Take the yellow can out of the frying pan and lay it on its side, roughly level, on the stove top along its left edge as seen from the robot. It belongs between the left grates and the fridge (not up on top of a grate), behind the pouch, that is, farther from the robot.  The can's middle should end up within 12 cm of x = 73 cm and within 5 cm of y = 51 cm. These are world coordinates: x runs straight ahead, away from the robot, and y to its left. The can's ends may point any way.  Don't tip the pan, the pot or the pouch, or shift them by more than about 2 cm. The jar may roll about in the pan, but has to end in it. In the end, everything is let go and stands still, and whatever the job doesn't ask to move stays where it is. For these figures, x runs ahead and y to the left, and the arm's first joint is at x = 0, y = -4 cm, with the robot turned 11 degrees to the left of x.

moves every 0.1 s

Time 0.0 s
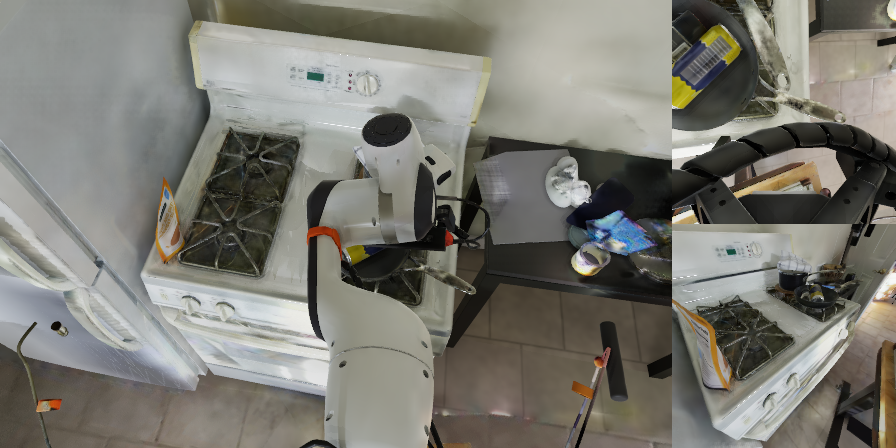C559 R542714376527596506594475477088e508645253

R499502501501501501483
R497504501502503502483
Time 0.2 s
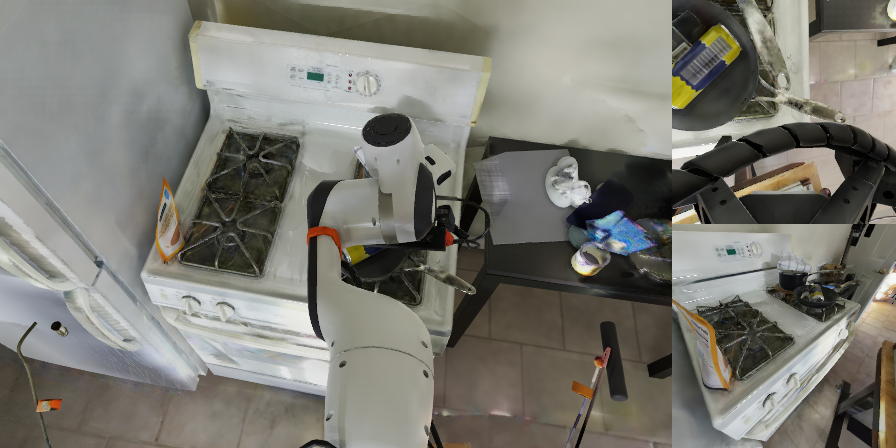C559 R542715376527596506594475477081e508645253

R493508503504507504485
R490513505507510507495
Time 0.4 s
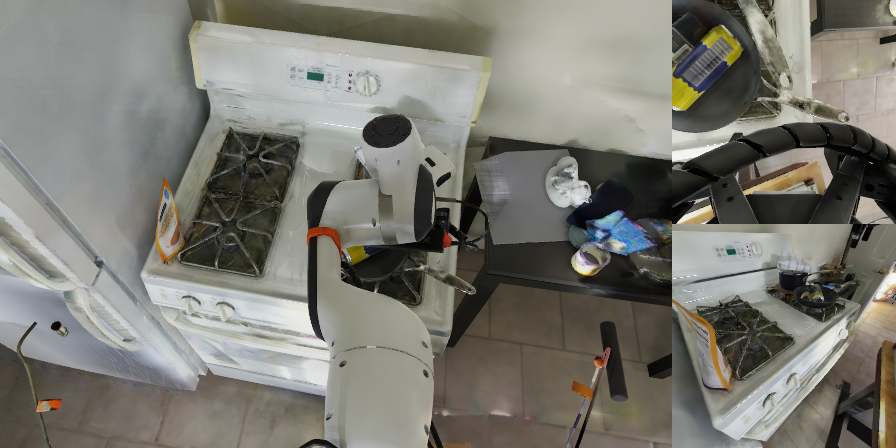C559 R541716376526596506594477474071e508645253

R486517507510514509500
R485520507511517511500
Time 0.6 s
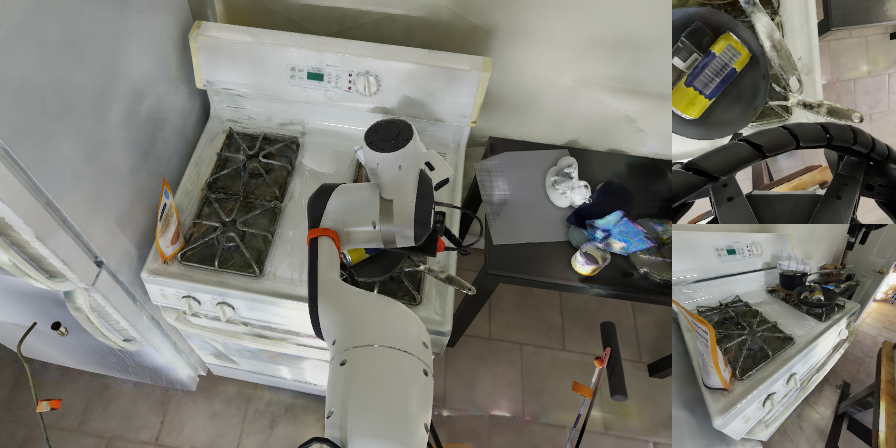C559 R539718378522597509593482468071e508645253

R484522506512519512500
R485521505513520512500
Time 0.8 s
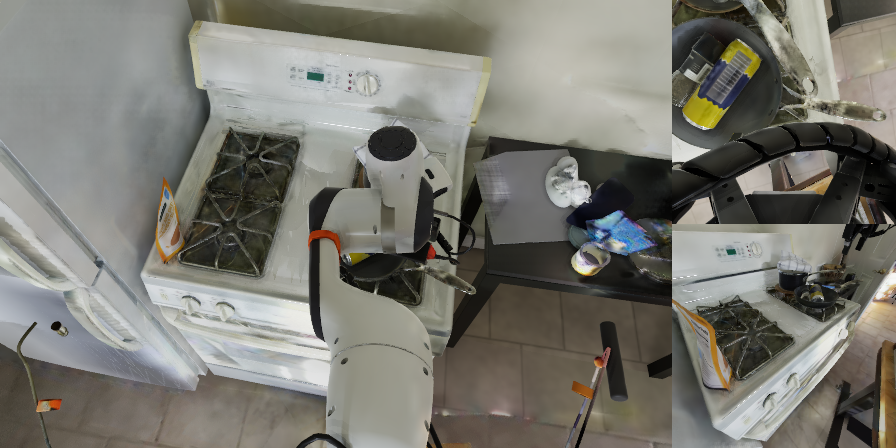C559 R536722380517598512590489459071e508645252

R485521504513520512500
R484520502513520512500
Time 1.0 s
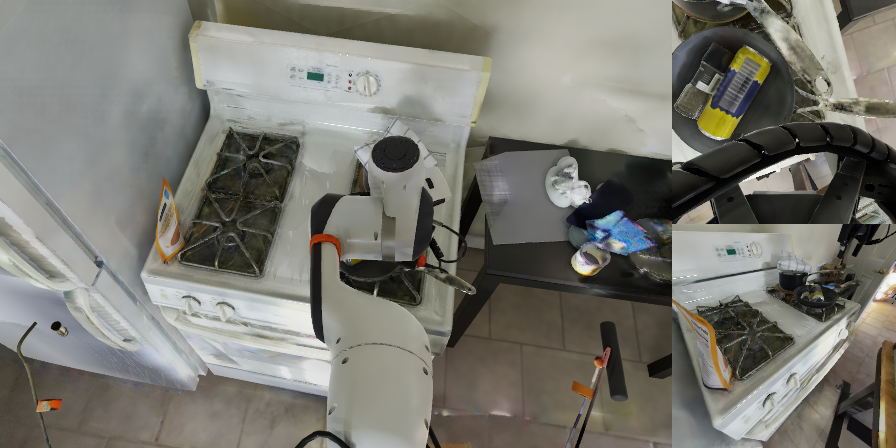C559 R534725381513598517587497450071e508645252

R484519501513520512500
R484518501514520512500
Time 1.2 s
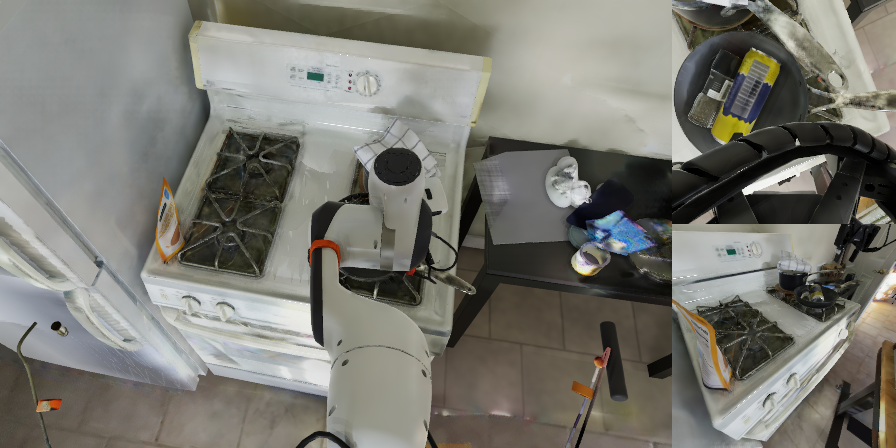C559 R531729383509597521581505442071e508645251

R484519502514520512500
R484520502513520512500
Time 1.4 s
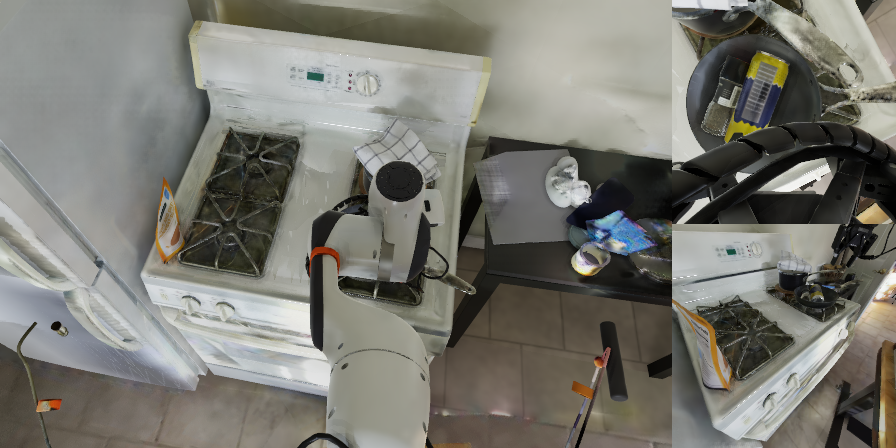C559 R529732384505596527575514435071e508645250

R484523503513519512500
R484525505512519511500
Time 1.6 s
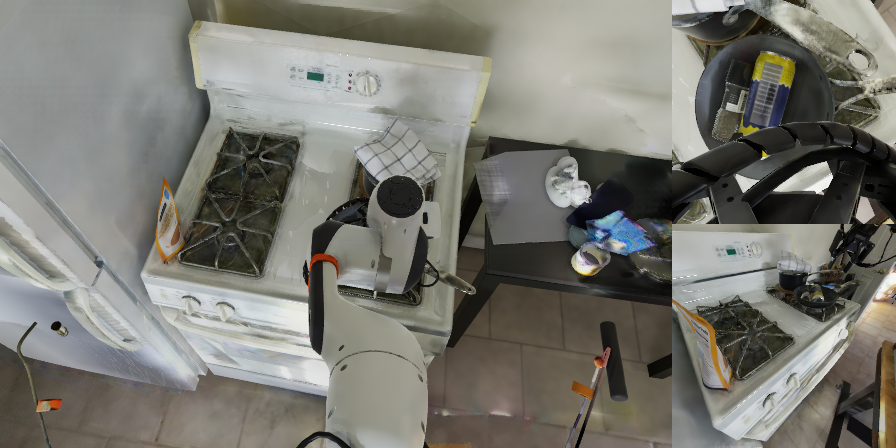C559 R527736385502595532568522430071e507645250

R486527507511517510500
R487526508509515509500
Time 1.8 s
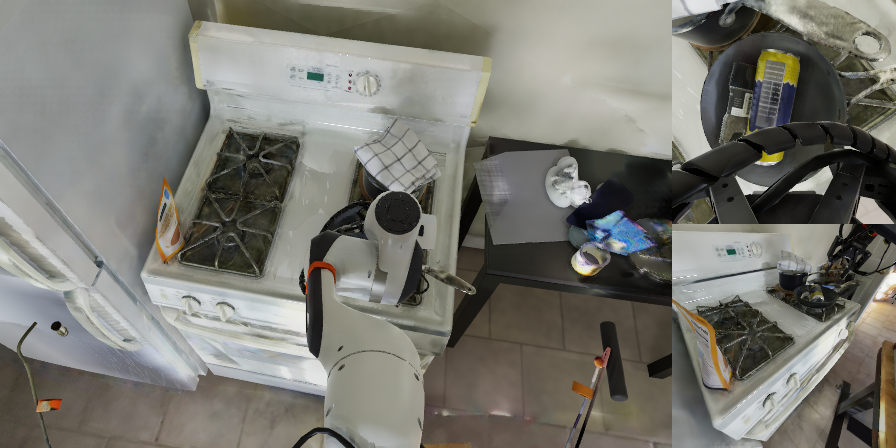C559 R525740386501593537561529426071e507645250

R489524509508512508500
R492517508505509506500
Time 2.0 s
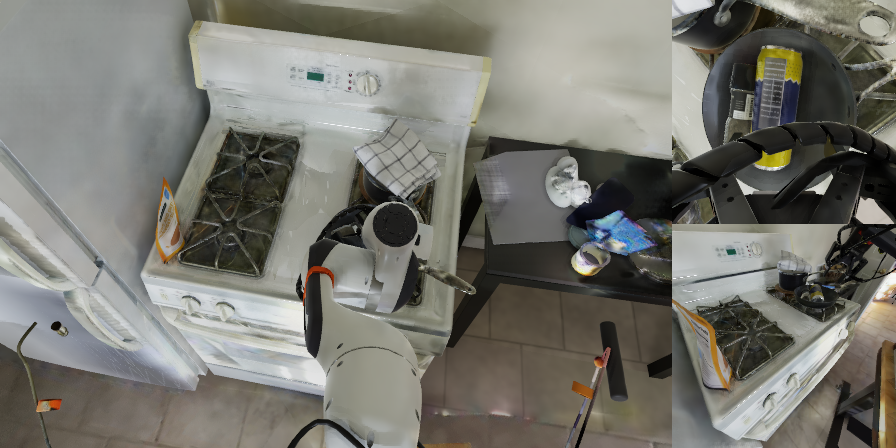C559 R524743387500591540556534424071e507645251

R494514508504507505500
R494511508504506504500
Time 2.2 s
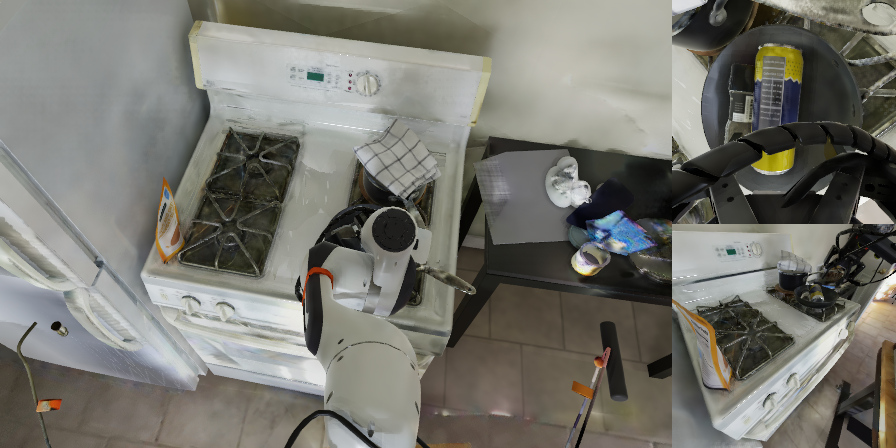C559 R523746388499591542553536423071e508645253

R494510508504506504500
R494510507504506504500
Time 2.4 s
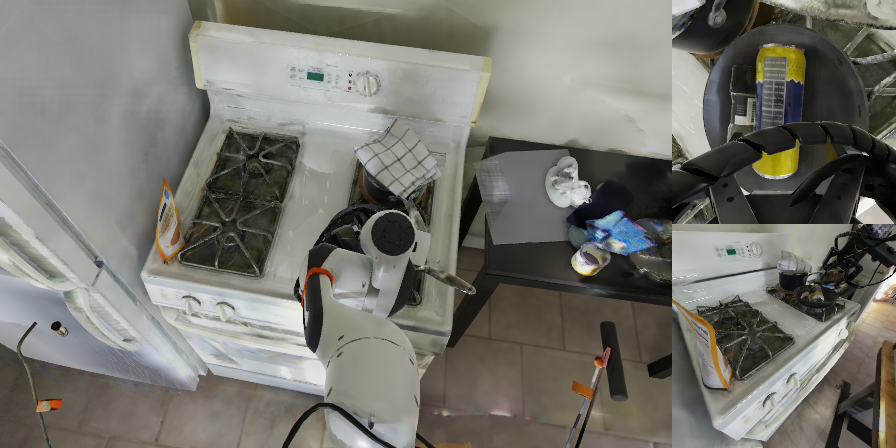C559 R523747389499590543550538422071e508645254

R494510506503505504500
R495507505502504503500
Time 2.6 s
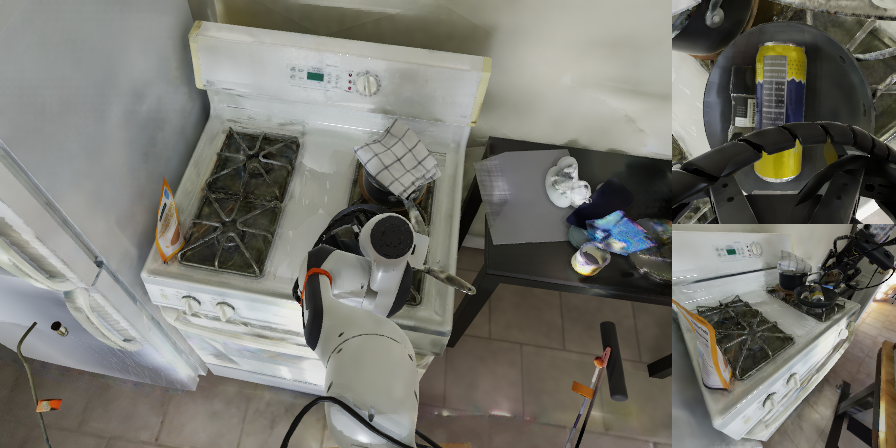C559 R522749390499590544548539422071e508645256

R496507504502504503500
R496507505503504503500
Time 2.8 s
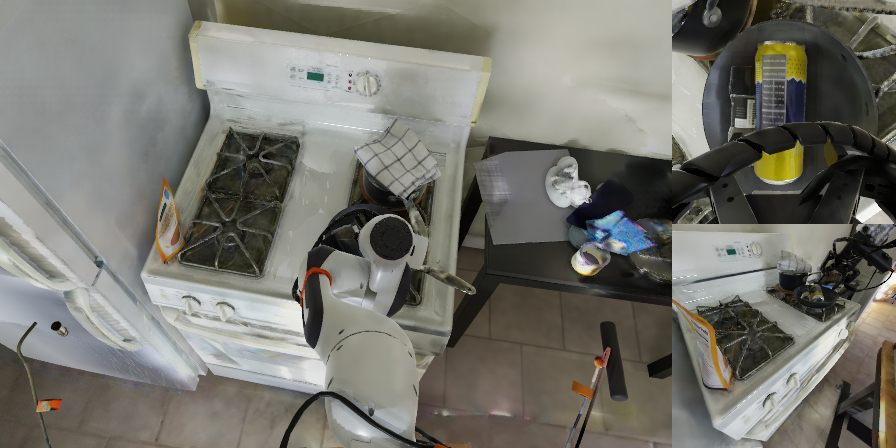C559 R522749390498589545547540422071e508645257

R496506504503504503500
R496505503502503502500
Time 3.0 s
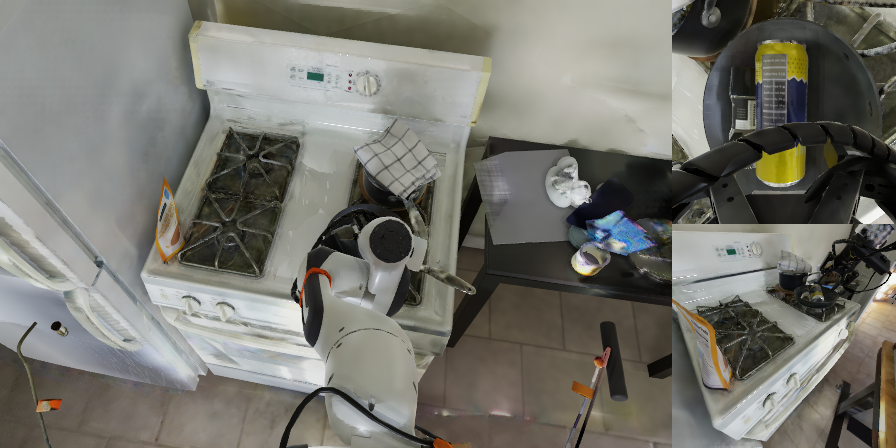C559 R522750391498589546546542421071e508645258

R497503502501502502500
R497501502
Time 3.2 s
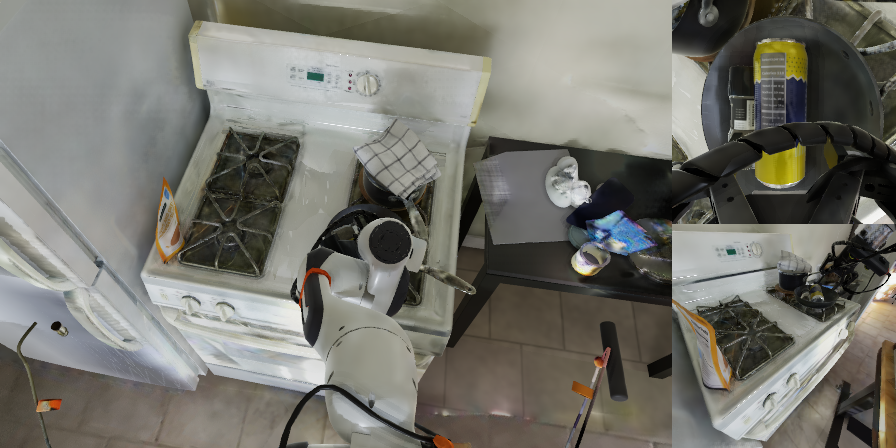C559 R522751391498589546545542421071e509645258

R498499502
R498499502
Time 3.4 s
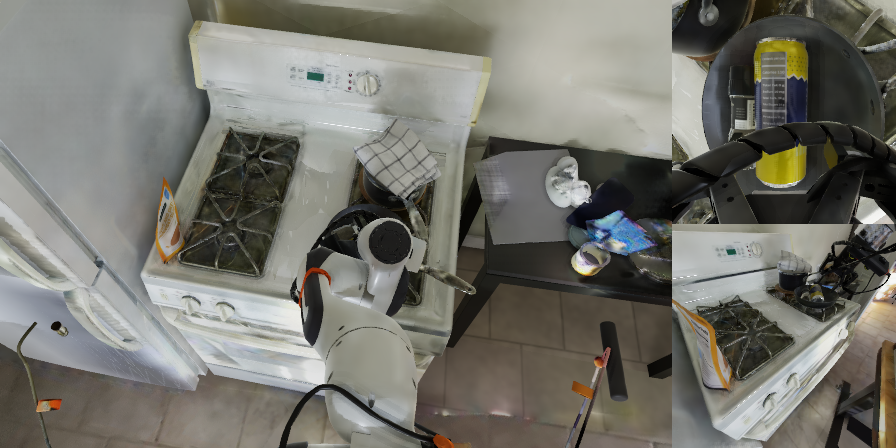C559 R521751391498589546545542421071e509645258

R499499501
hold
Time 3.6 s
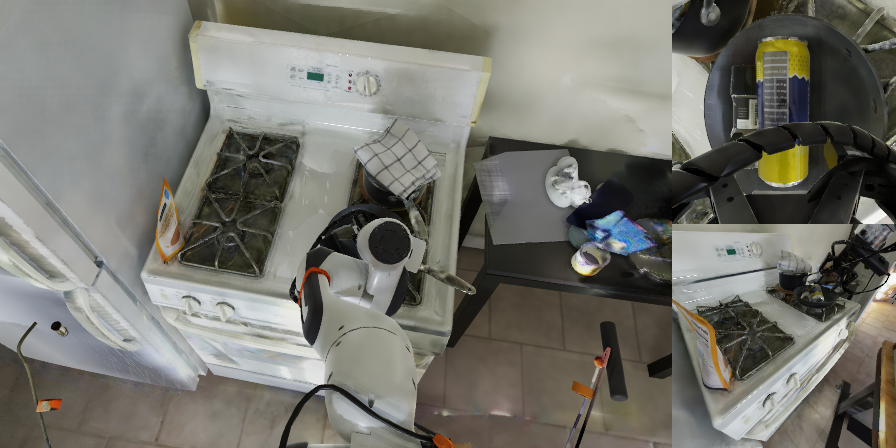C559 R521751391498588547544543421071e509645258

hold
hold
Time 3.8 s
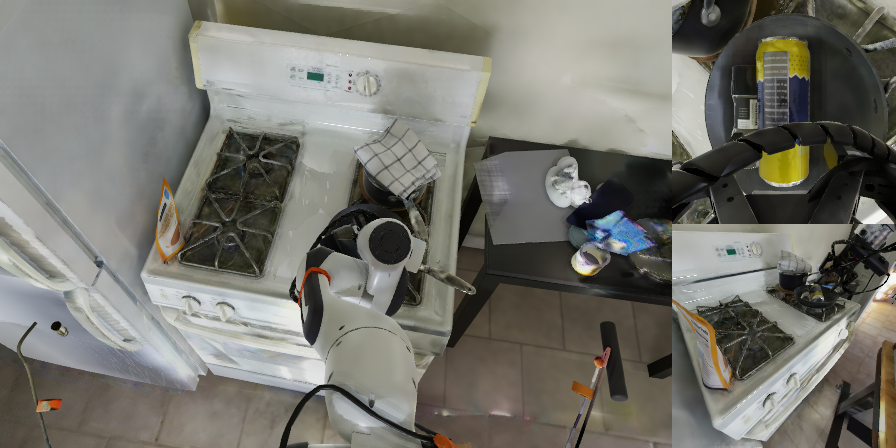C559 R521751391498588547544543421071e509645258

hold
hold
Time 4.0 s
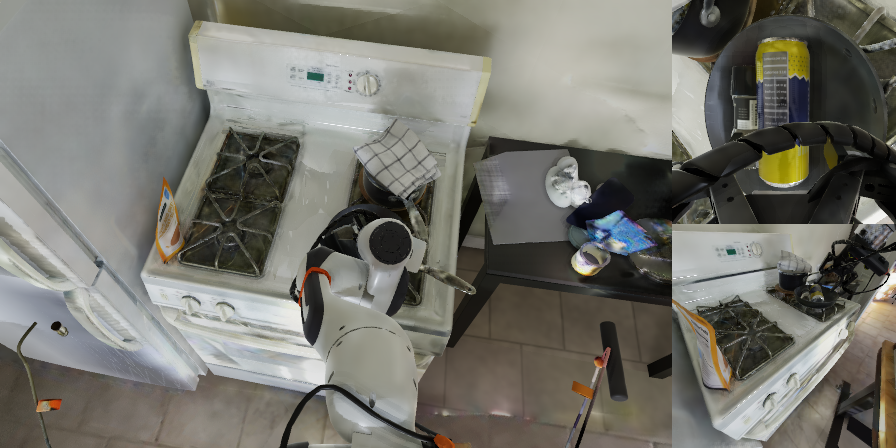C559 R521751391498588547544543421071e509645258

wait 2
R499504502
R500508504
R500515508
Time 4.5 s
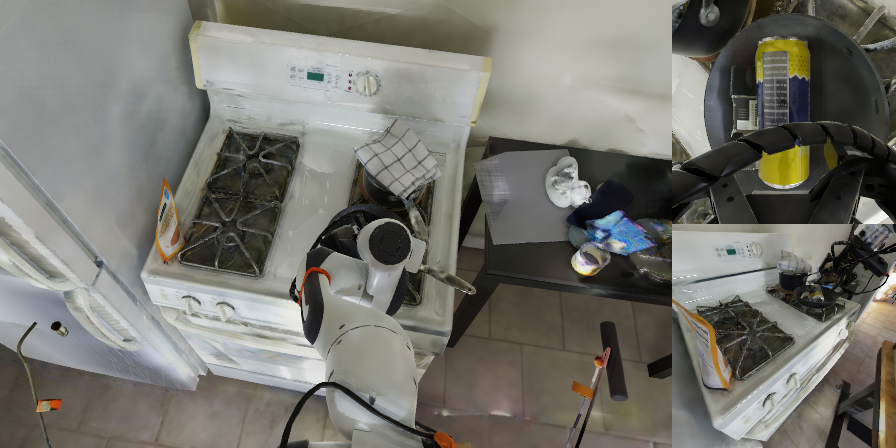C559 R521752392498588547544543421071e509644259

R500520511
R500518510
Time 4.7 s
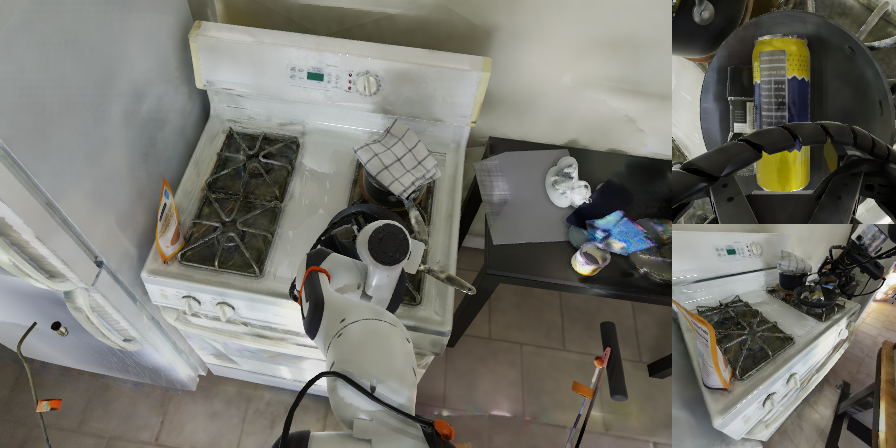C559 R521754392498588547543543421071e509644262

R500517511
R501514511
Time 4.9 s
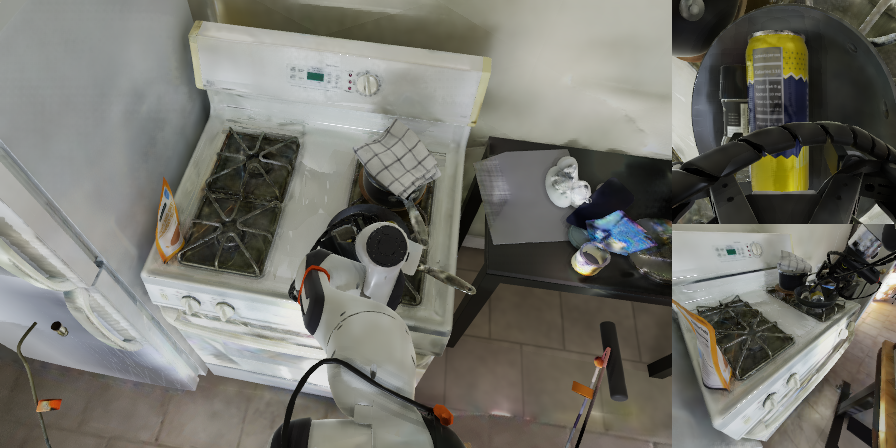C559 R521757393498588547542543420071e510644265

R501512512
R501508511
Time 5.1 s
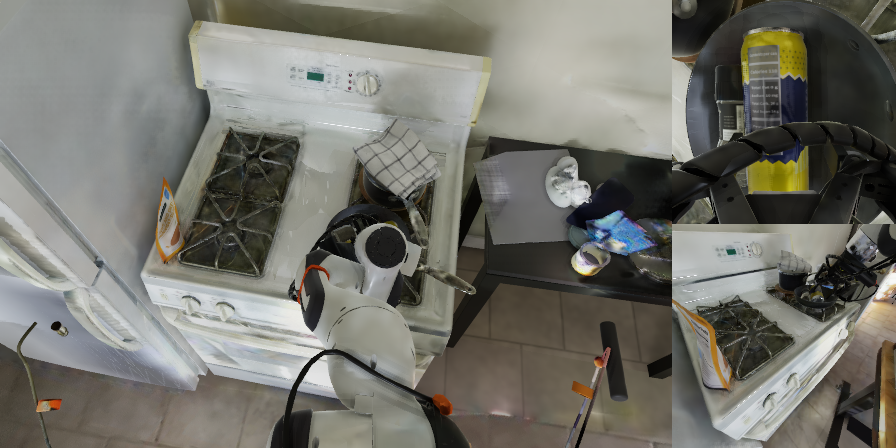C559 R520760394498588547542543420071e510645267

R502506511
R502505511
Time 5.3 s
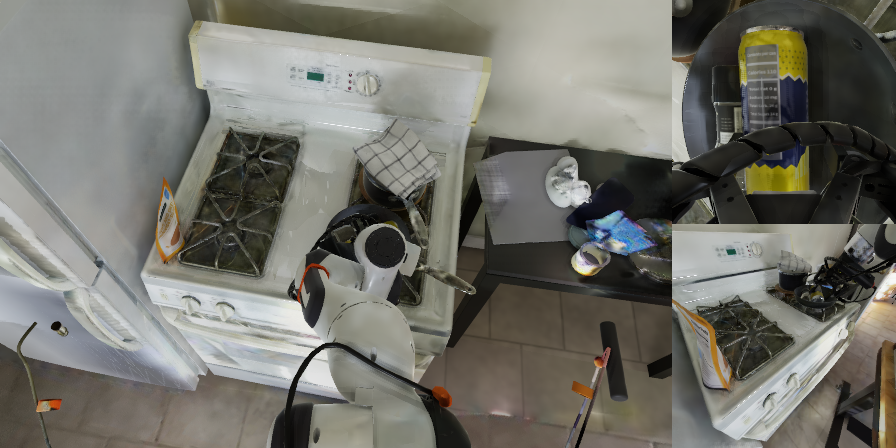C559 R520761394498588547542543420071e510645269

R502505511
R501504510
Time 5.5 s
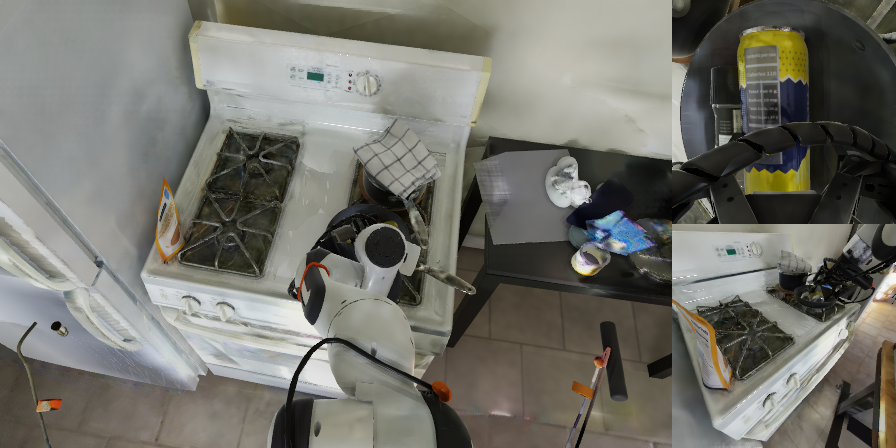C559 R521762395498588547542543420071e510645270

R501504510
R501504510
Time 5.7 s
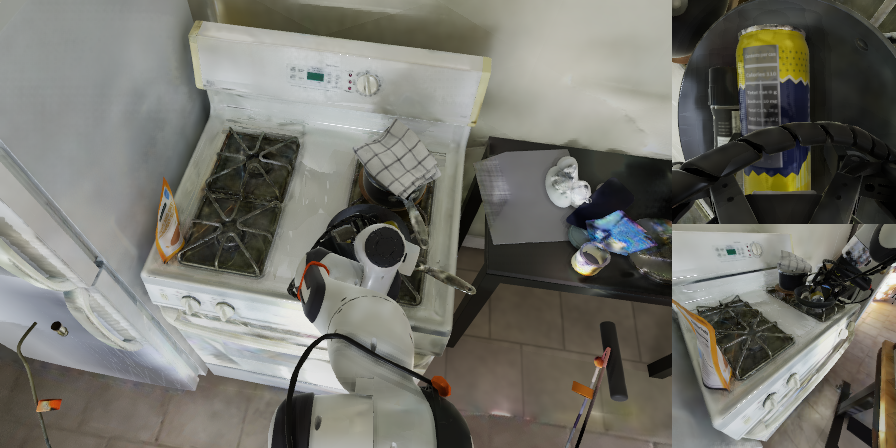C559 R520763396498588547542543420071e510645271

R502502509
R502501508
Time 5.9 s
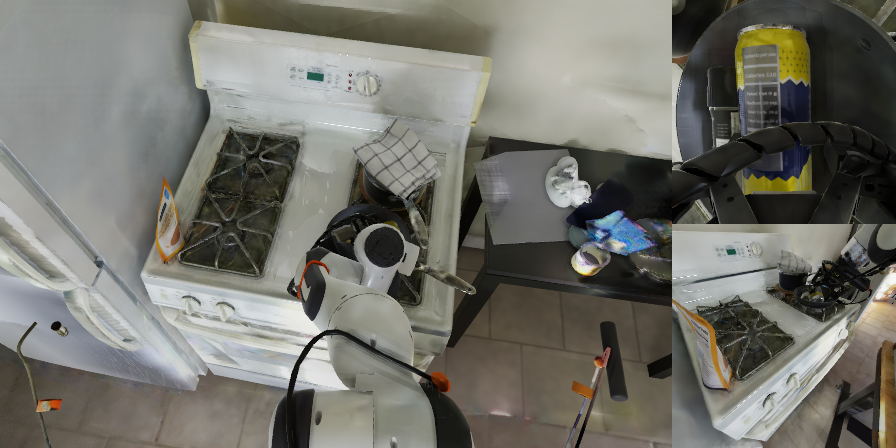C559 R520763396498588547542543420071e510645272

R502499507500498499460
R501498507500498499460
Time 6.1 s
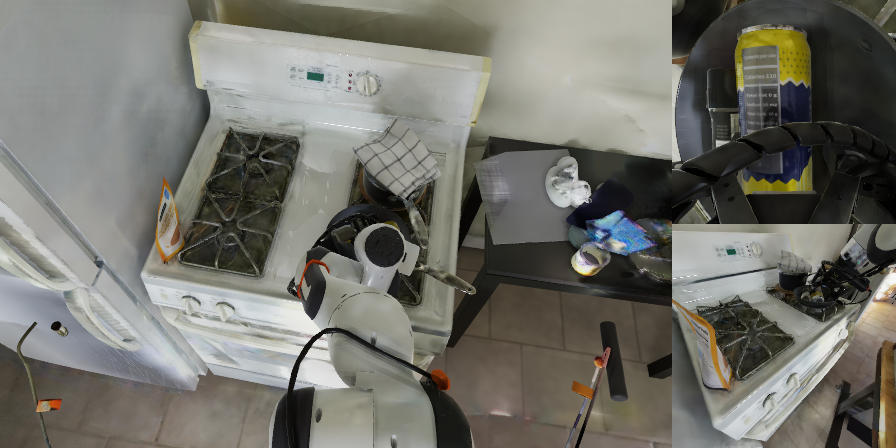C559 R520763396498588547542543420064e510645273

R501497506500498499460
R502499504500498499460
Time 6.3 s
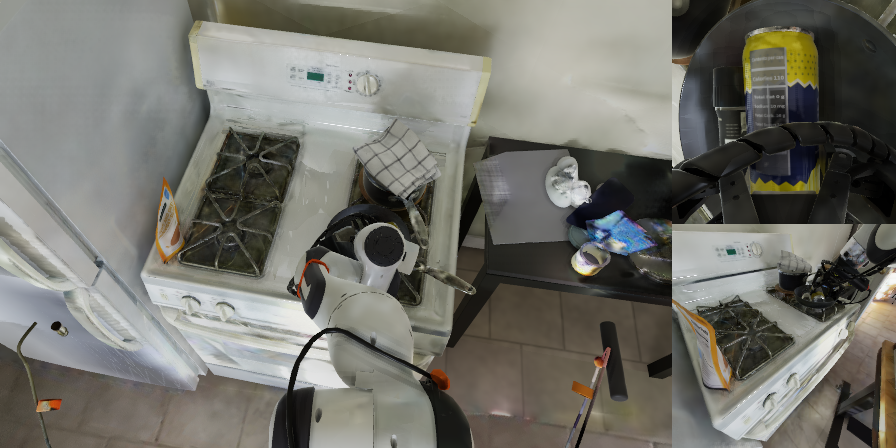C559 R520763397498588547542543420058e510645273

R502499504500498499460
R502499504500498499460
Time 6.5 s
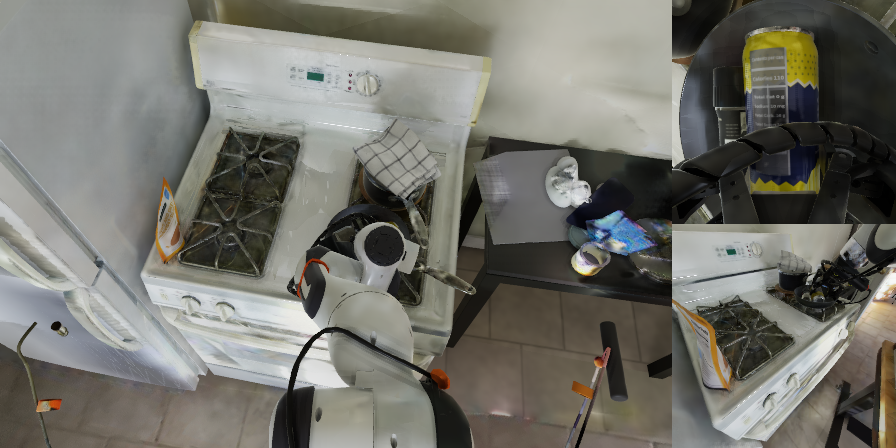C559 R520763397498588547543543421058e510645273

R502499503500499499460
R502499502
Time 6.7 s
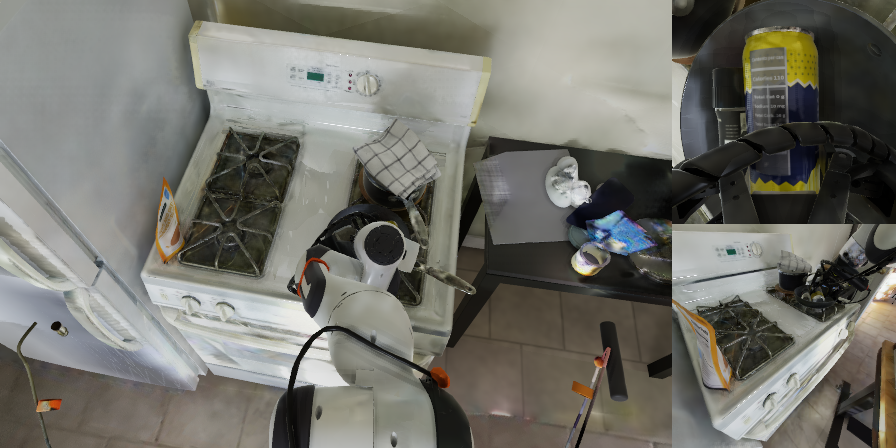C559 R520763397498588547544543421058e510645273

R502499501
hold
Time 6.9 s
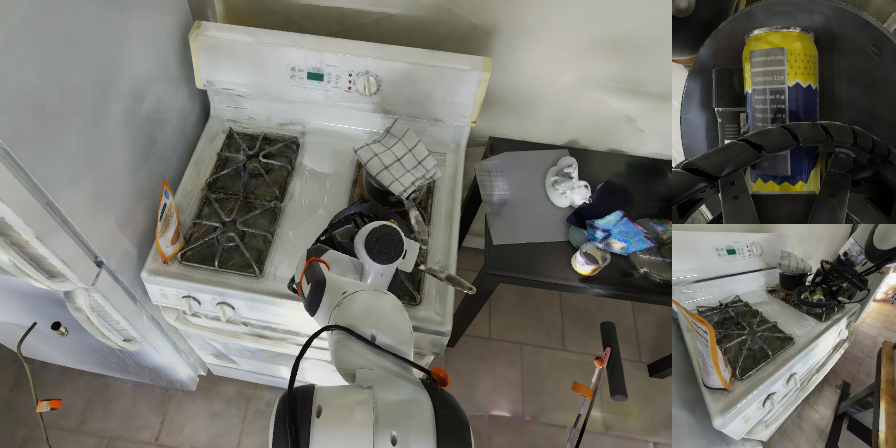C559 R521763398498588547544543421058e511645274

hold
hold
hold
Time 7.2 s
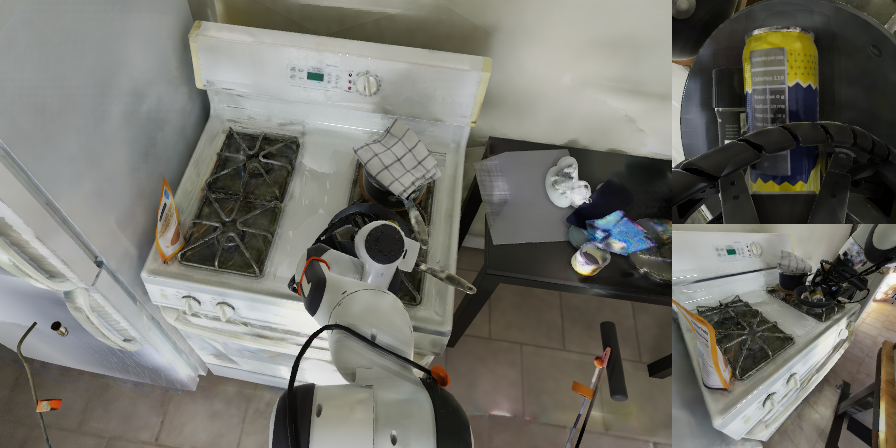C559 R521763398498588547544543421058e511645274

R500496499
R500493499
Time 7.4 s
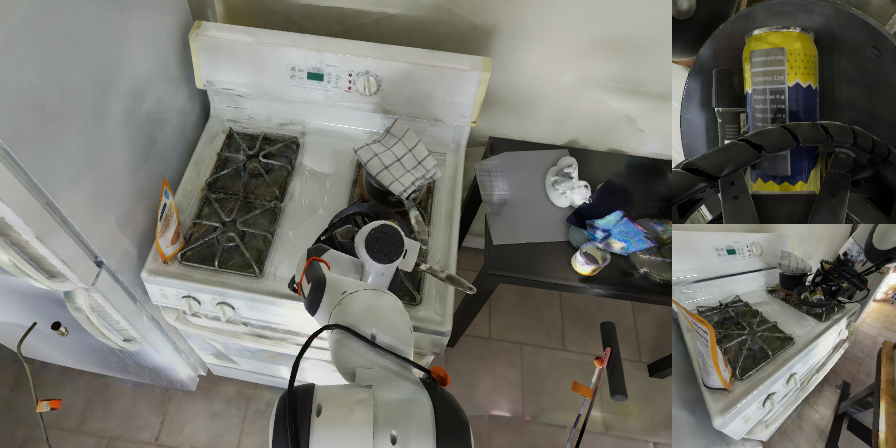C559 R521763398498588547544543421058e510645274

R500486499
R499478499
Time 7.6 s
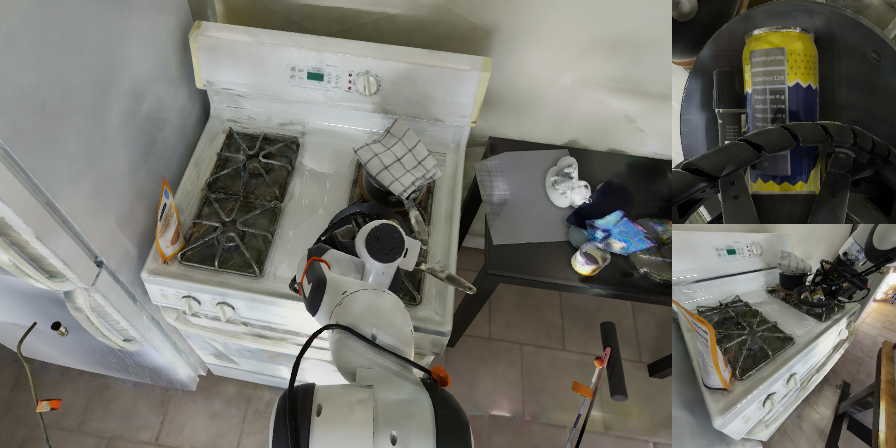C559 R522763398499588547545542421058e510645274

R495469497500500501490
R491460494500499501490
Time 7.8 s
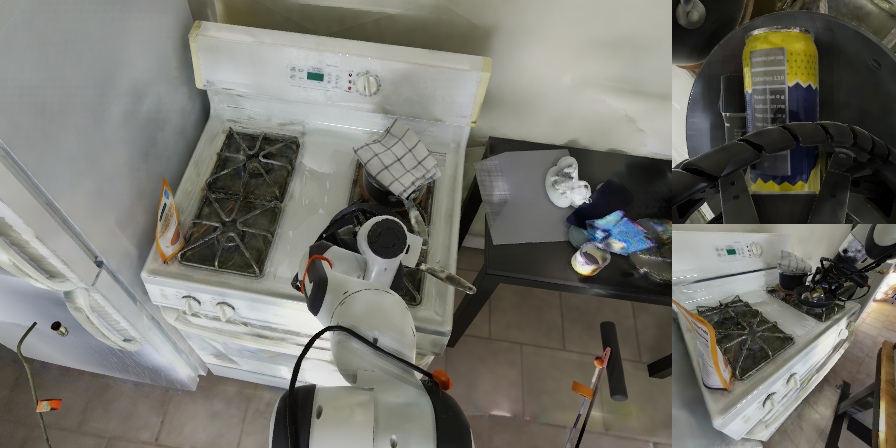C559 R522760399499589546546542422058e510645272

R485454491501498502490
R482450489501496502490
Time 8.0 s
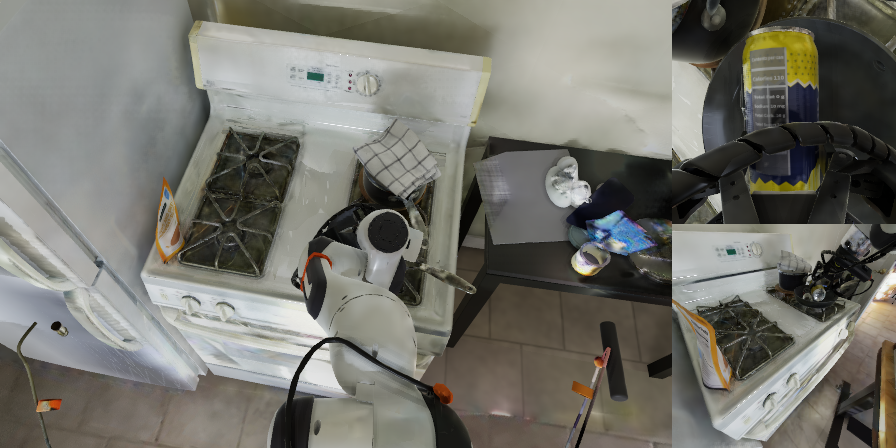C559 R521755399497589546547542422058e510645269

R478449490501493502490
R476449491501490501490
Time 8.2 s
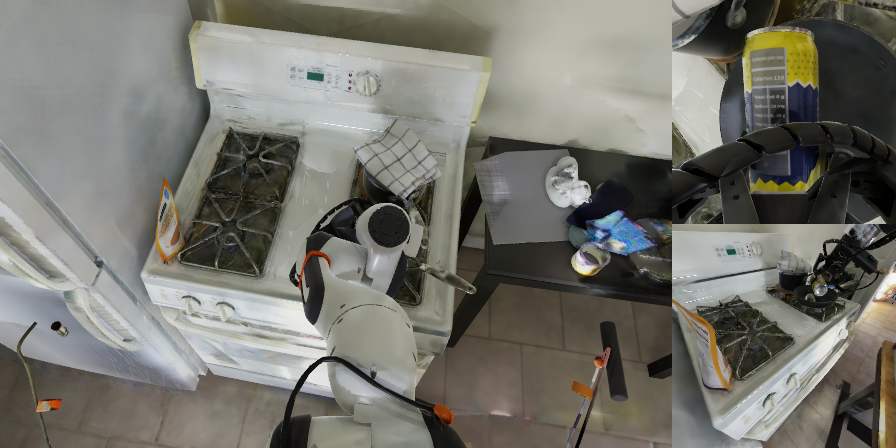C559 R519749398496589546549542424058e509644264

R476455493501489501490
R478462494501490501490
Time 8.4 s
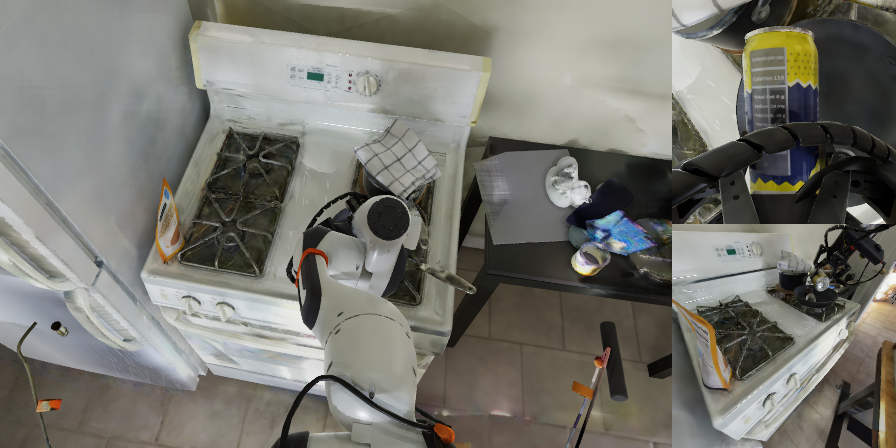C559 R516743398494588546553542426058e509644260

R484474494500493501490
R488483495500496502490
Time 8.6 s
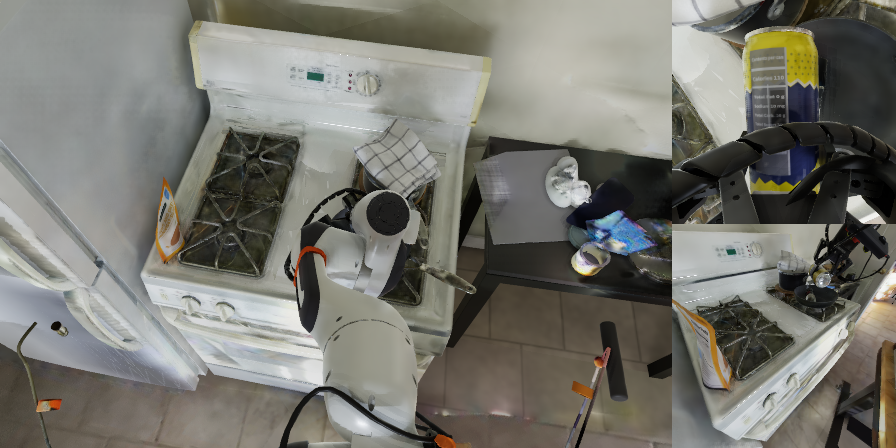C559 R515740398493589546555542428058e509644259

R491489495
R492492495
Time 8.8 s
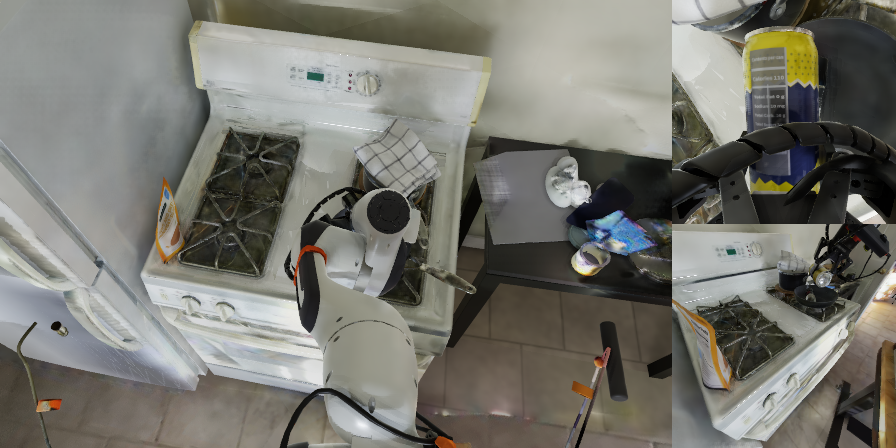C559 R515740398492589546556542428058e509644258

R492492495
R491492495
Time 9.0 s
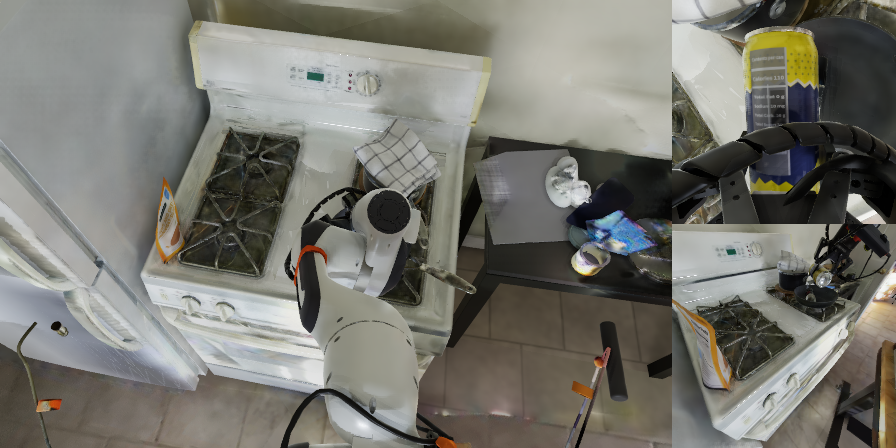C559 R515740398492589545556542428058e509645258

R492492496
R494493496
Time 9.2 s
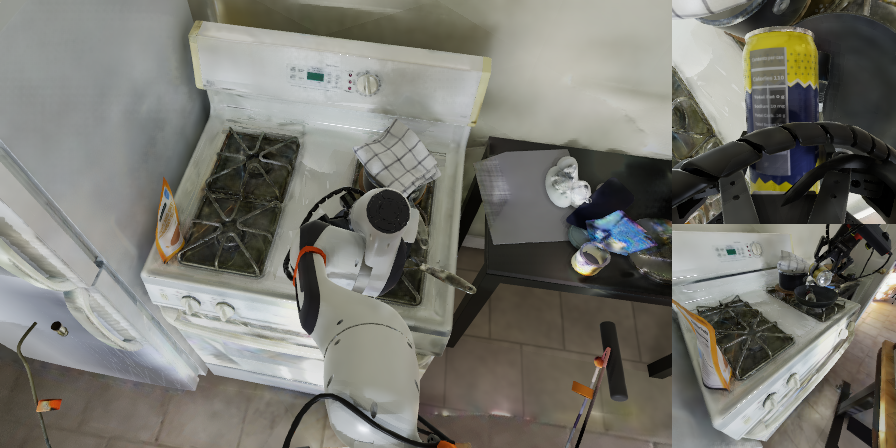C559 R514739397491589546556542429058e510645257

R497496497
R499499498
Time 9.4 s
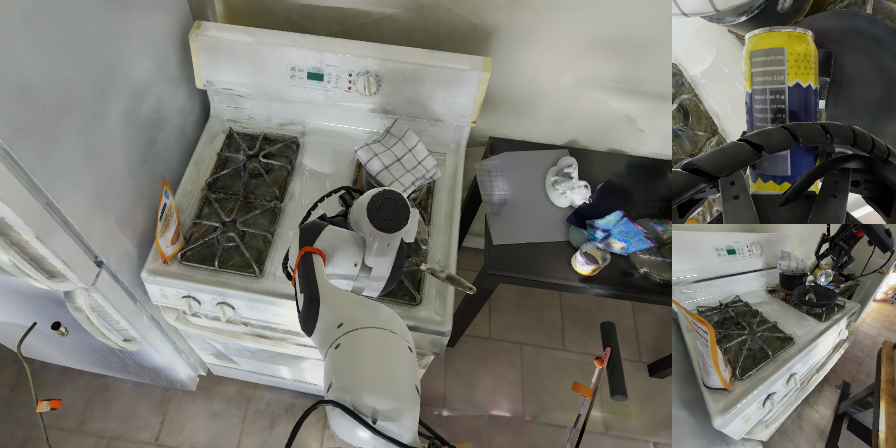C559 R513737397490588546556543429058e510645256

R500502499
R500503499
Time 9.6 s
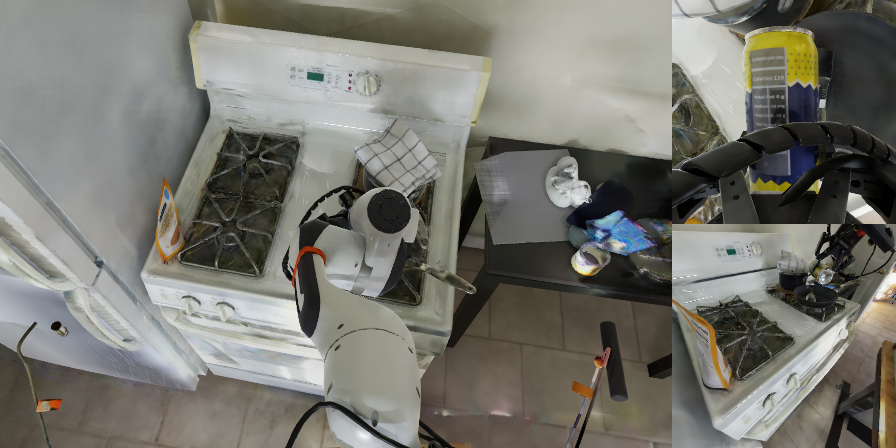C559 R513737397490588546556543429058e510645256

R500503499
R500503499
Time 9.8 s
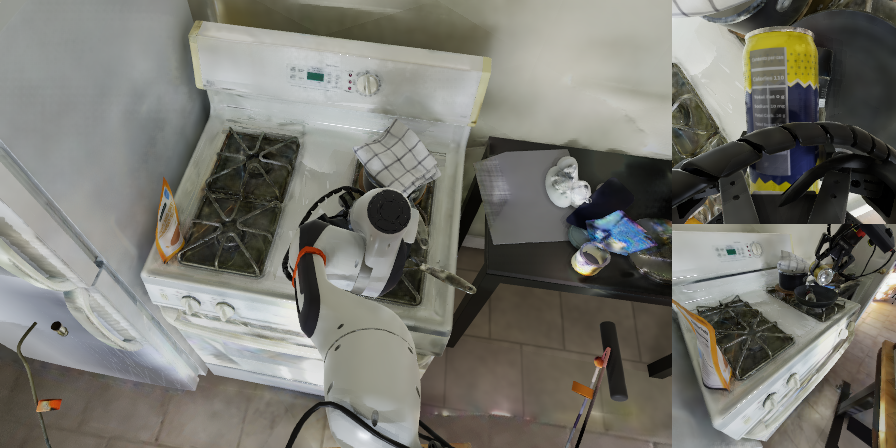C559 R513738397490588546556543429058e510645256

R500502500
hold
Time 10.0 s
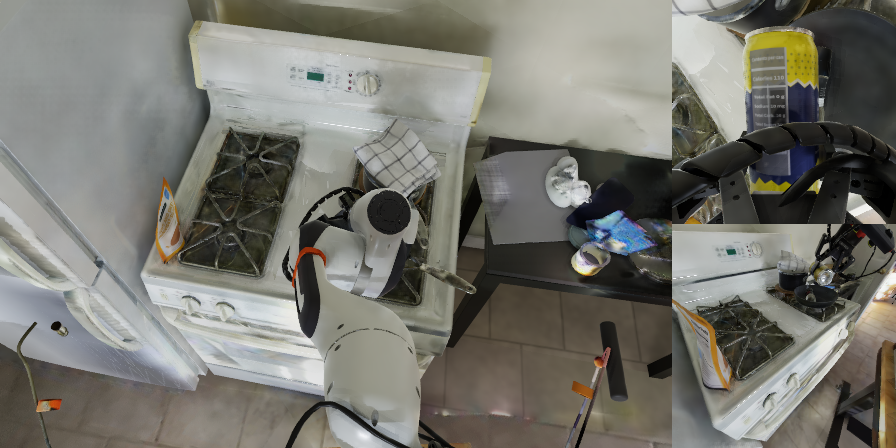C559 R513738396490588545556543429058e510645256

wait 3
R497501504501499499490
R494501506
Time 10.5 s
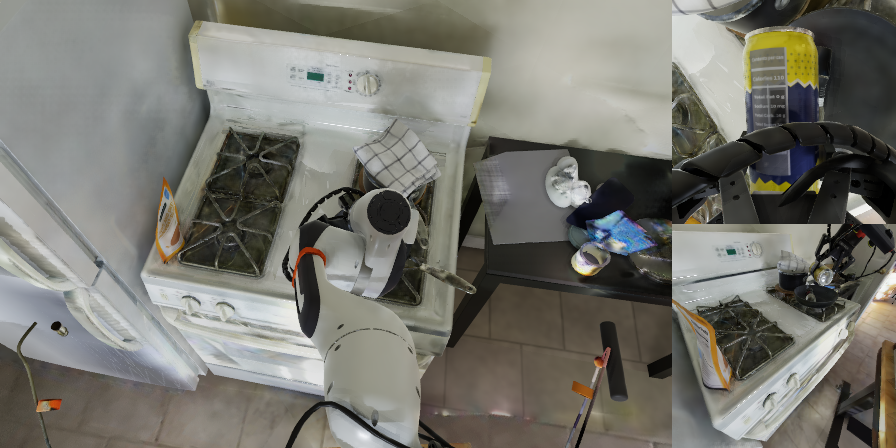C559 R513738396490589545556543429058e510645256

R485503512501496499490
R478504518501494499490
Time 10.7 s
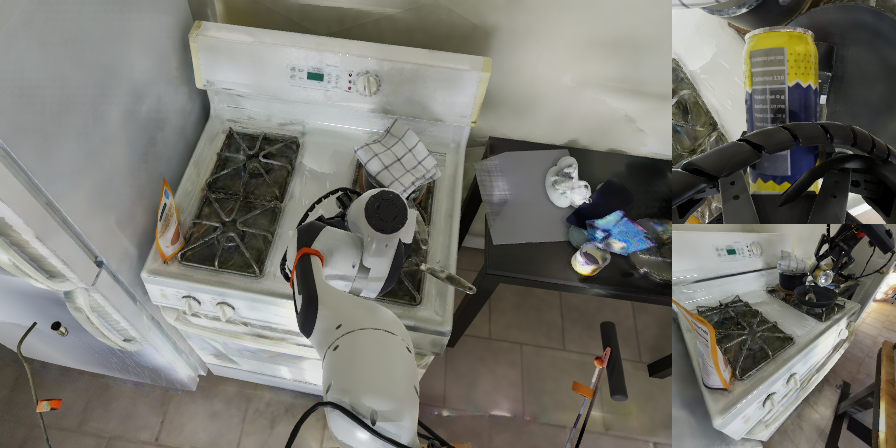C559 R511738396489589545558543430058e510645256

R469506527501492499490
R464506534501490500490
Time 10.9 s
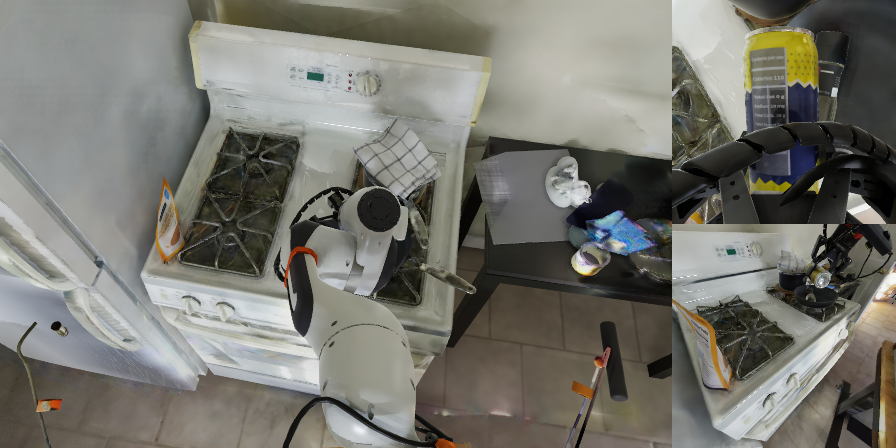C559 R506739398487589545561542433058e510645258

R473505532501493500490
R472506534501493500490
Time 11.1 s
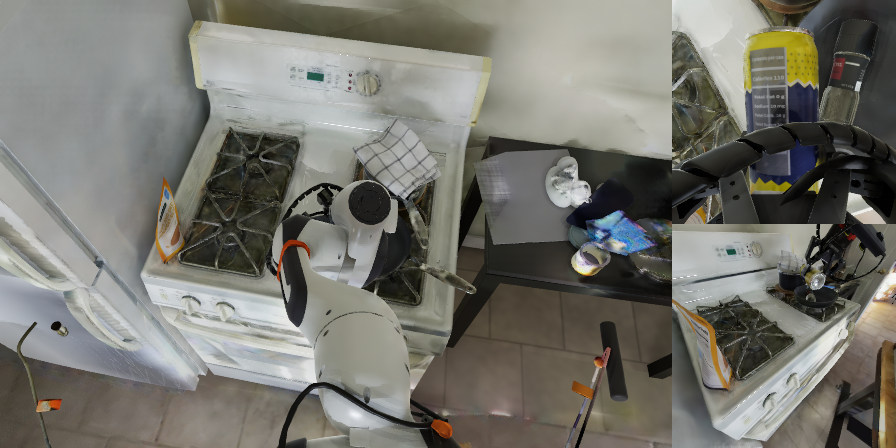C559 R501740401485589544564543436058e510644262

R471507536501492499490
R465507539501490499490
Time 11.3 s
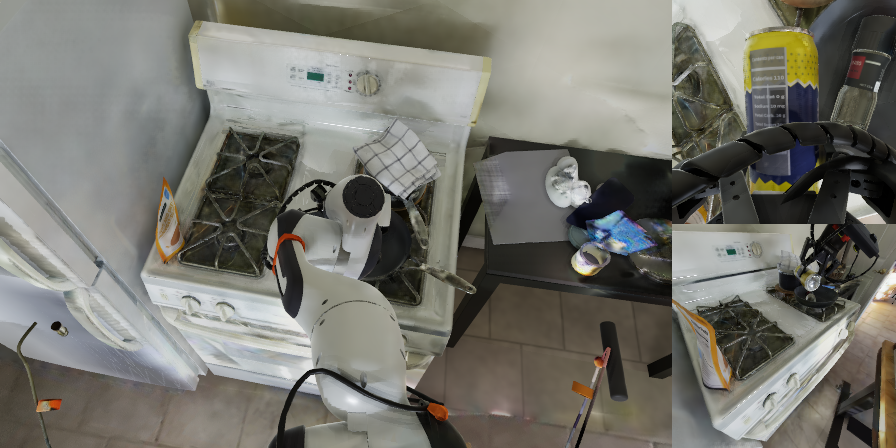C559 R497740404484589543566542438058e509644265

R461507542501490499490
R459508543501489500490
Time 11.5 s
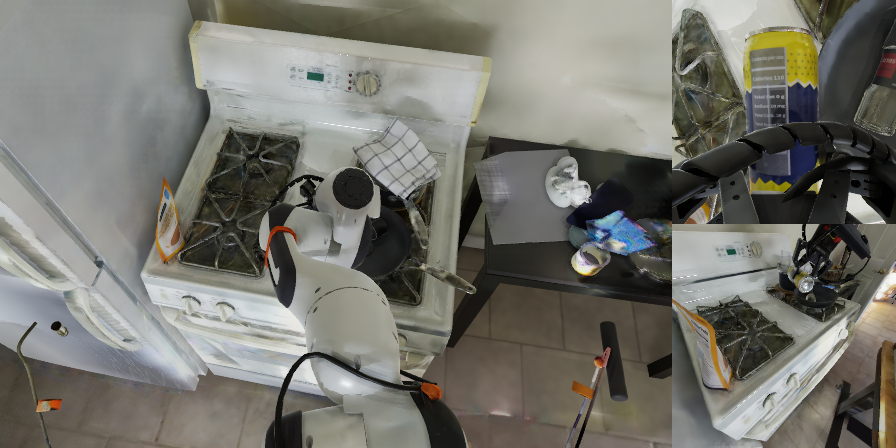C559 R491741408482589542570542442058e509645270

R459509544501489500490
R471508535501492500490
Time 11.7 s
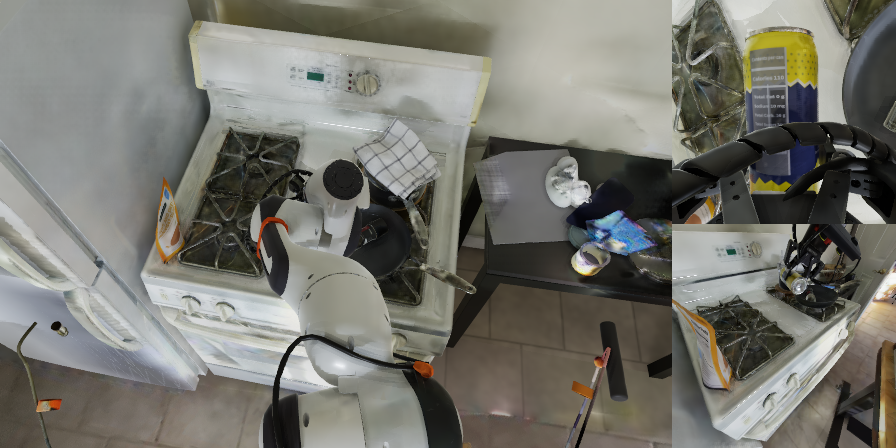C559 R485742412479588542573542447058e508645275

R471508535501493500490
R469508535501492500490
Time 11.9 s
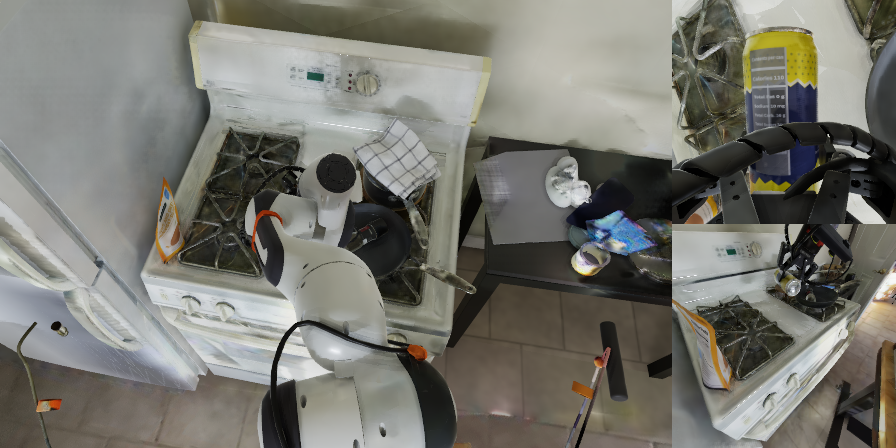C559 R481743415478588541575542449058e507646279

R463507538501491500490
R458508540501490500490
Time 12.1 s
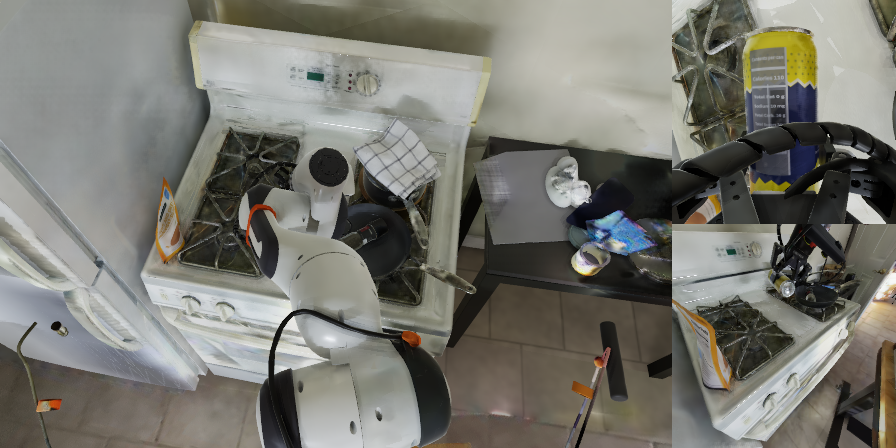C559 R476743419476588541578543453058e506647283

R457510541500490500490
R457511541500490500490
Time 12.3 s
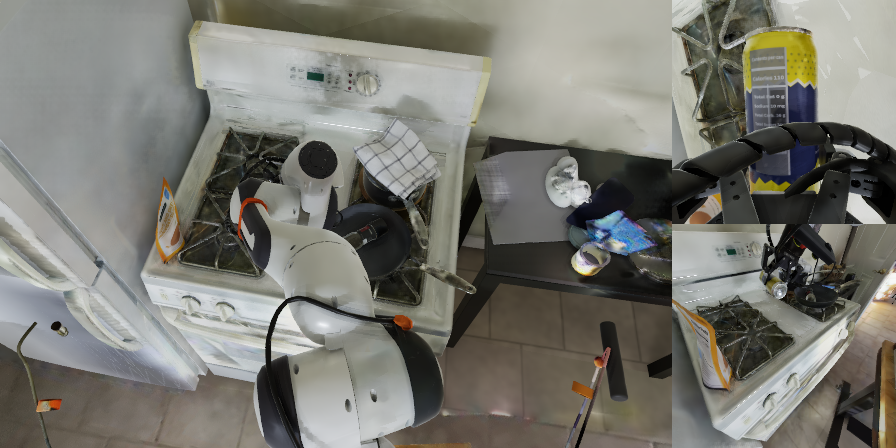C559 R470744423474588540580543458058e505649288

R457512541499491500490
R458512540499492500490
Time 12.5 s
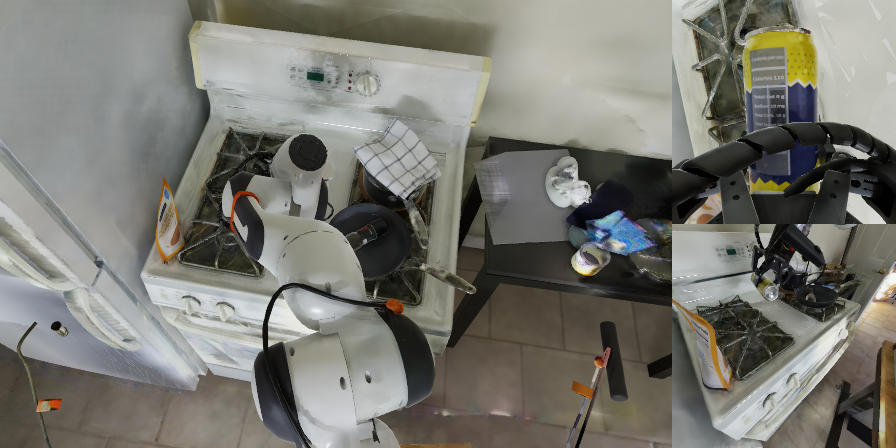C559 R463745428472587540581543462058e503651293

R458511540498492500490
R459511540498492499490
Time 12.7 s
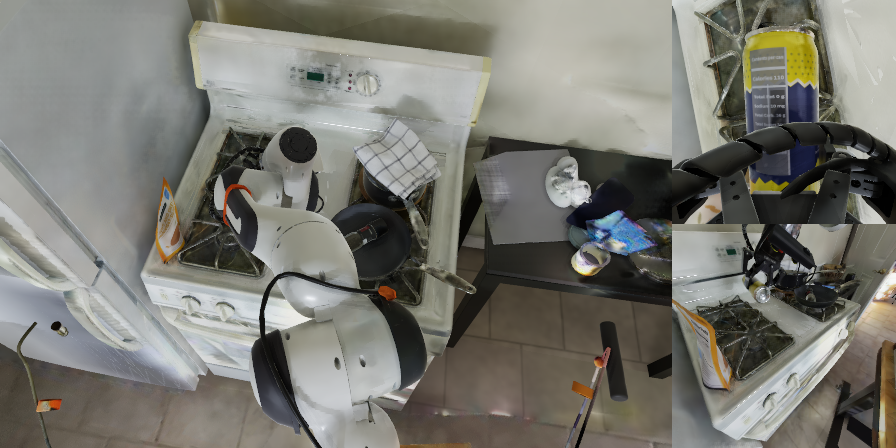C559 R457746432470587538583544465058e502653298

R459512540498492499490
R459512541499492498490
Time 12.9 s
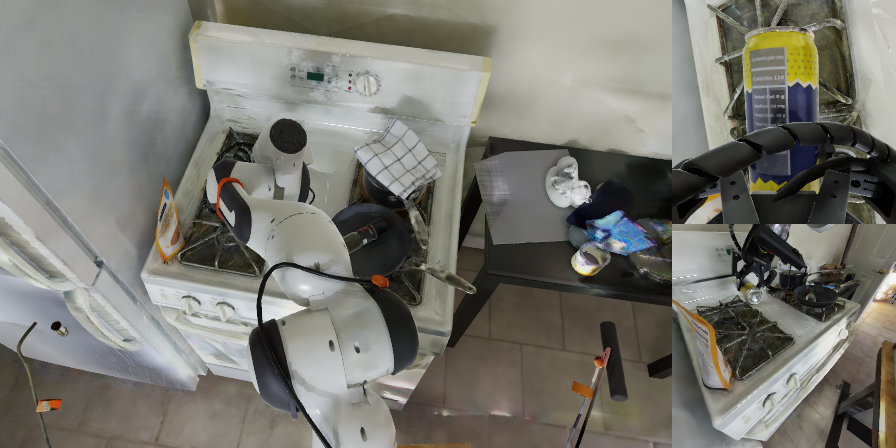C559 R451747436469587537584544468058e500656303

R459513541499492498490
R459514541499492498490
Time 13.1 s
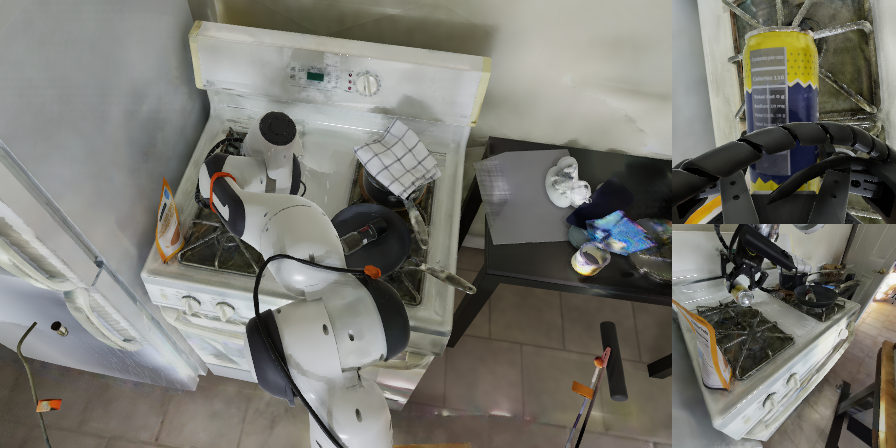C559 R445747440467588536586543472058e498659308

R471512532499495499490
R471512532499495499490
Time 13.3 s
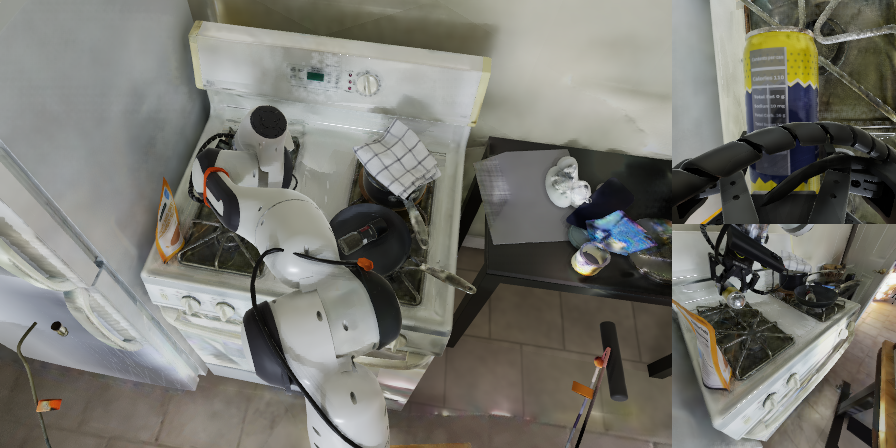C559 R440749444466587535586544475058e497663312

R470512533499495499490
R465512535499494498490
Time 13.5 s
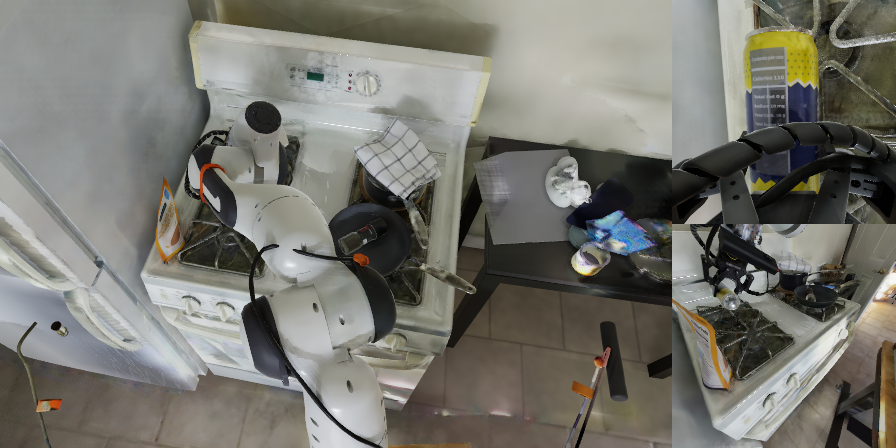C559 R436749447465587534587543477058e495666315

R461513538499493498490
R459517537499494499490
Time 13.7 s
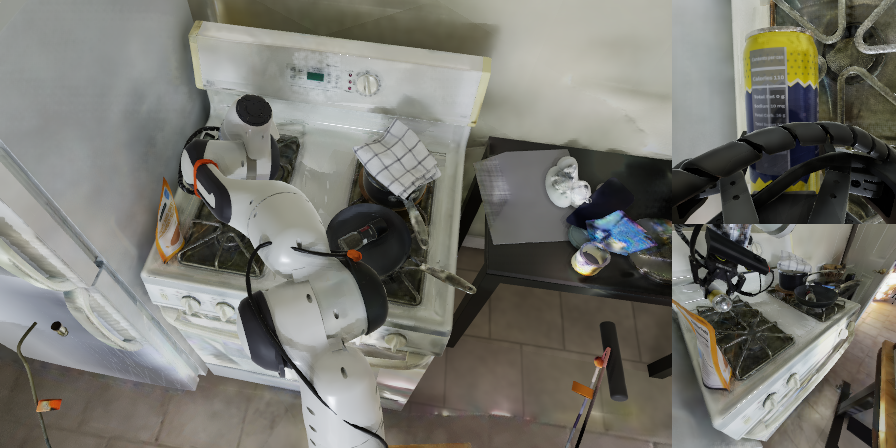C559 R430750450464588532588543481058e493670319

R460520537499495499490
R462524534
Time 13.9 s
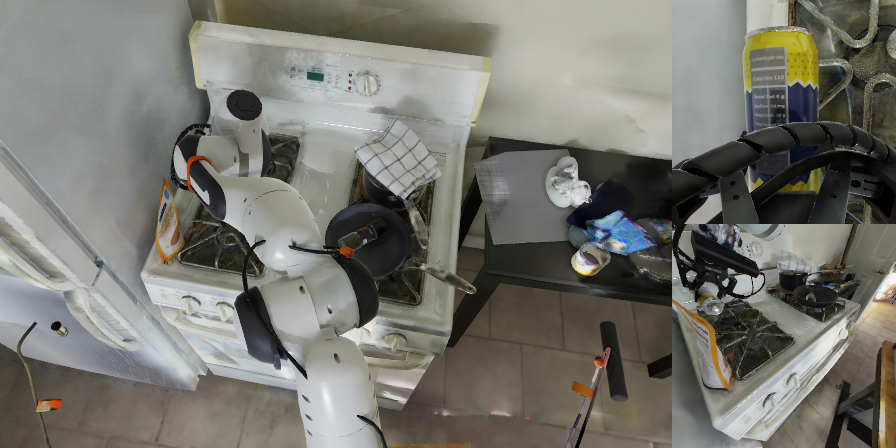C559 R424751453463588531589543484058e490676323

R463526532
R466528529
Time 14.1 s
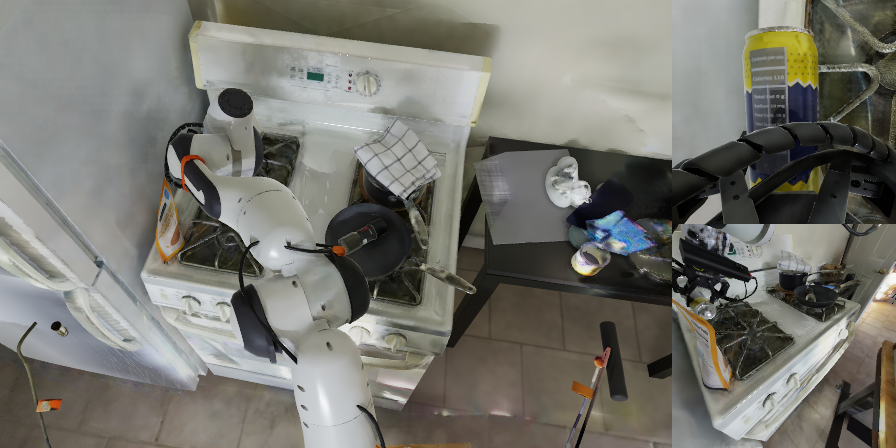C559 R418754456462588530589543486058e487682327

R469530526499503499490
R476532523499503499490
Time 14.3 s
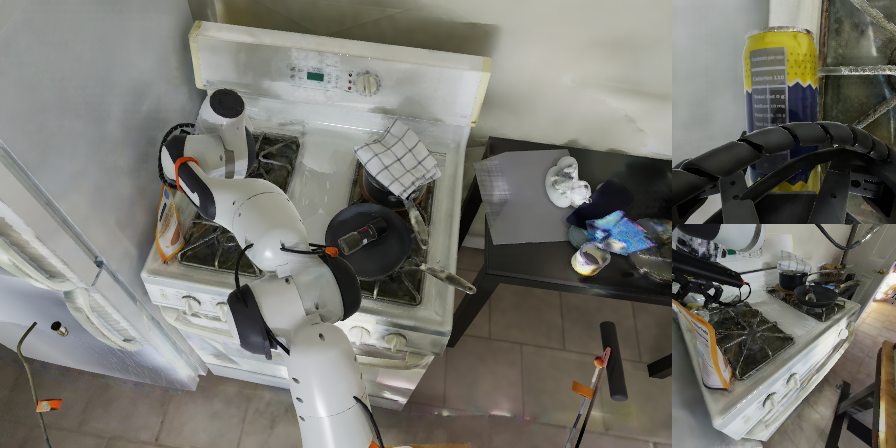C559 R413757458462587530589544486058e485688330

R483532520499504498490
R491527517499504498490
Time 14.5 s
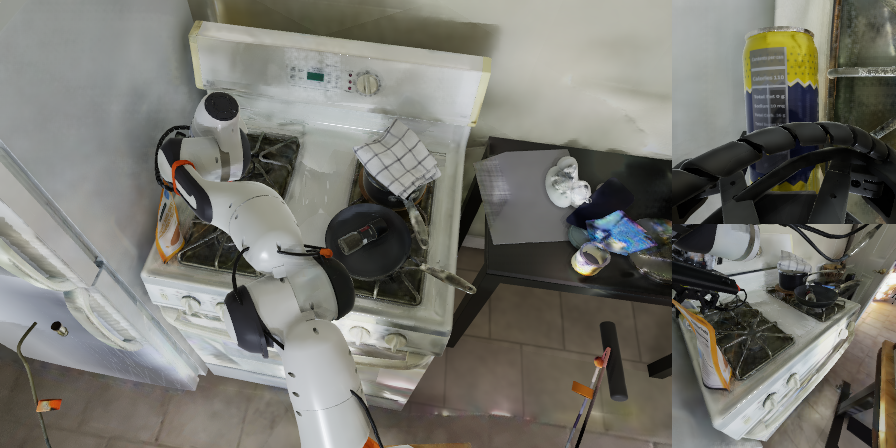C559 R409761460462587530589544486058e483693332

R497525515499504498490
R500522512499504498490
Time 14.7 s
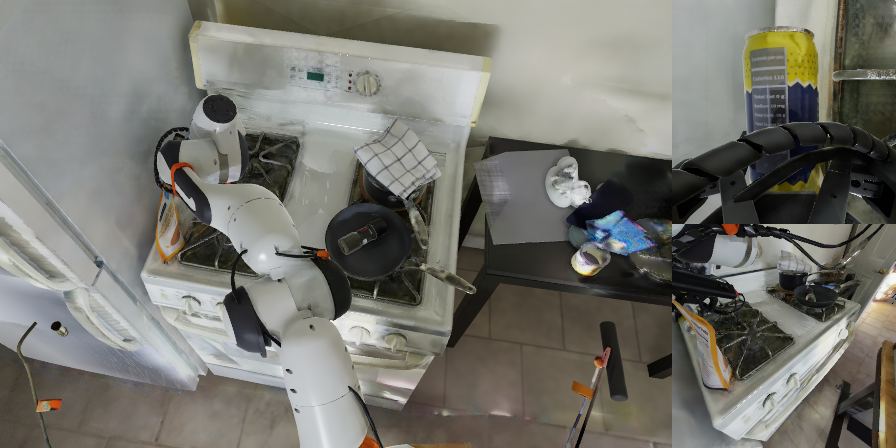C559 R408764461461587530589544486058e482696333

R503521510499504498490
R503519509499504498490
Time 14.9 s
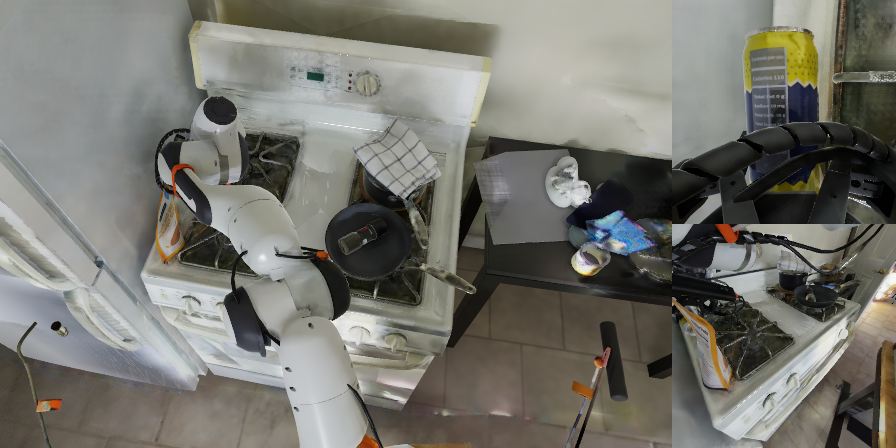C559 R408766462461587530589544486058e481698333

R504519508499504498490
R503518507499504498490
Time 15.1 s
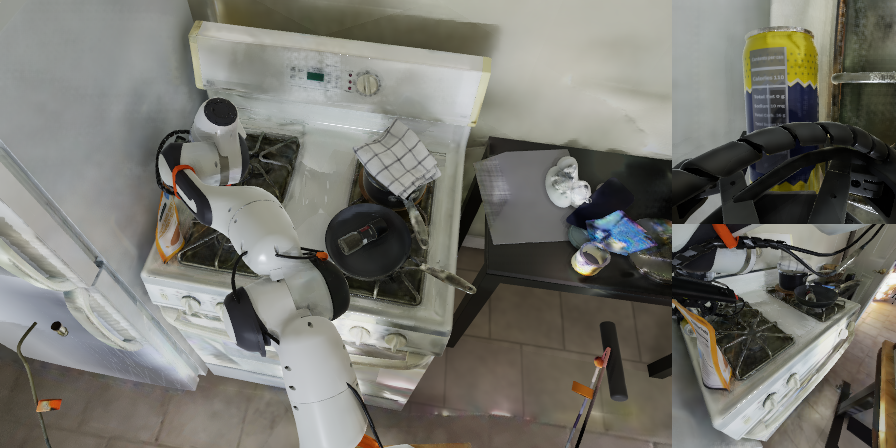C559 R408767462461587529589544486058e481699334

R503518507500503498490
R503516507500503498490
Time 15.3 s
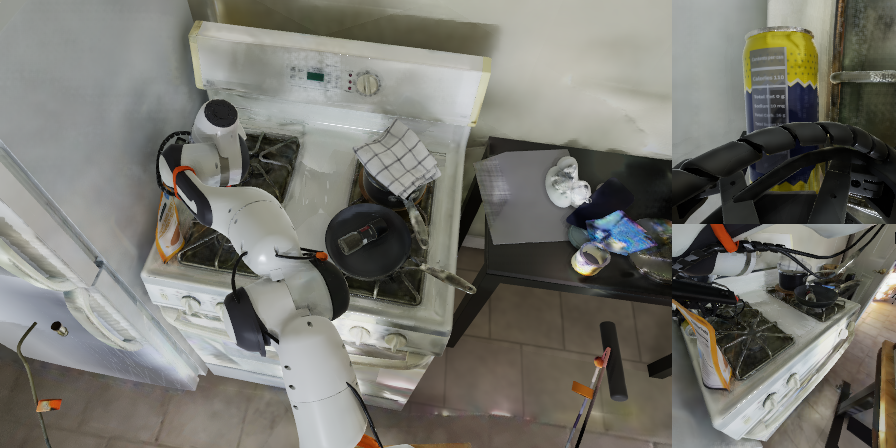C559 R408769462462588529589544486058e481700334

R504514507500503498490
R504513507500504498490
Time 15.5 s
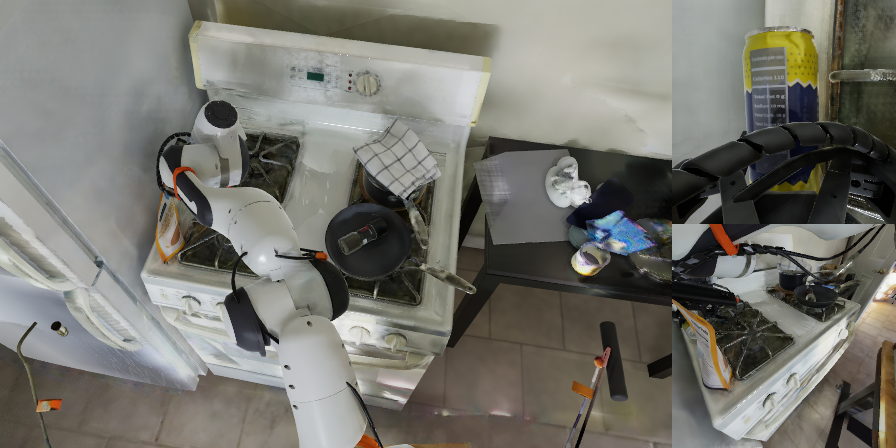C559 R408769462462588529589544486058e481700334

R504511507500504498490
R504510507500504498490
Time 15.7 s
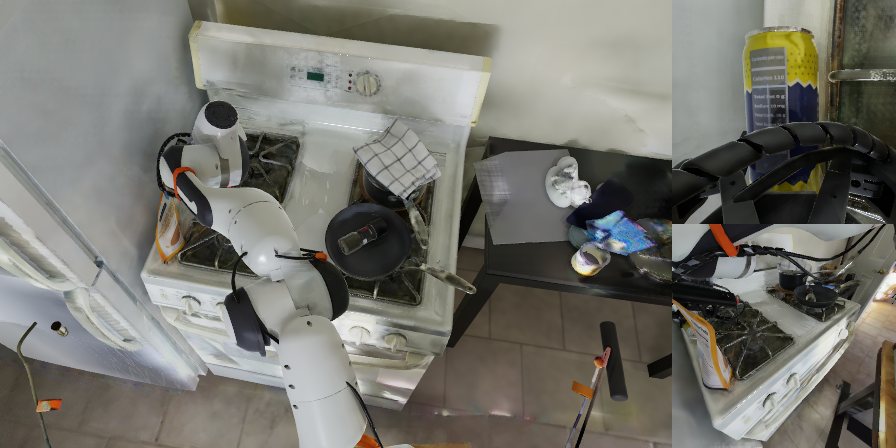C559 R408770462462588529589544486058e481701334

R504509507501504498490
R504509507501504498490
R504509507501504498490
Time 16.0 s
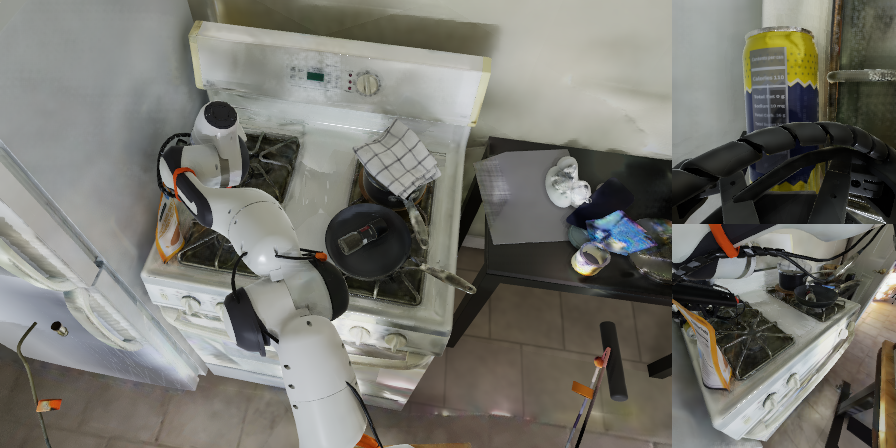C559 R408770462463588529589543485058e481701334

R503508507501503499490
R501506506
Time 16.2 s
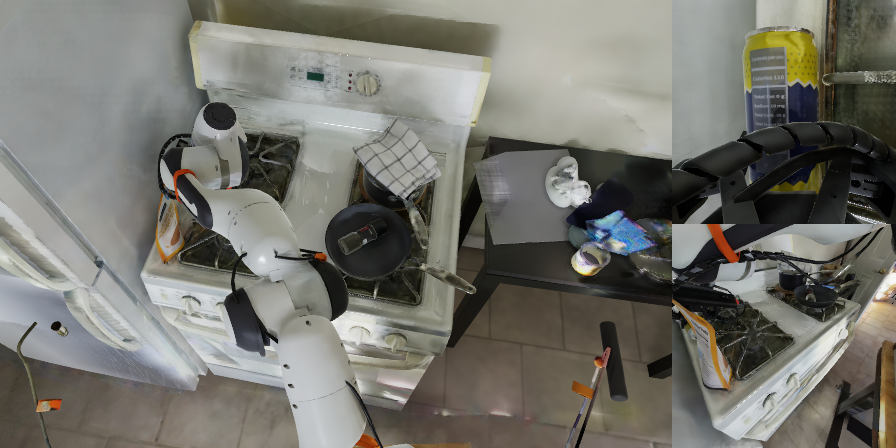C559 R408771462464588530589542484058e481702334

R501503505
R501501503
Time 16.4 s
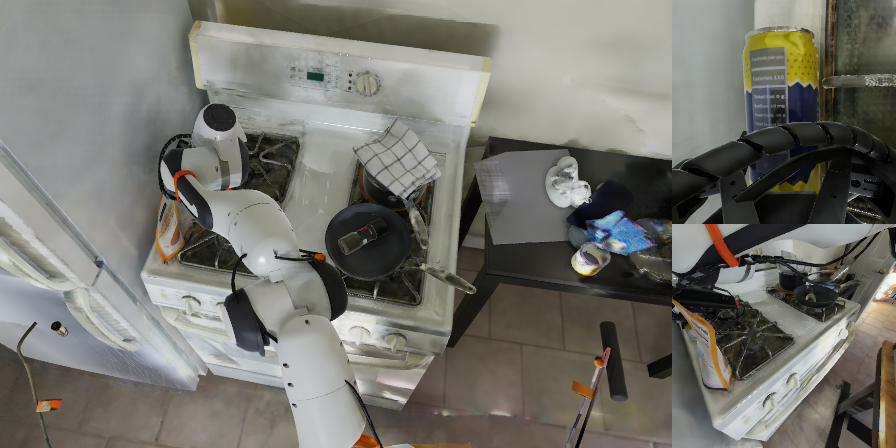C559 R408772463464588530589542483058e480703335

hold
hold
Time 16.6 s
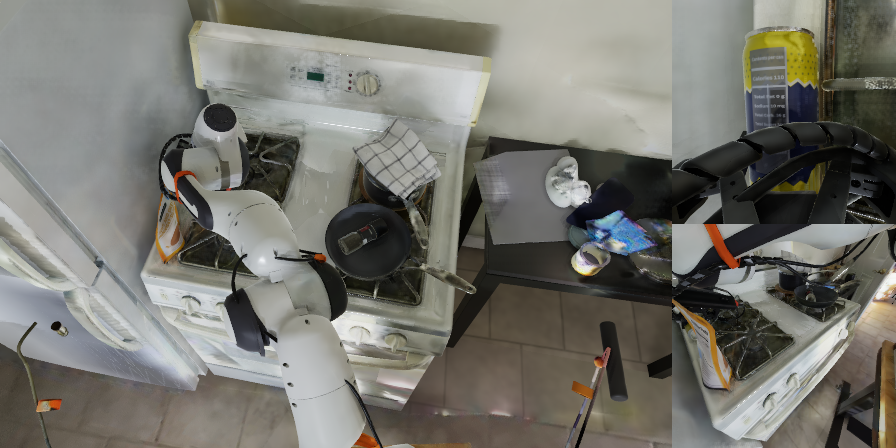C559 R408772464464588531589542483058e480704335

hold
hold
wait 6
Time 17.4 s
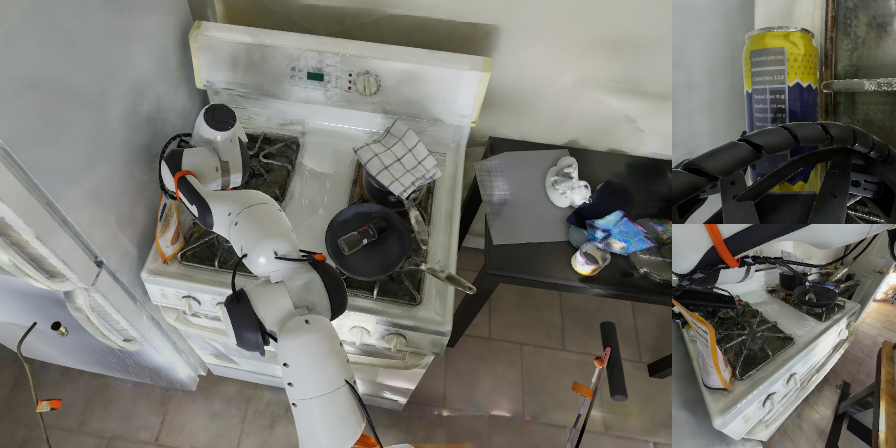C559 R408772464464588531589542483058e480704335

R500500498499500500514
R500499498499500500513
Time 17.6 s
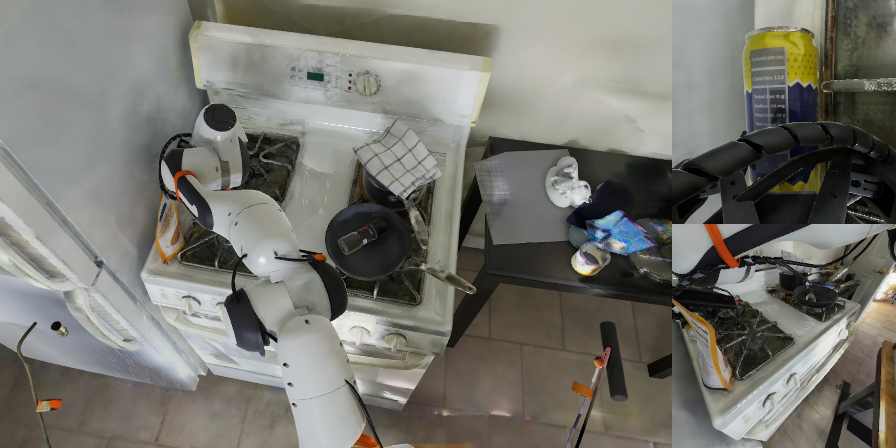C559 R408772464464588531589543483060e480704335

R500499498499500500513
R501500498499500500507
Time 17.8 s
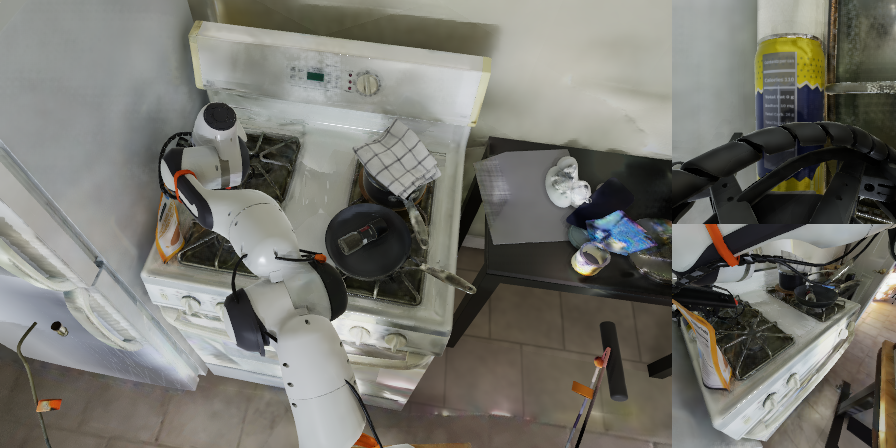C559 R408771464464588532589543483071e480703335

R502500496
R503500495
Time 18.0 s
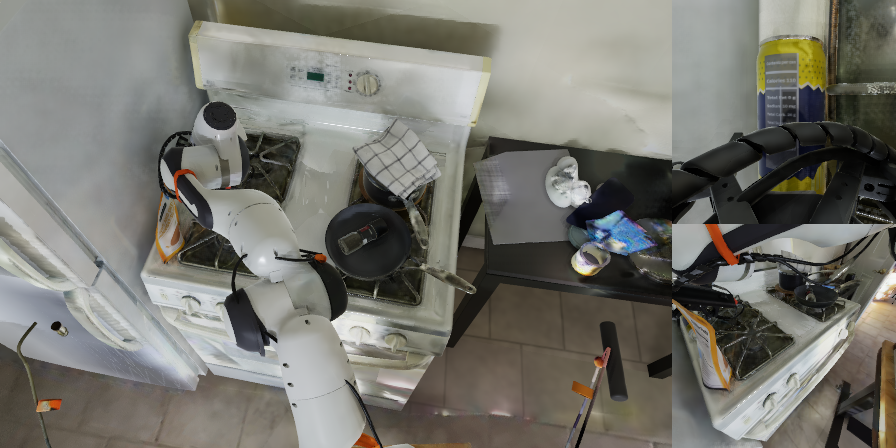C559 R408770464464588532589543483071e480703335

R506492494
R509485493
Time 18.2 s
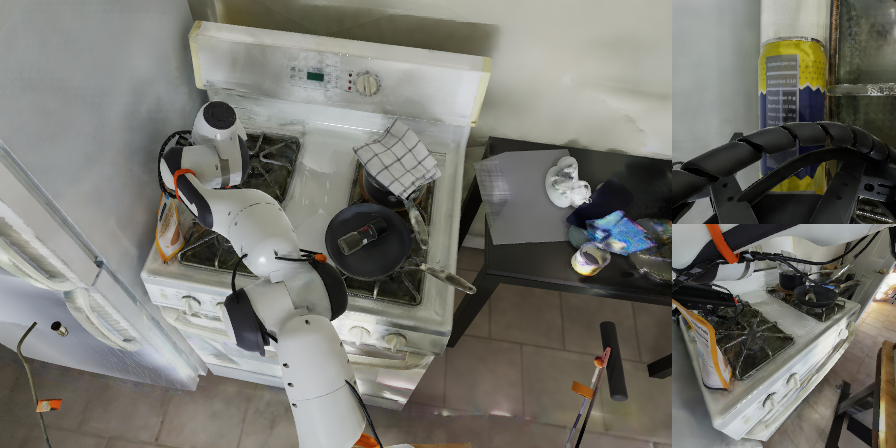C559 R409769465464587532589543483071e481703335

R513479490
R517475487
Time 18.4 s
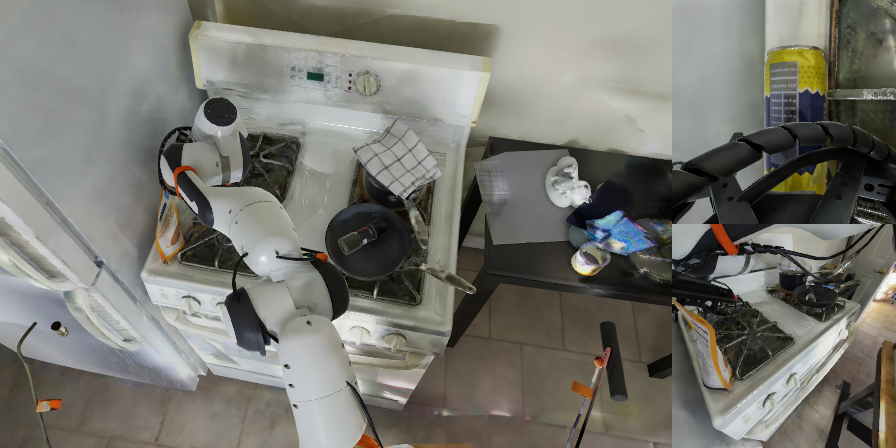C559 R410766465463587533589544484071e481700334

R524478482497499499500
R531482478496499499500
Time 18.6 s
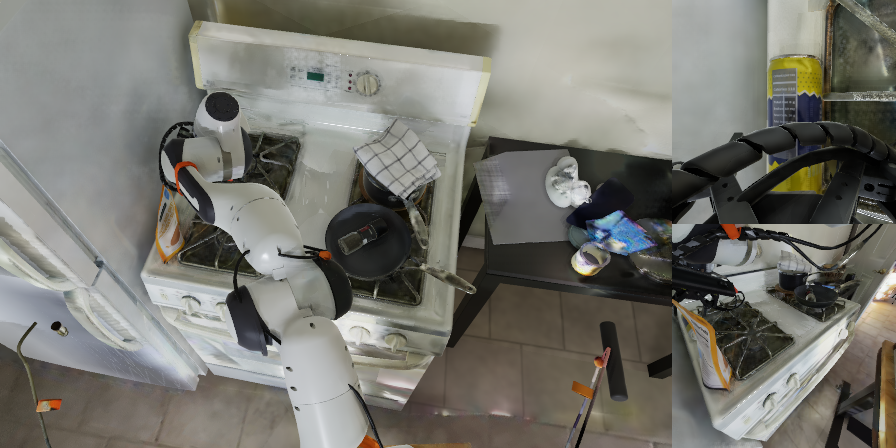C559 R412761465464587534589543483071e483696333

R538486473496498499500
R542488470496498499500
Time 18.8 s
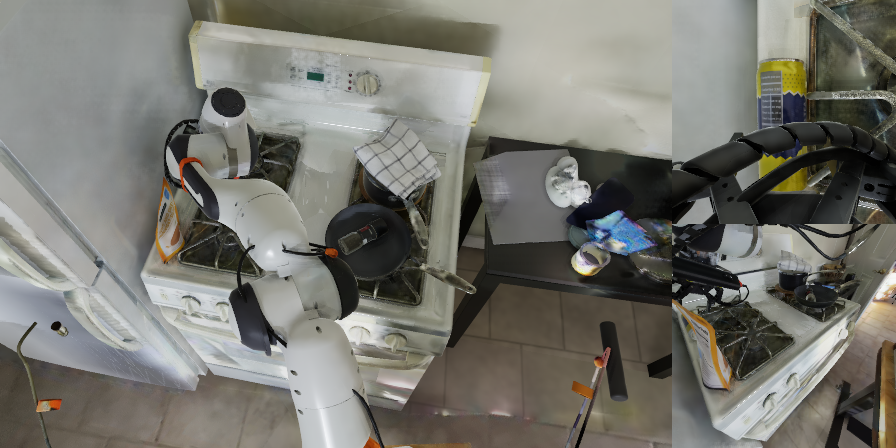C559 R418758463465588533589542482071e486691332

R543489468497498500500
R543489467498498501500
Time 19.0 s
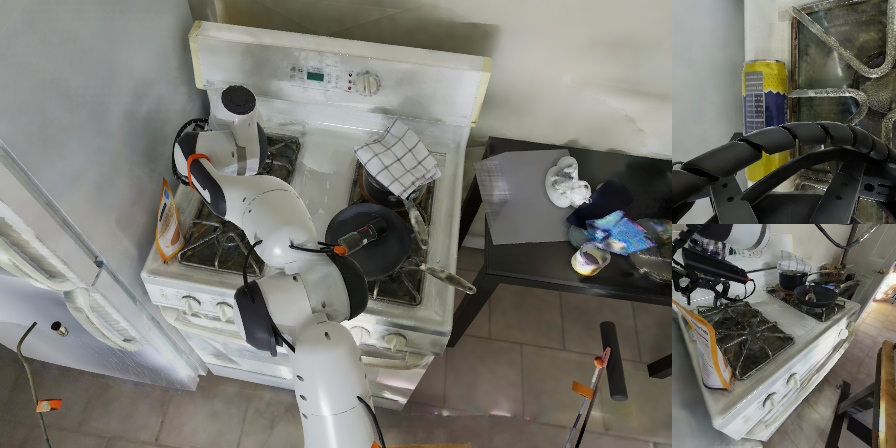C559 R424756461465588532589542481071e489685329

R542489466498497501500
R542489465498497501500
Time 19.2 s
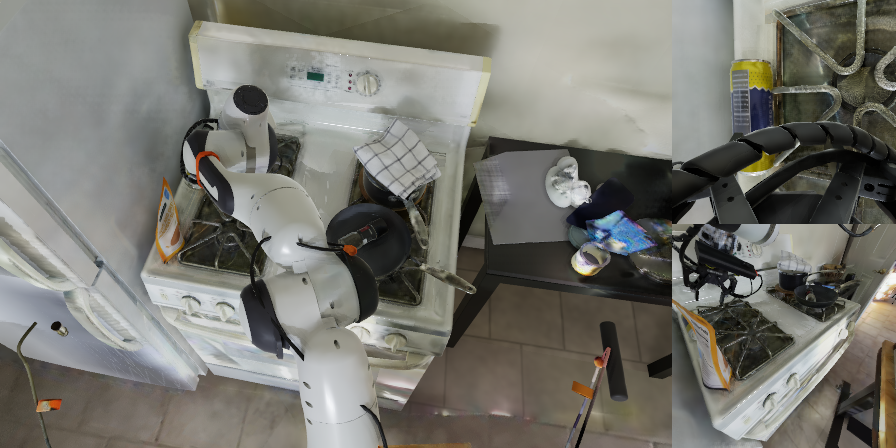C559 R430754459465588532589542481071e492679327

R539485466499497501518
R536481467499498501518
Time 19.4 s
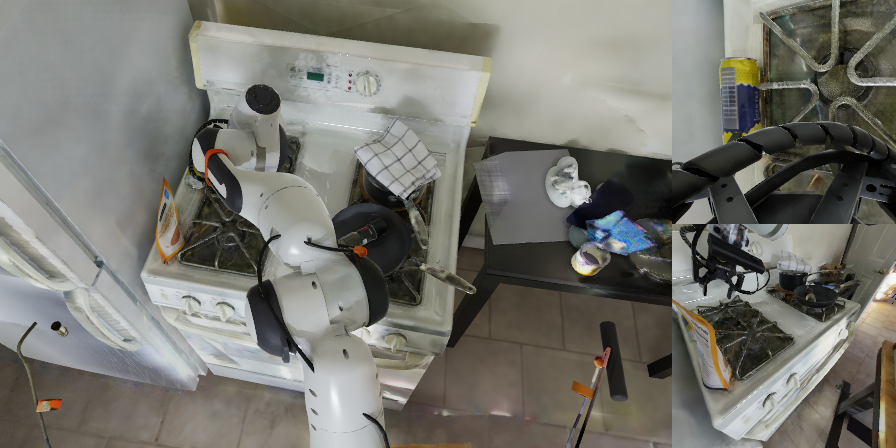C559 R437751456465588531589542481077e496674324

R532476467499498501516
R529473467500498501507
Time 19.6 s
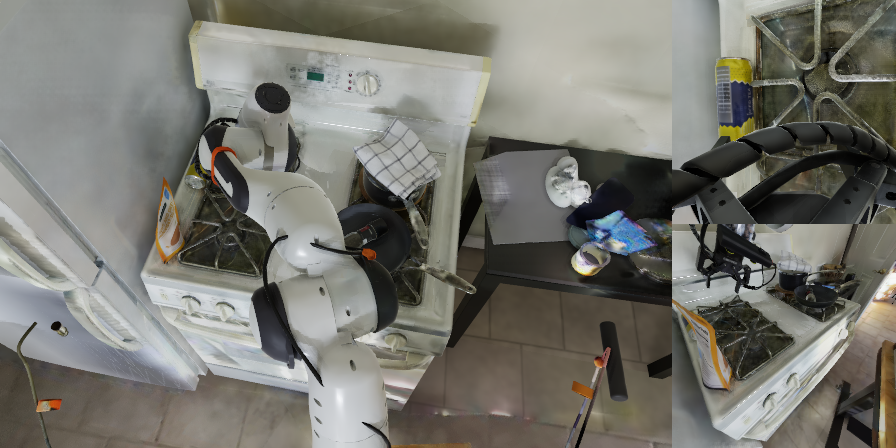C559 R442747454465588532589542481088e498670320

R527472468
R526473468499497500500
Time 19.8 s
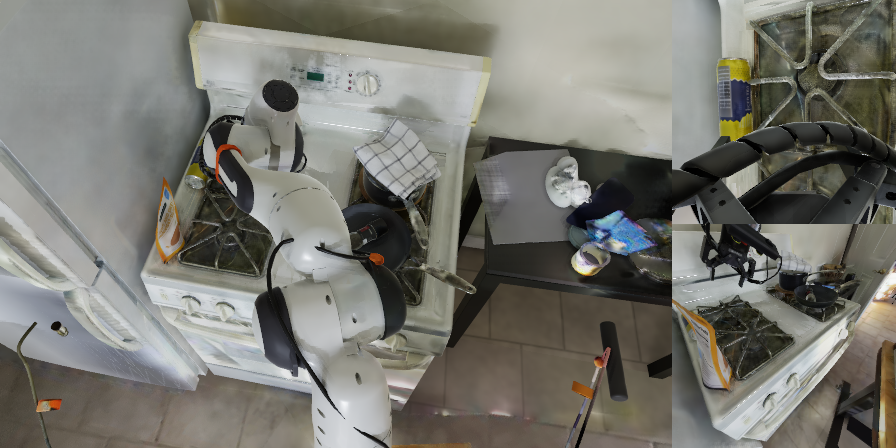C559 R446742451465588533589542481088e500666316

R521479471498497500500
R515486474497497501500
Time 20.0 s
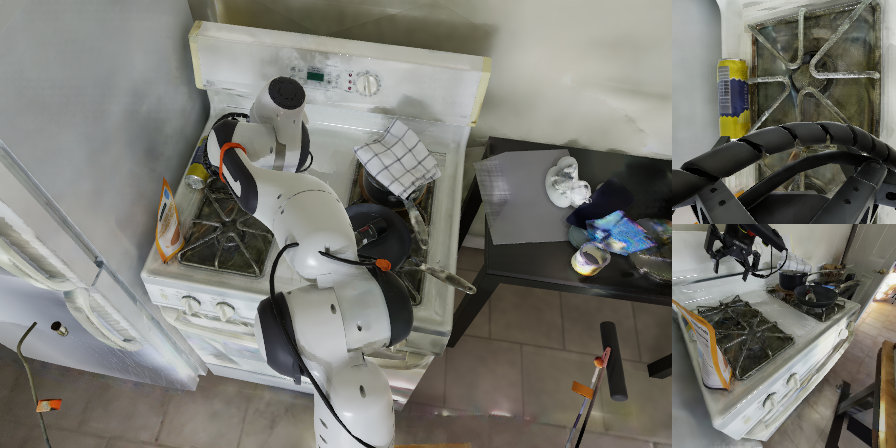C559 R449737449466588533589542481088e501663313

R508495478497497501500
R503501483497497501500
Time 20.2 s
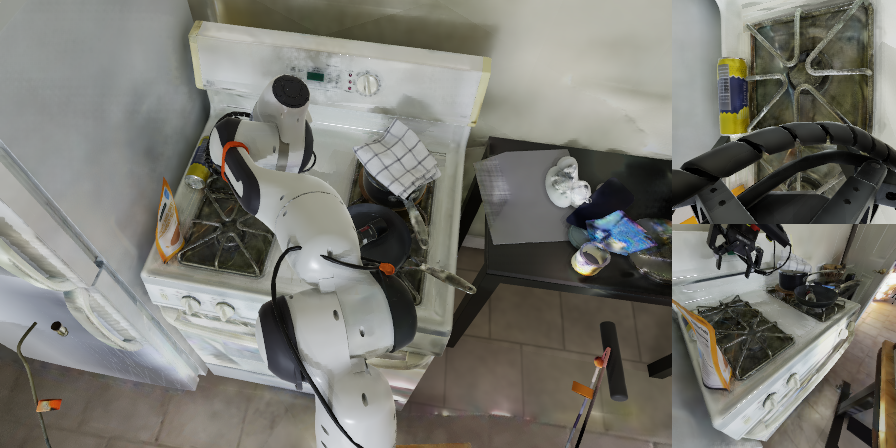C559 R451736448466588533589542481088e502661311

R499505486498496501500
R498505488498496501500
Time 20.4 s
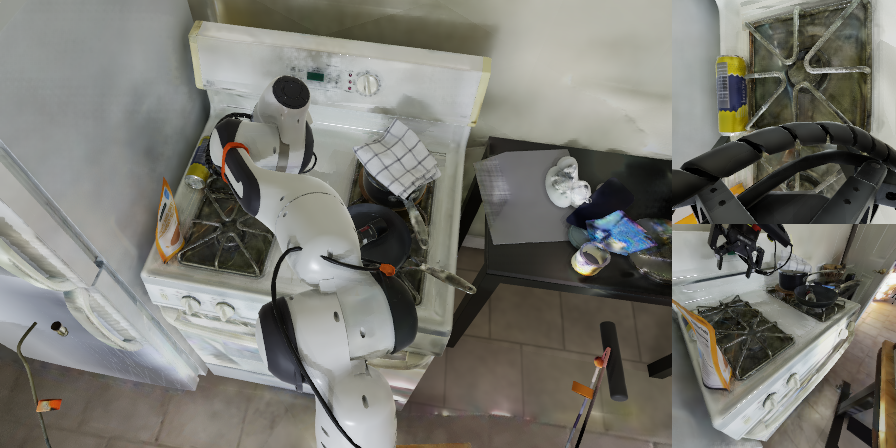C559 R451736447466588533589541481088e502661311

R498504489498497501500
R499503490498497501500
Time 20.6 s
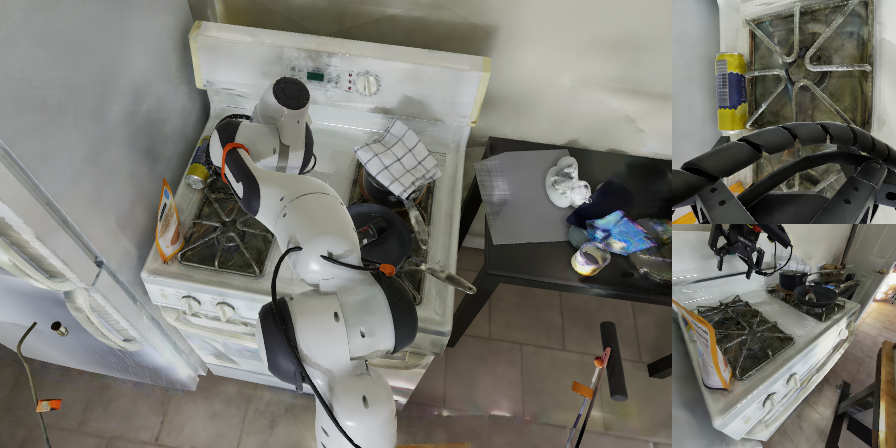C559 R451737446465588532589542482088e502661311

R500502491498498501500
R500501493
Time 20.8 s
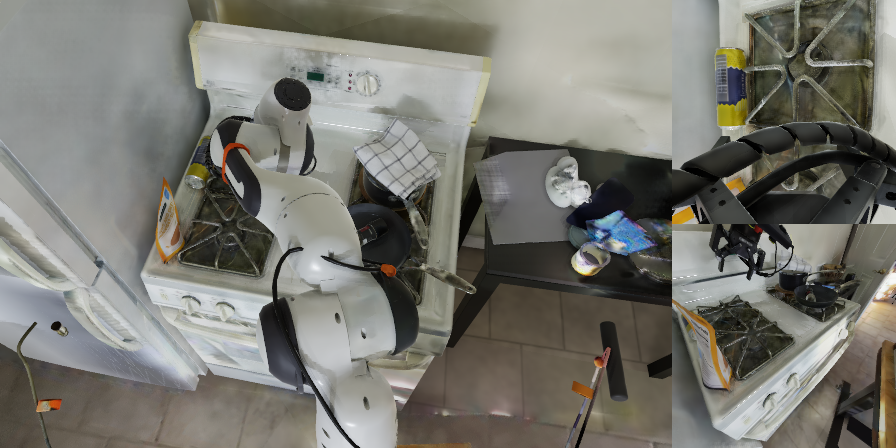C559 R451737445465588531589542483088e502661310

R500500496
hold
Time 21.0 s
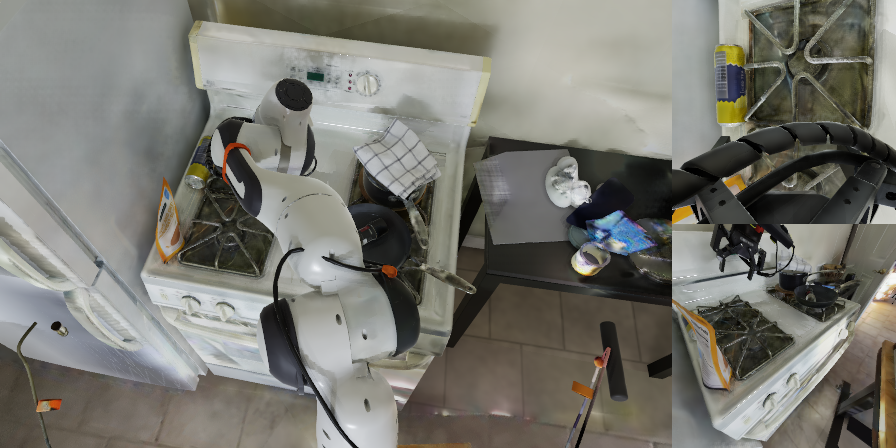C559 R451737444464588530589542483088e503660310

hold
hold
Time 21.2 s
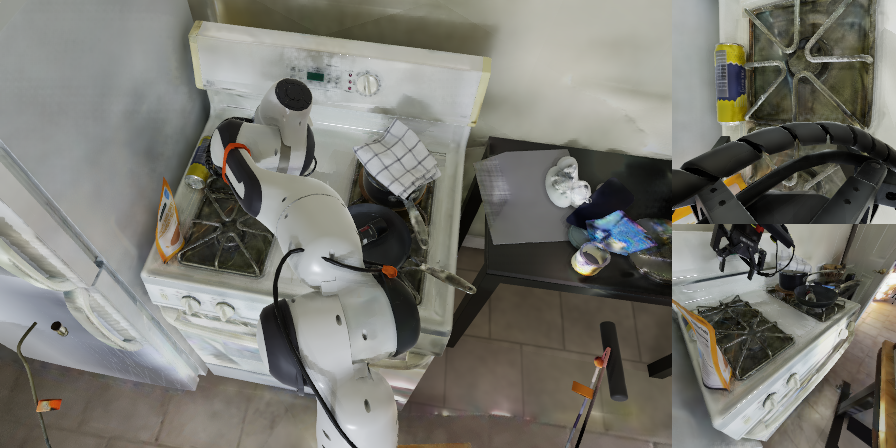C559 R451737444464588530589542483088e503660310

hold
hold
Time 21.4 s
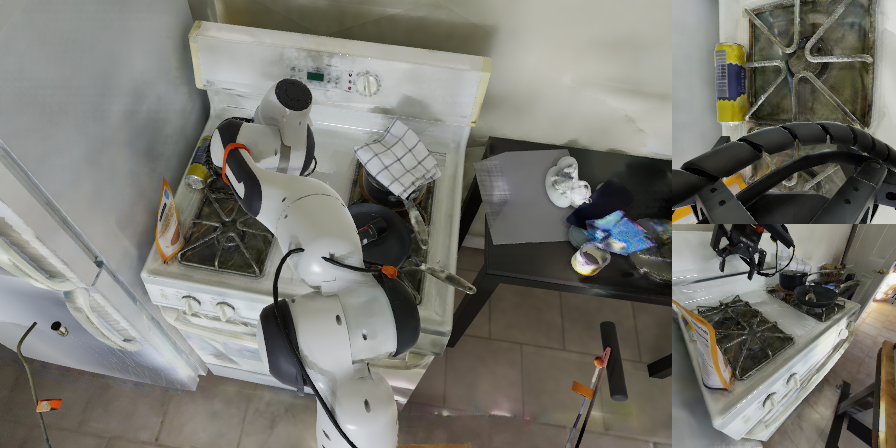C559 R451737444464588530589542483088e503660310

hold
hold
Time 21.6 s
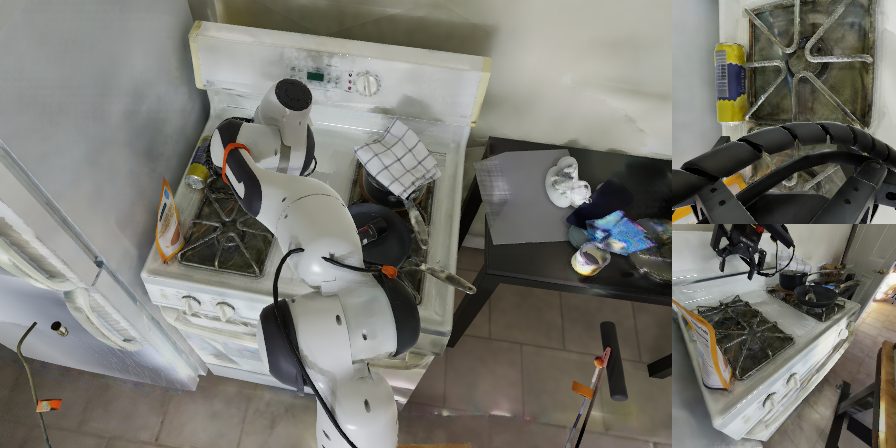C559 R451737444464588530589542483088e503660310

hold
hold
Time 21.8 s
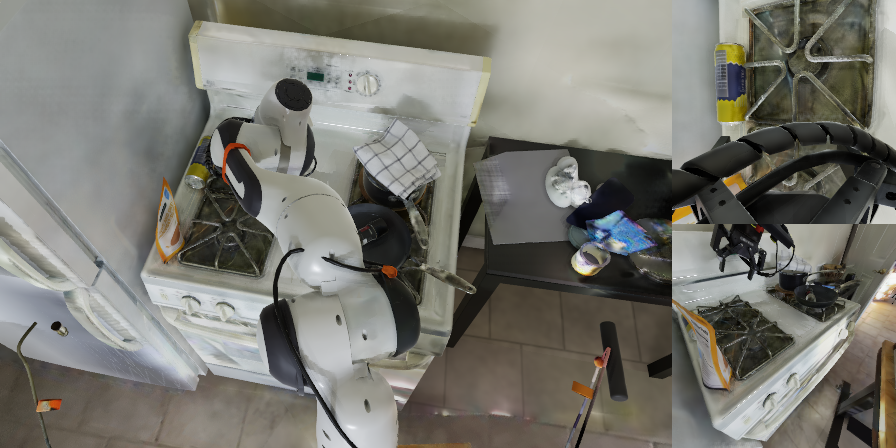C559 R451737444464588530589542483088e503660310

hold
hold
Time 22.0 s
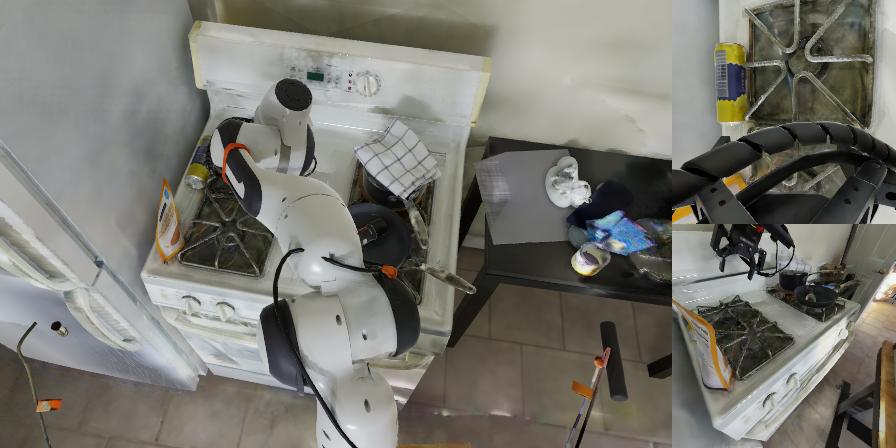C559 R451737444464588530589542483088e503660310

hold
hold
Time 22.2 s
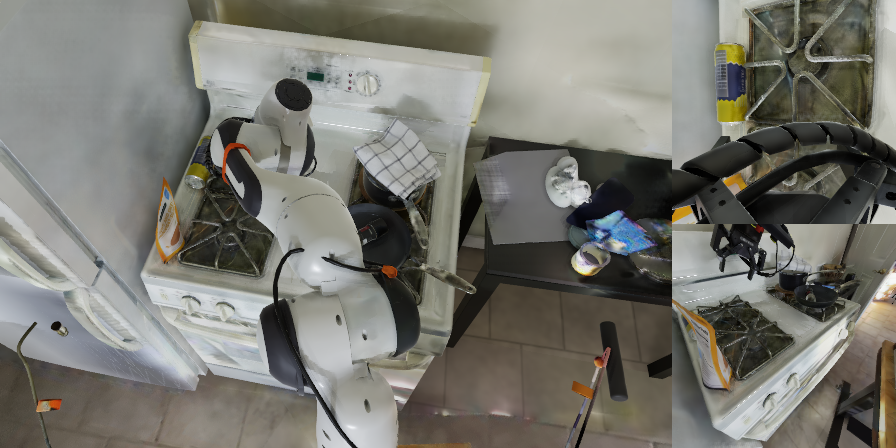C559 R451737444464588530589542483088e503660310

done
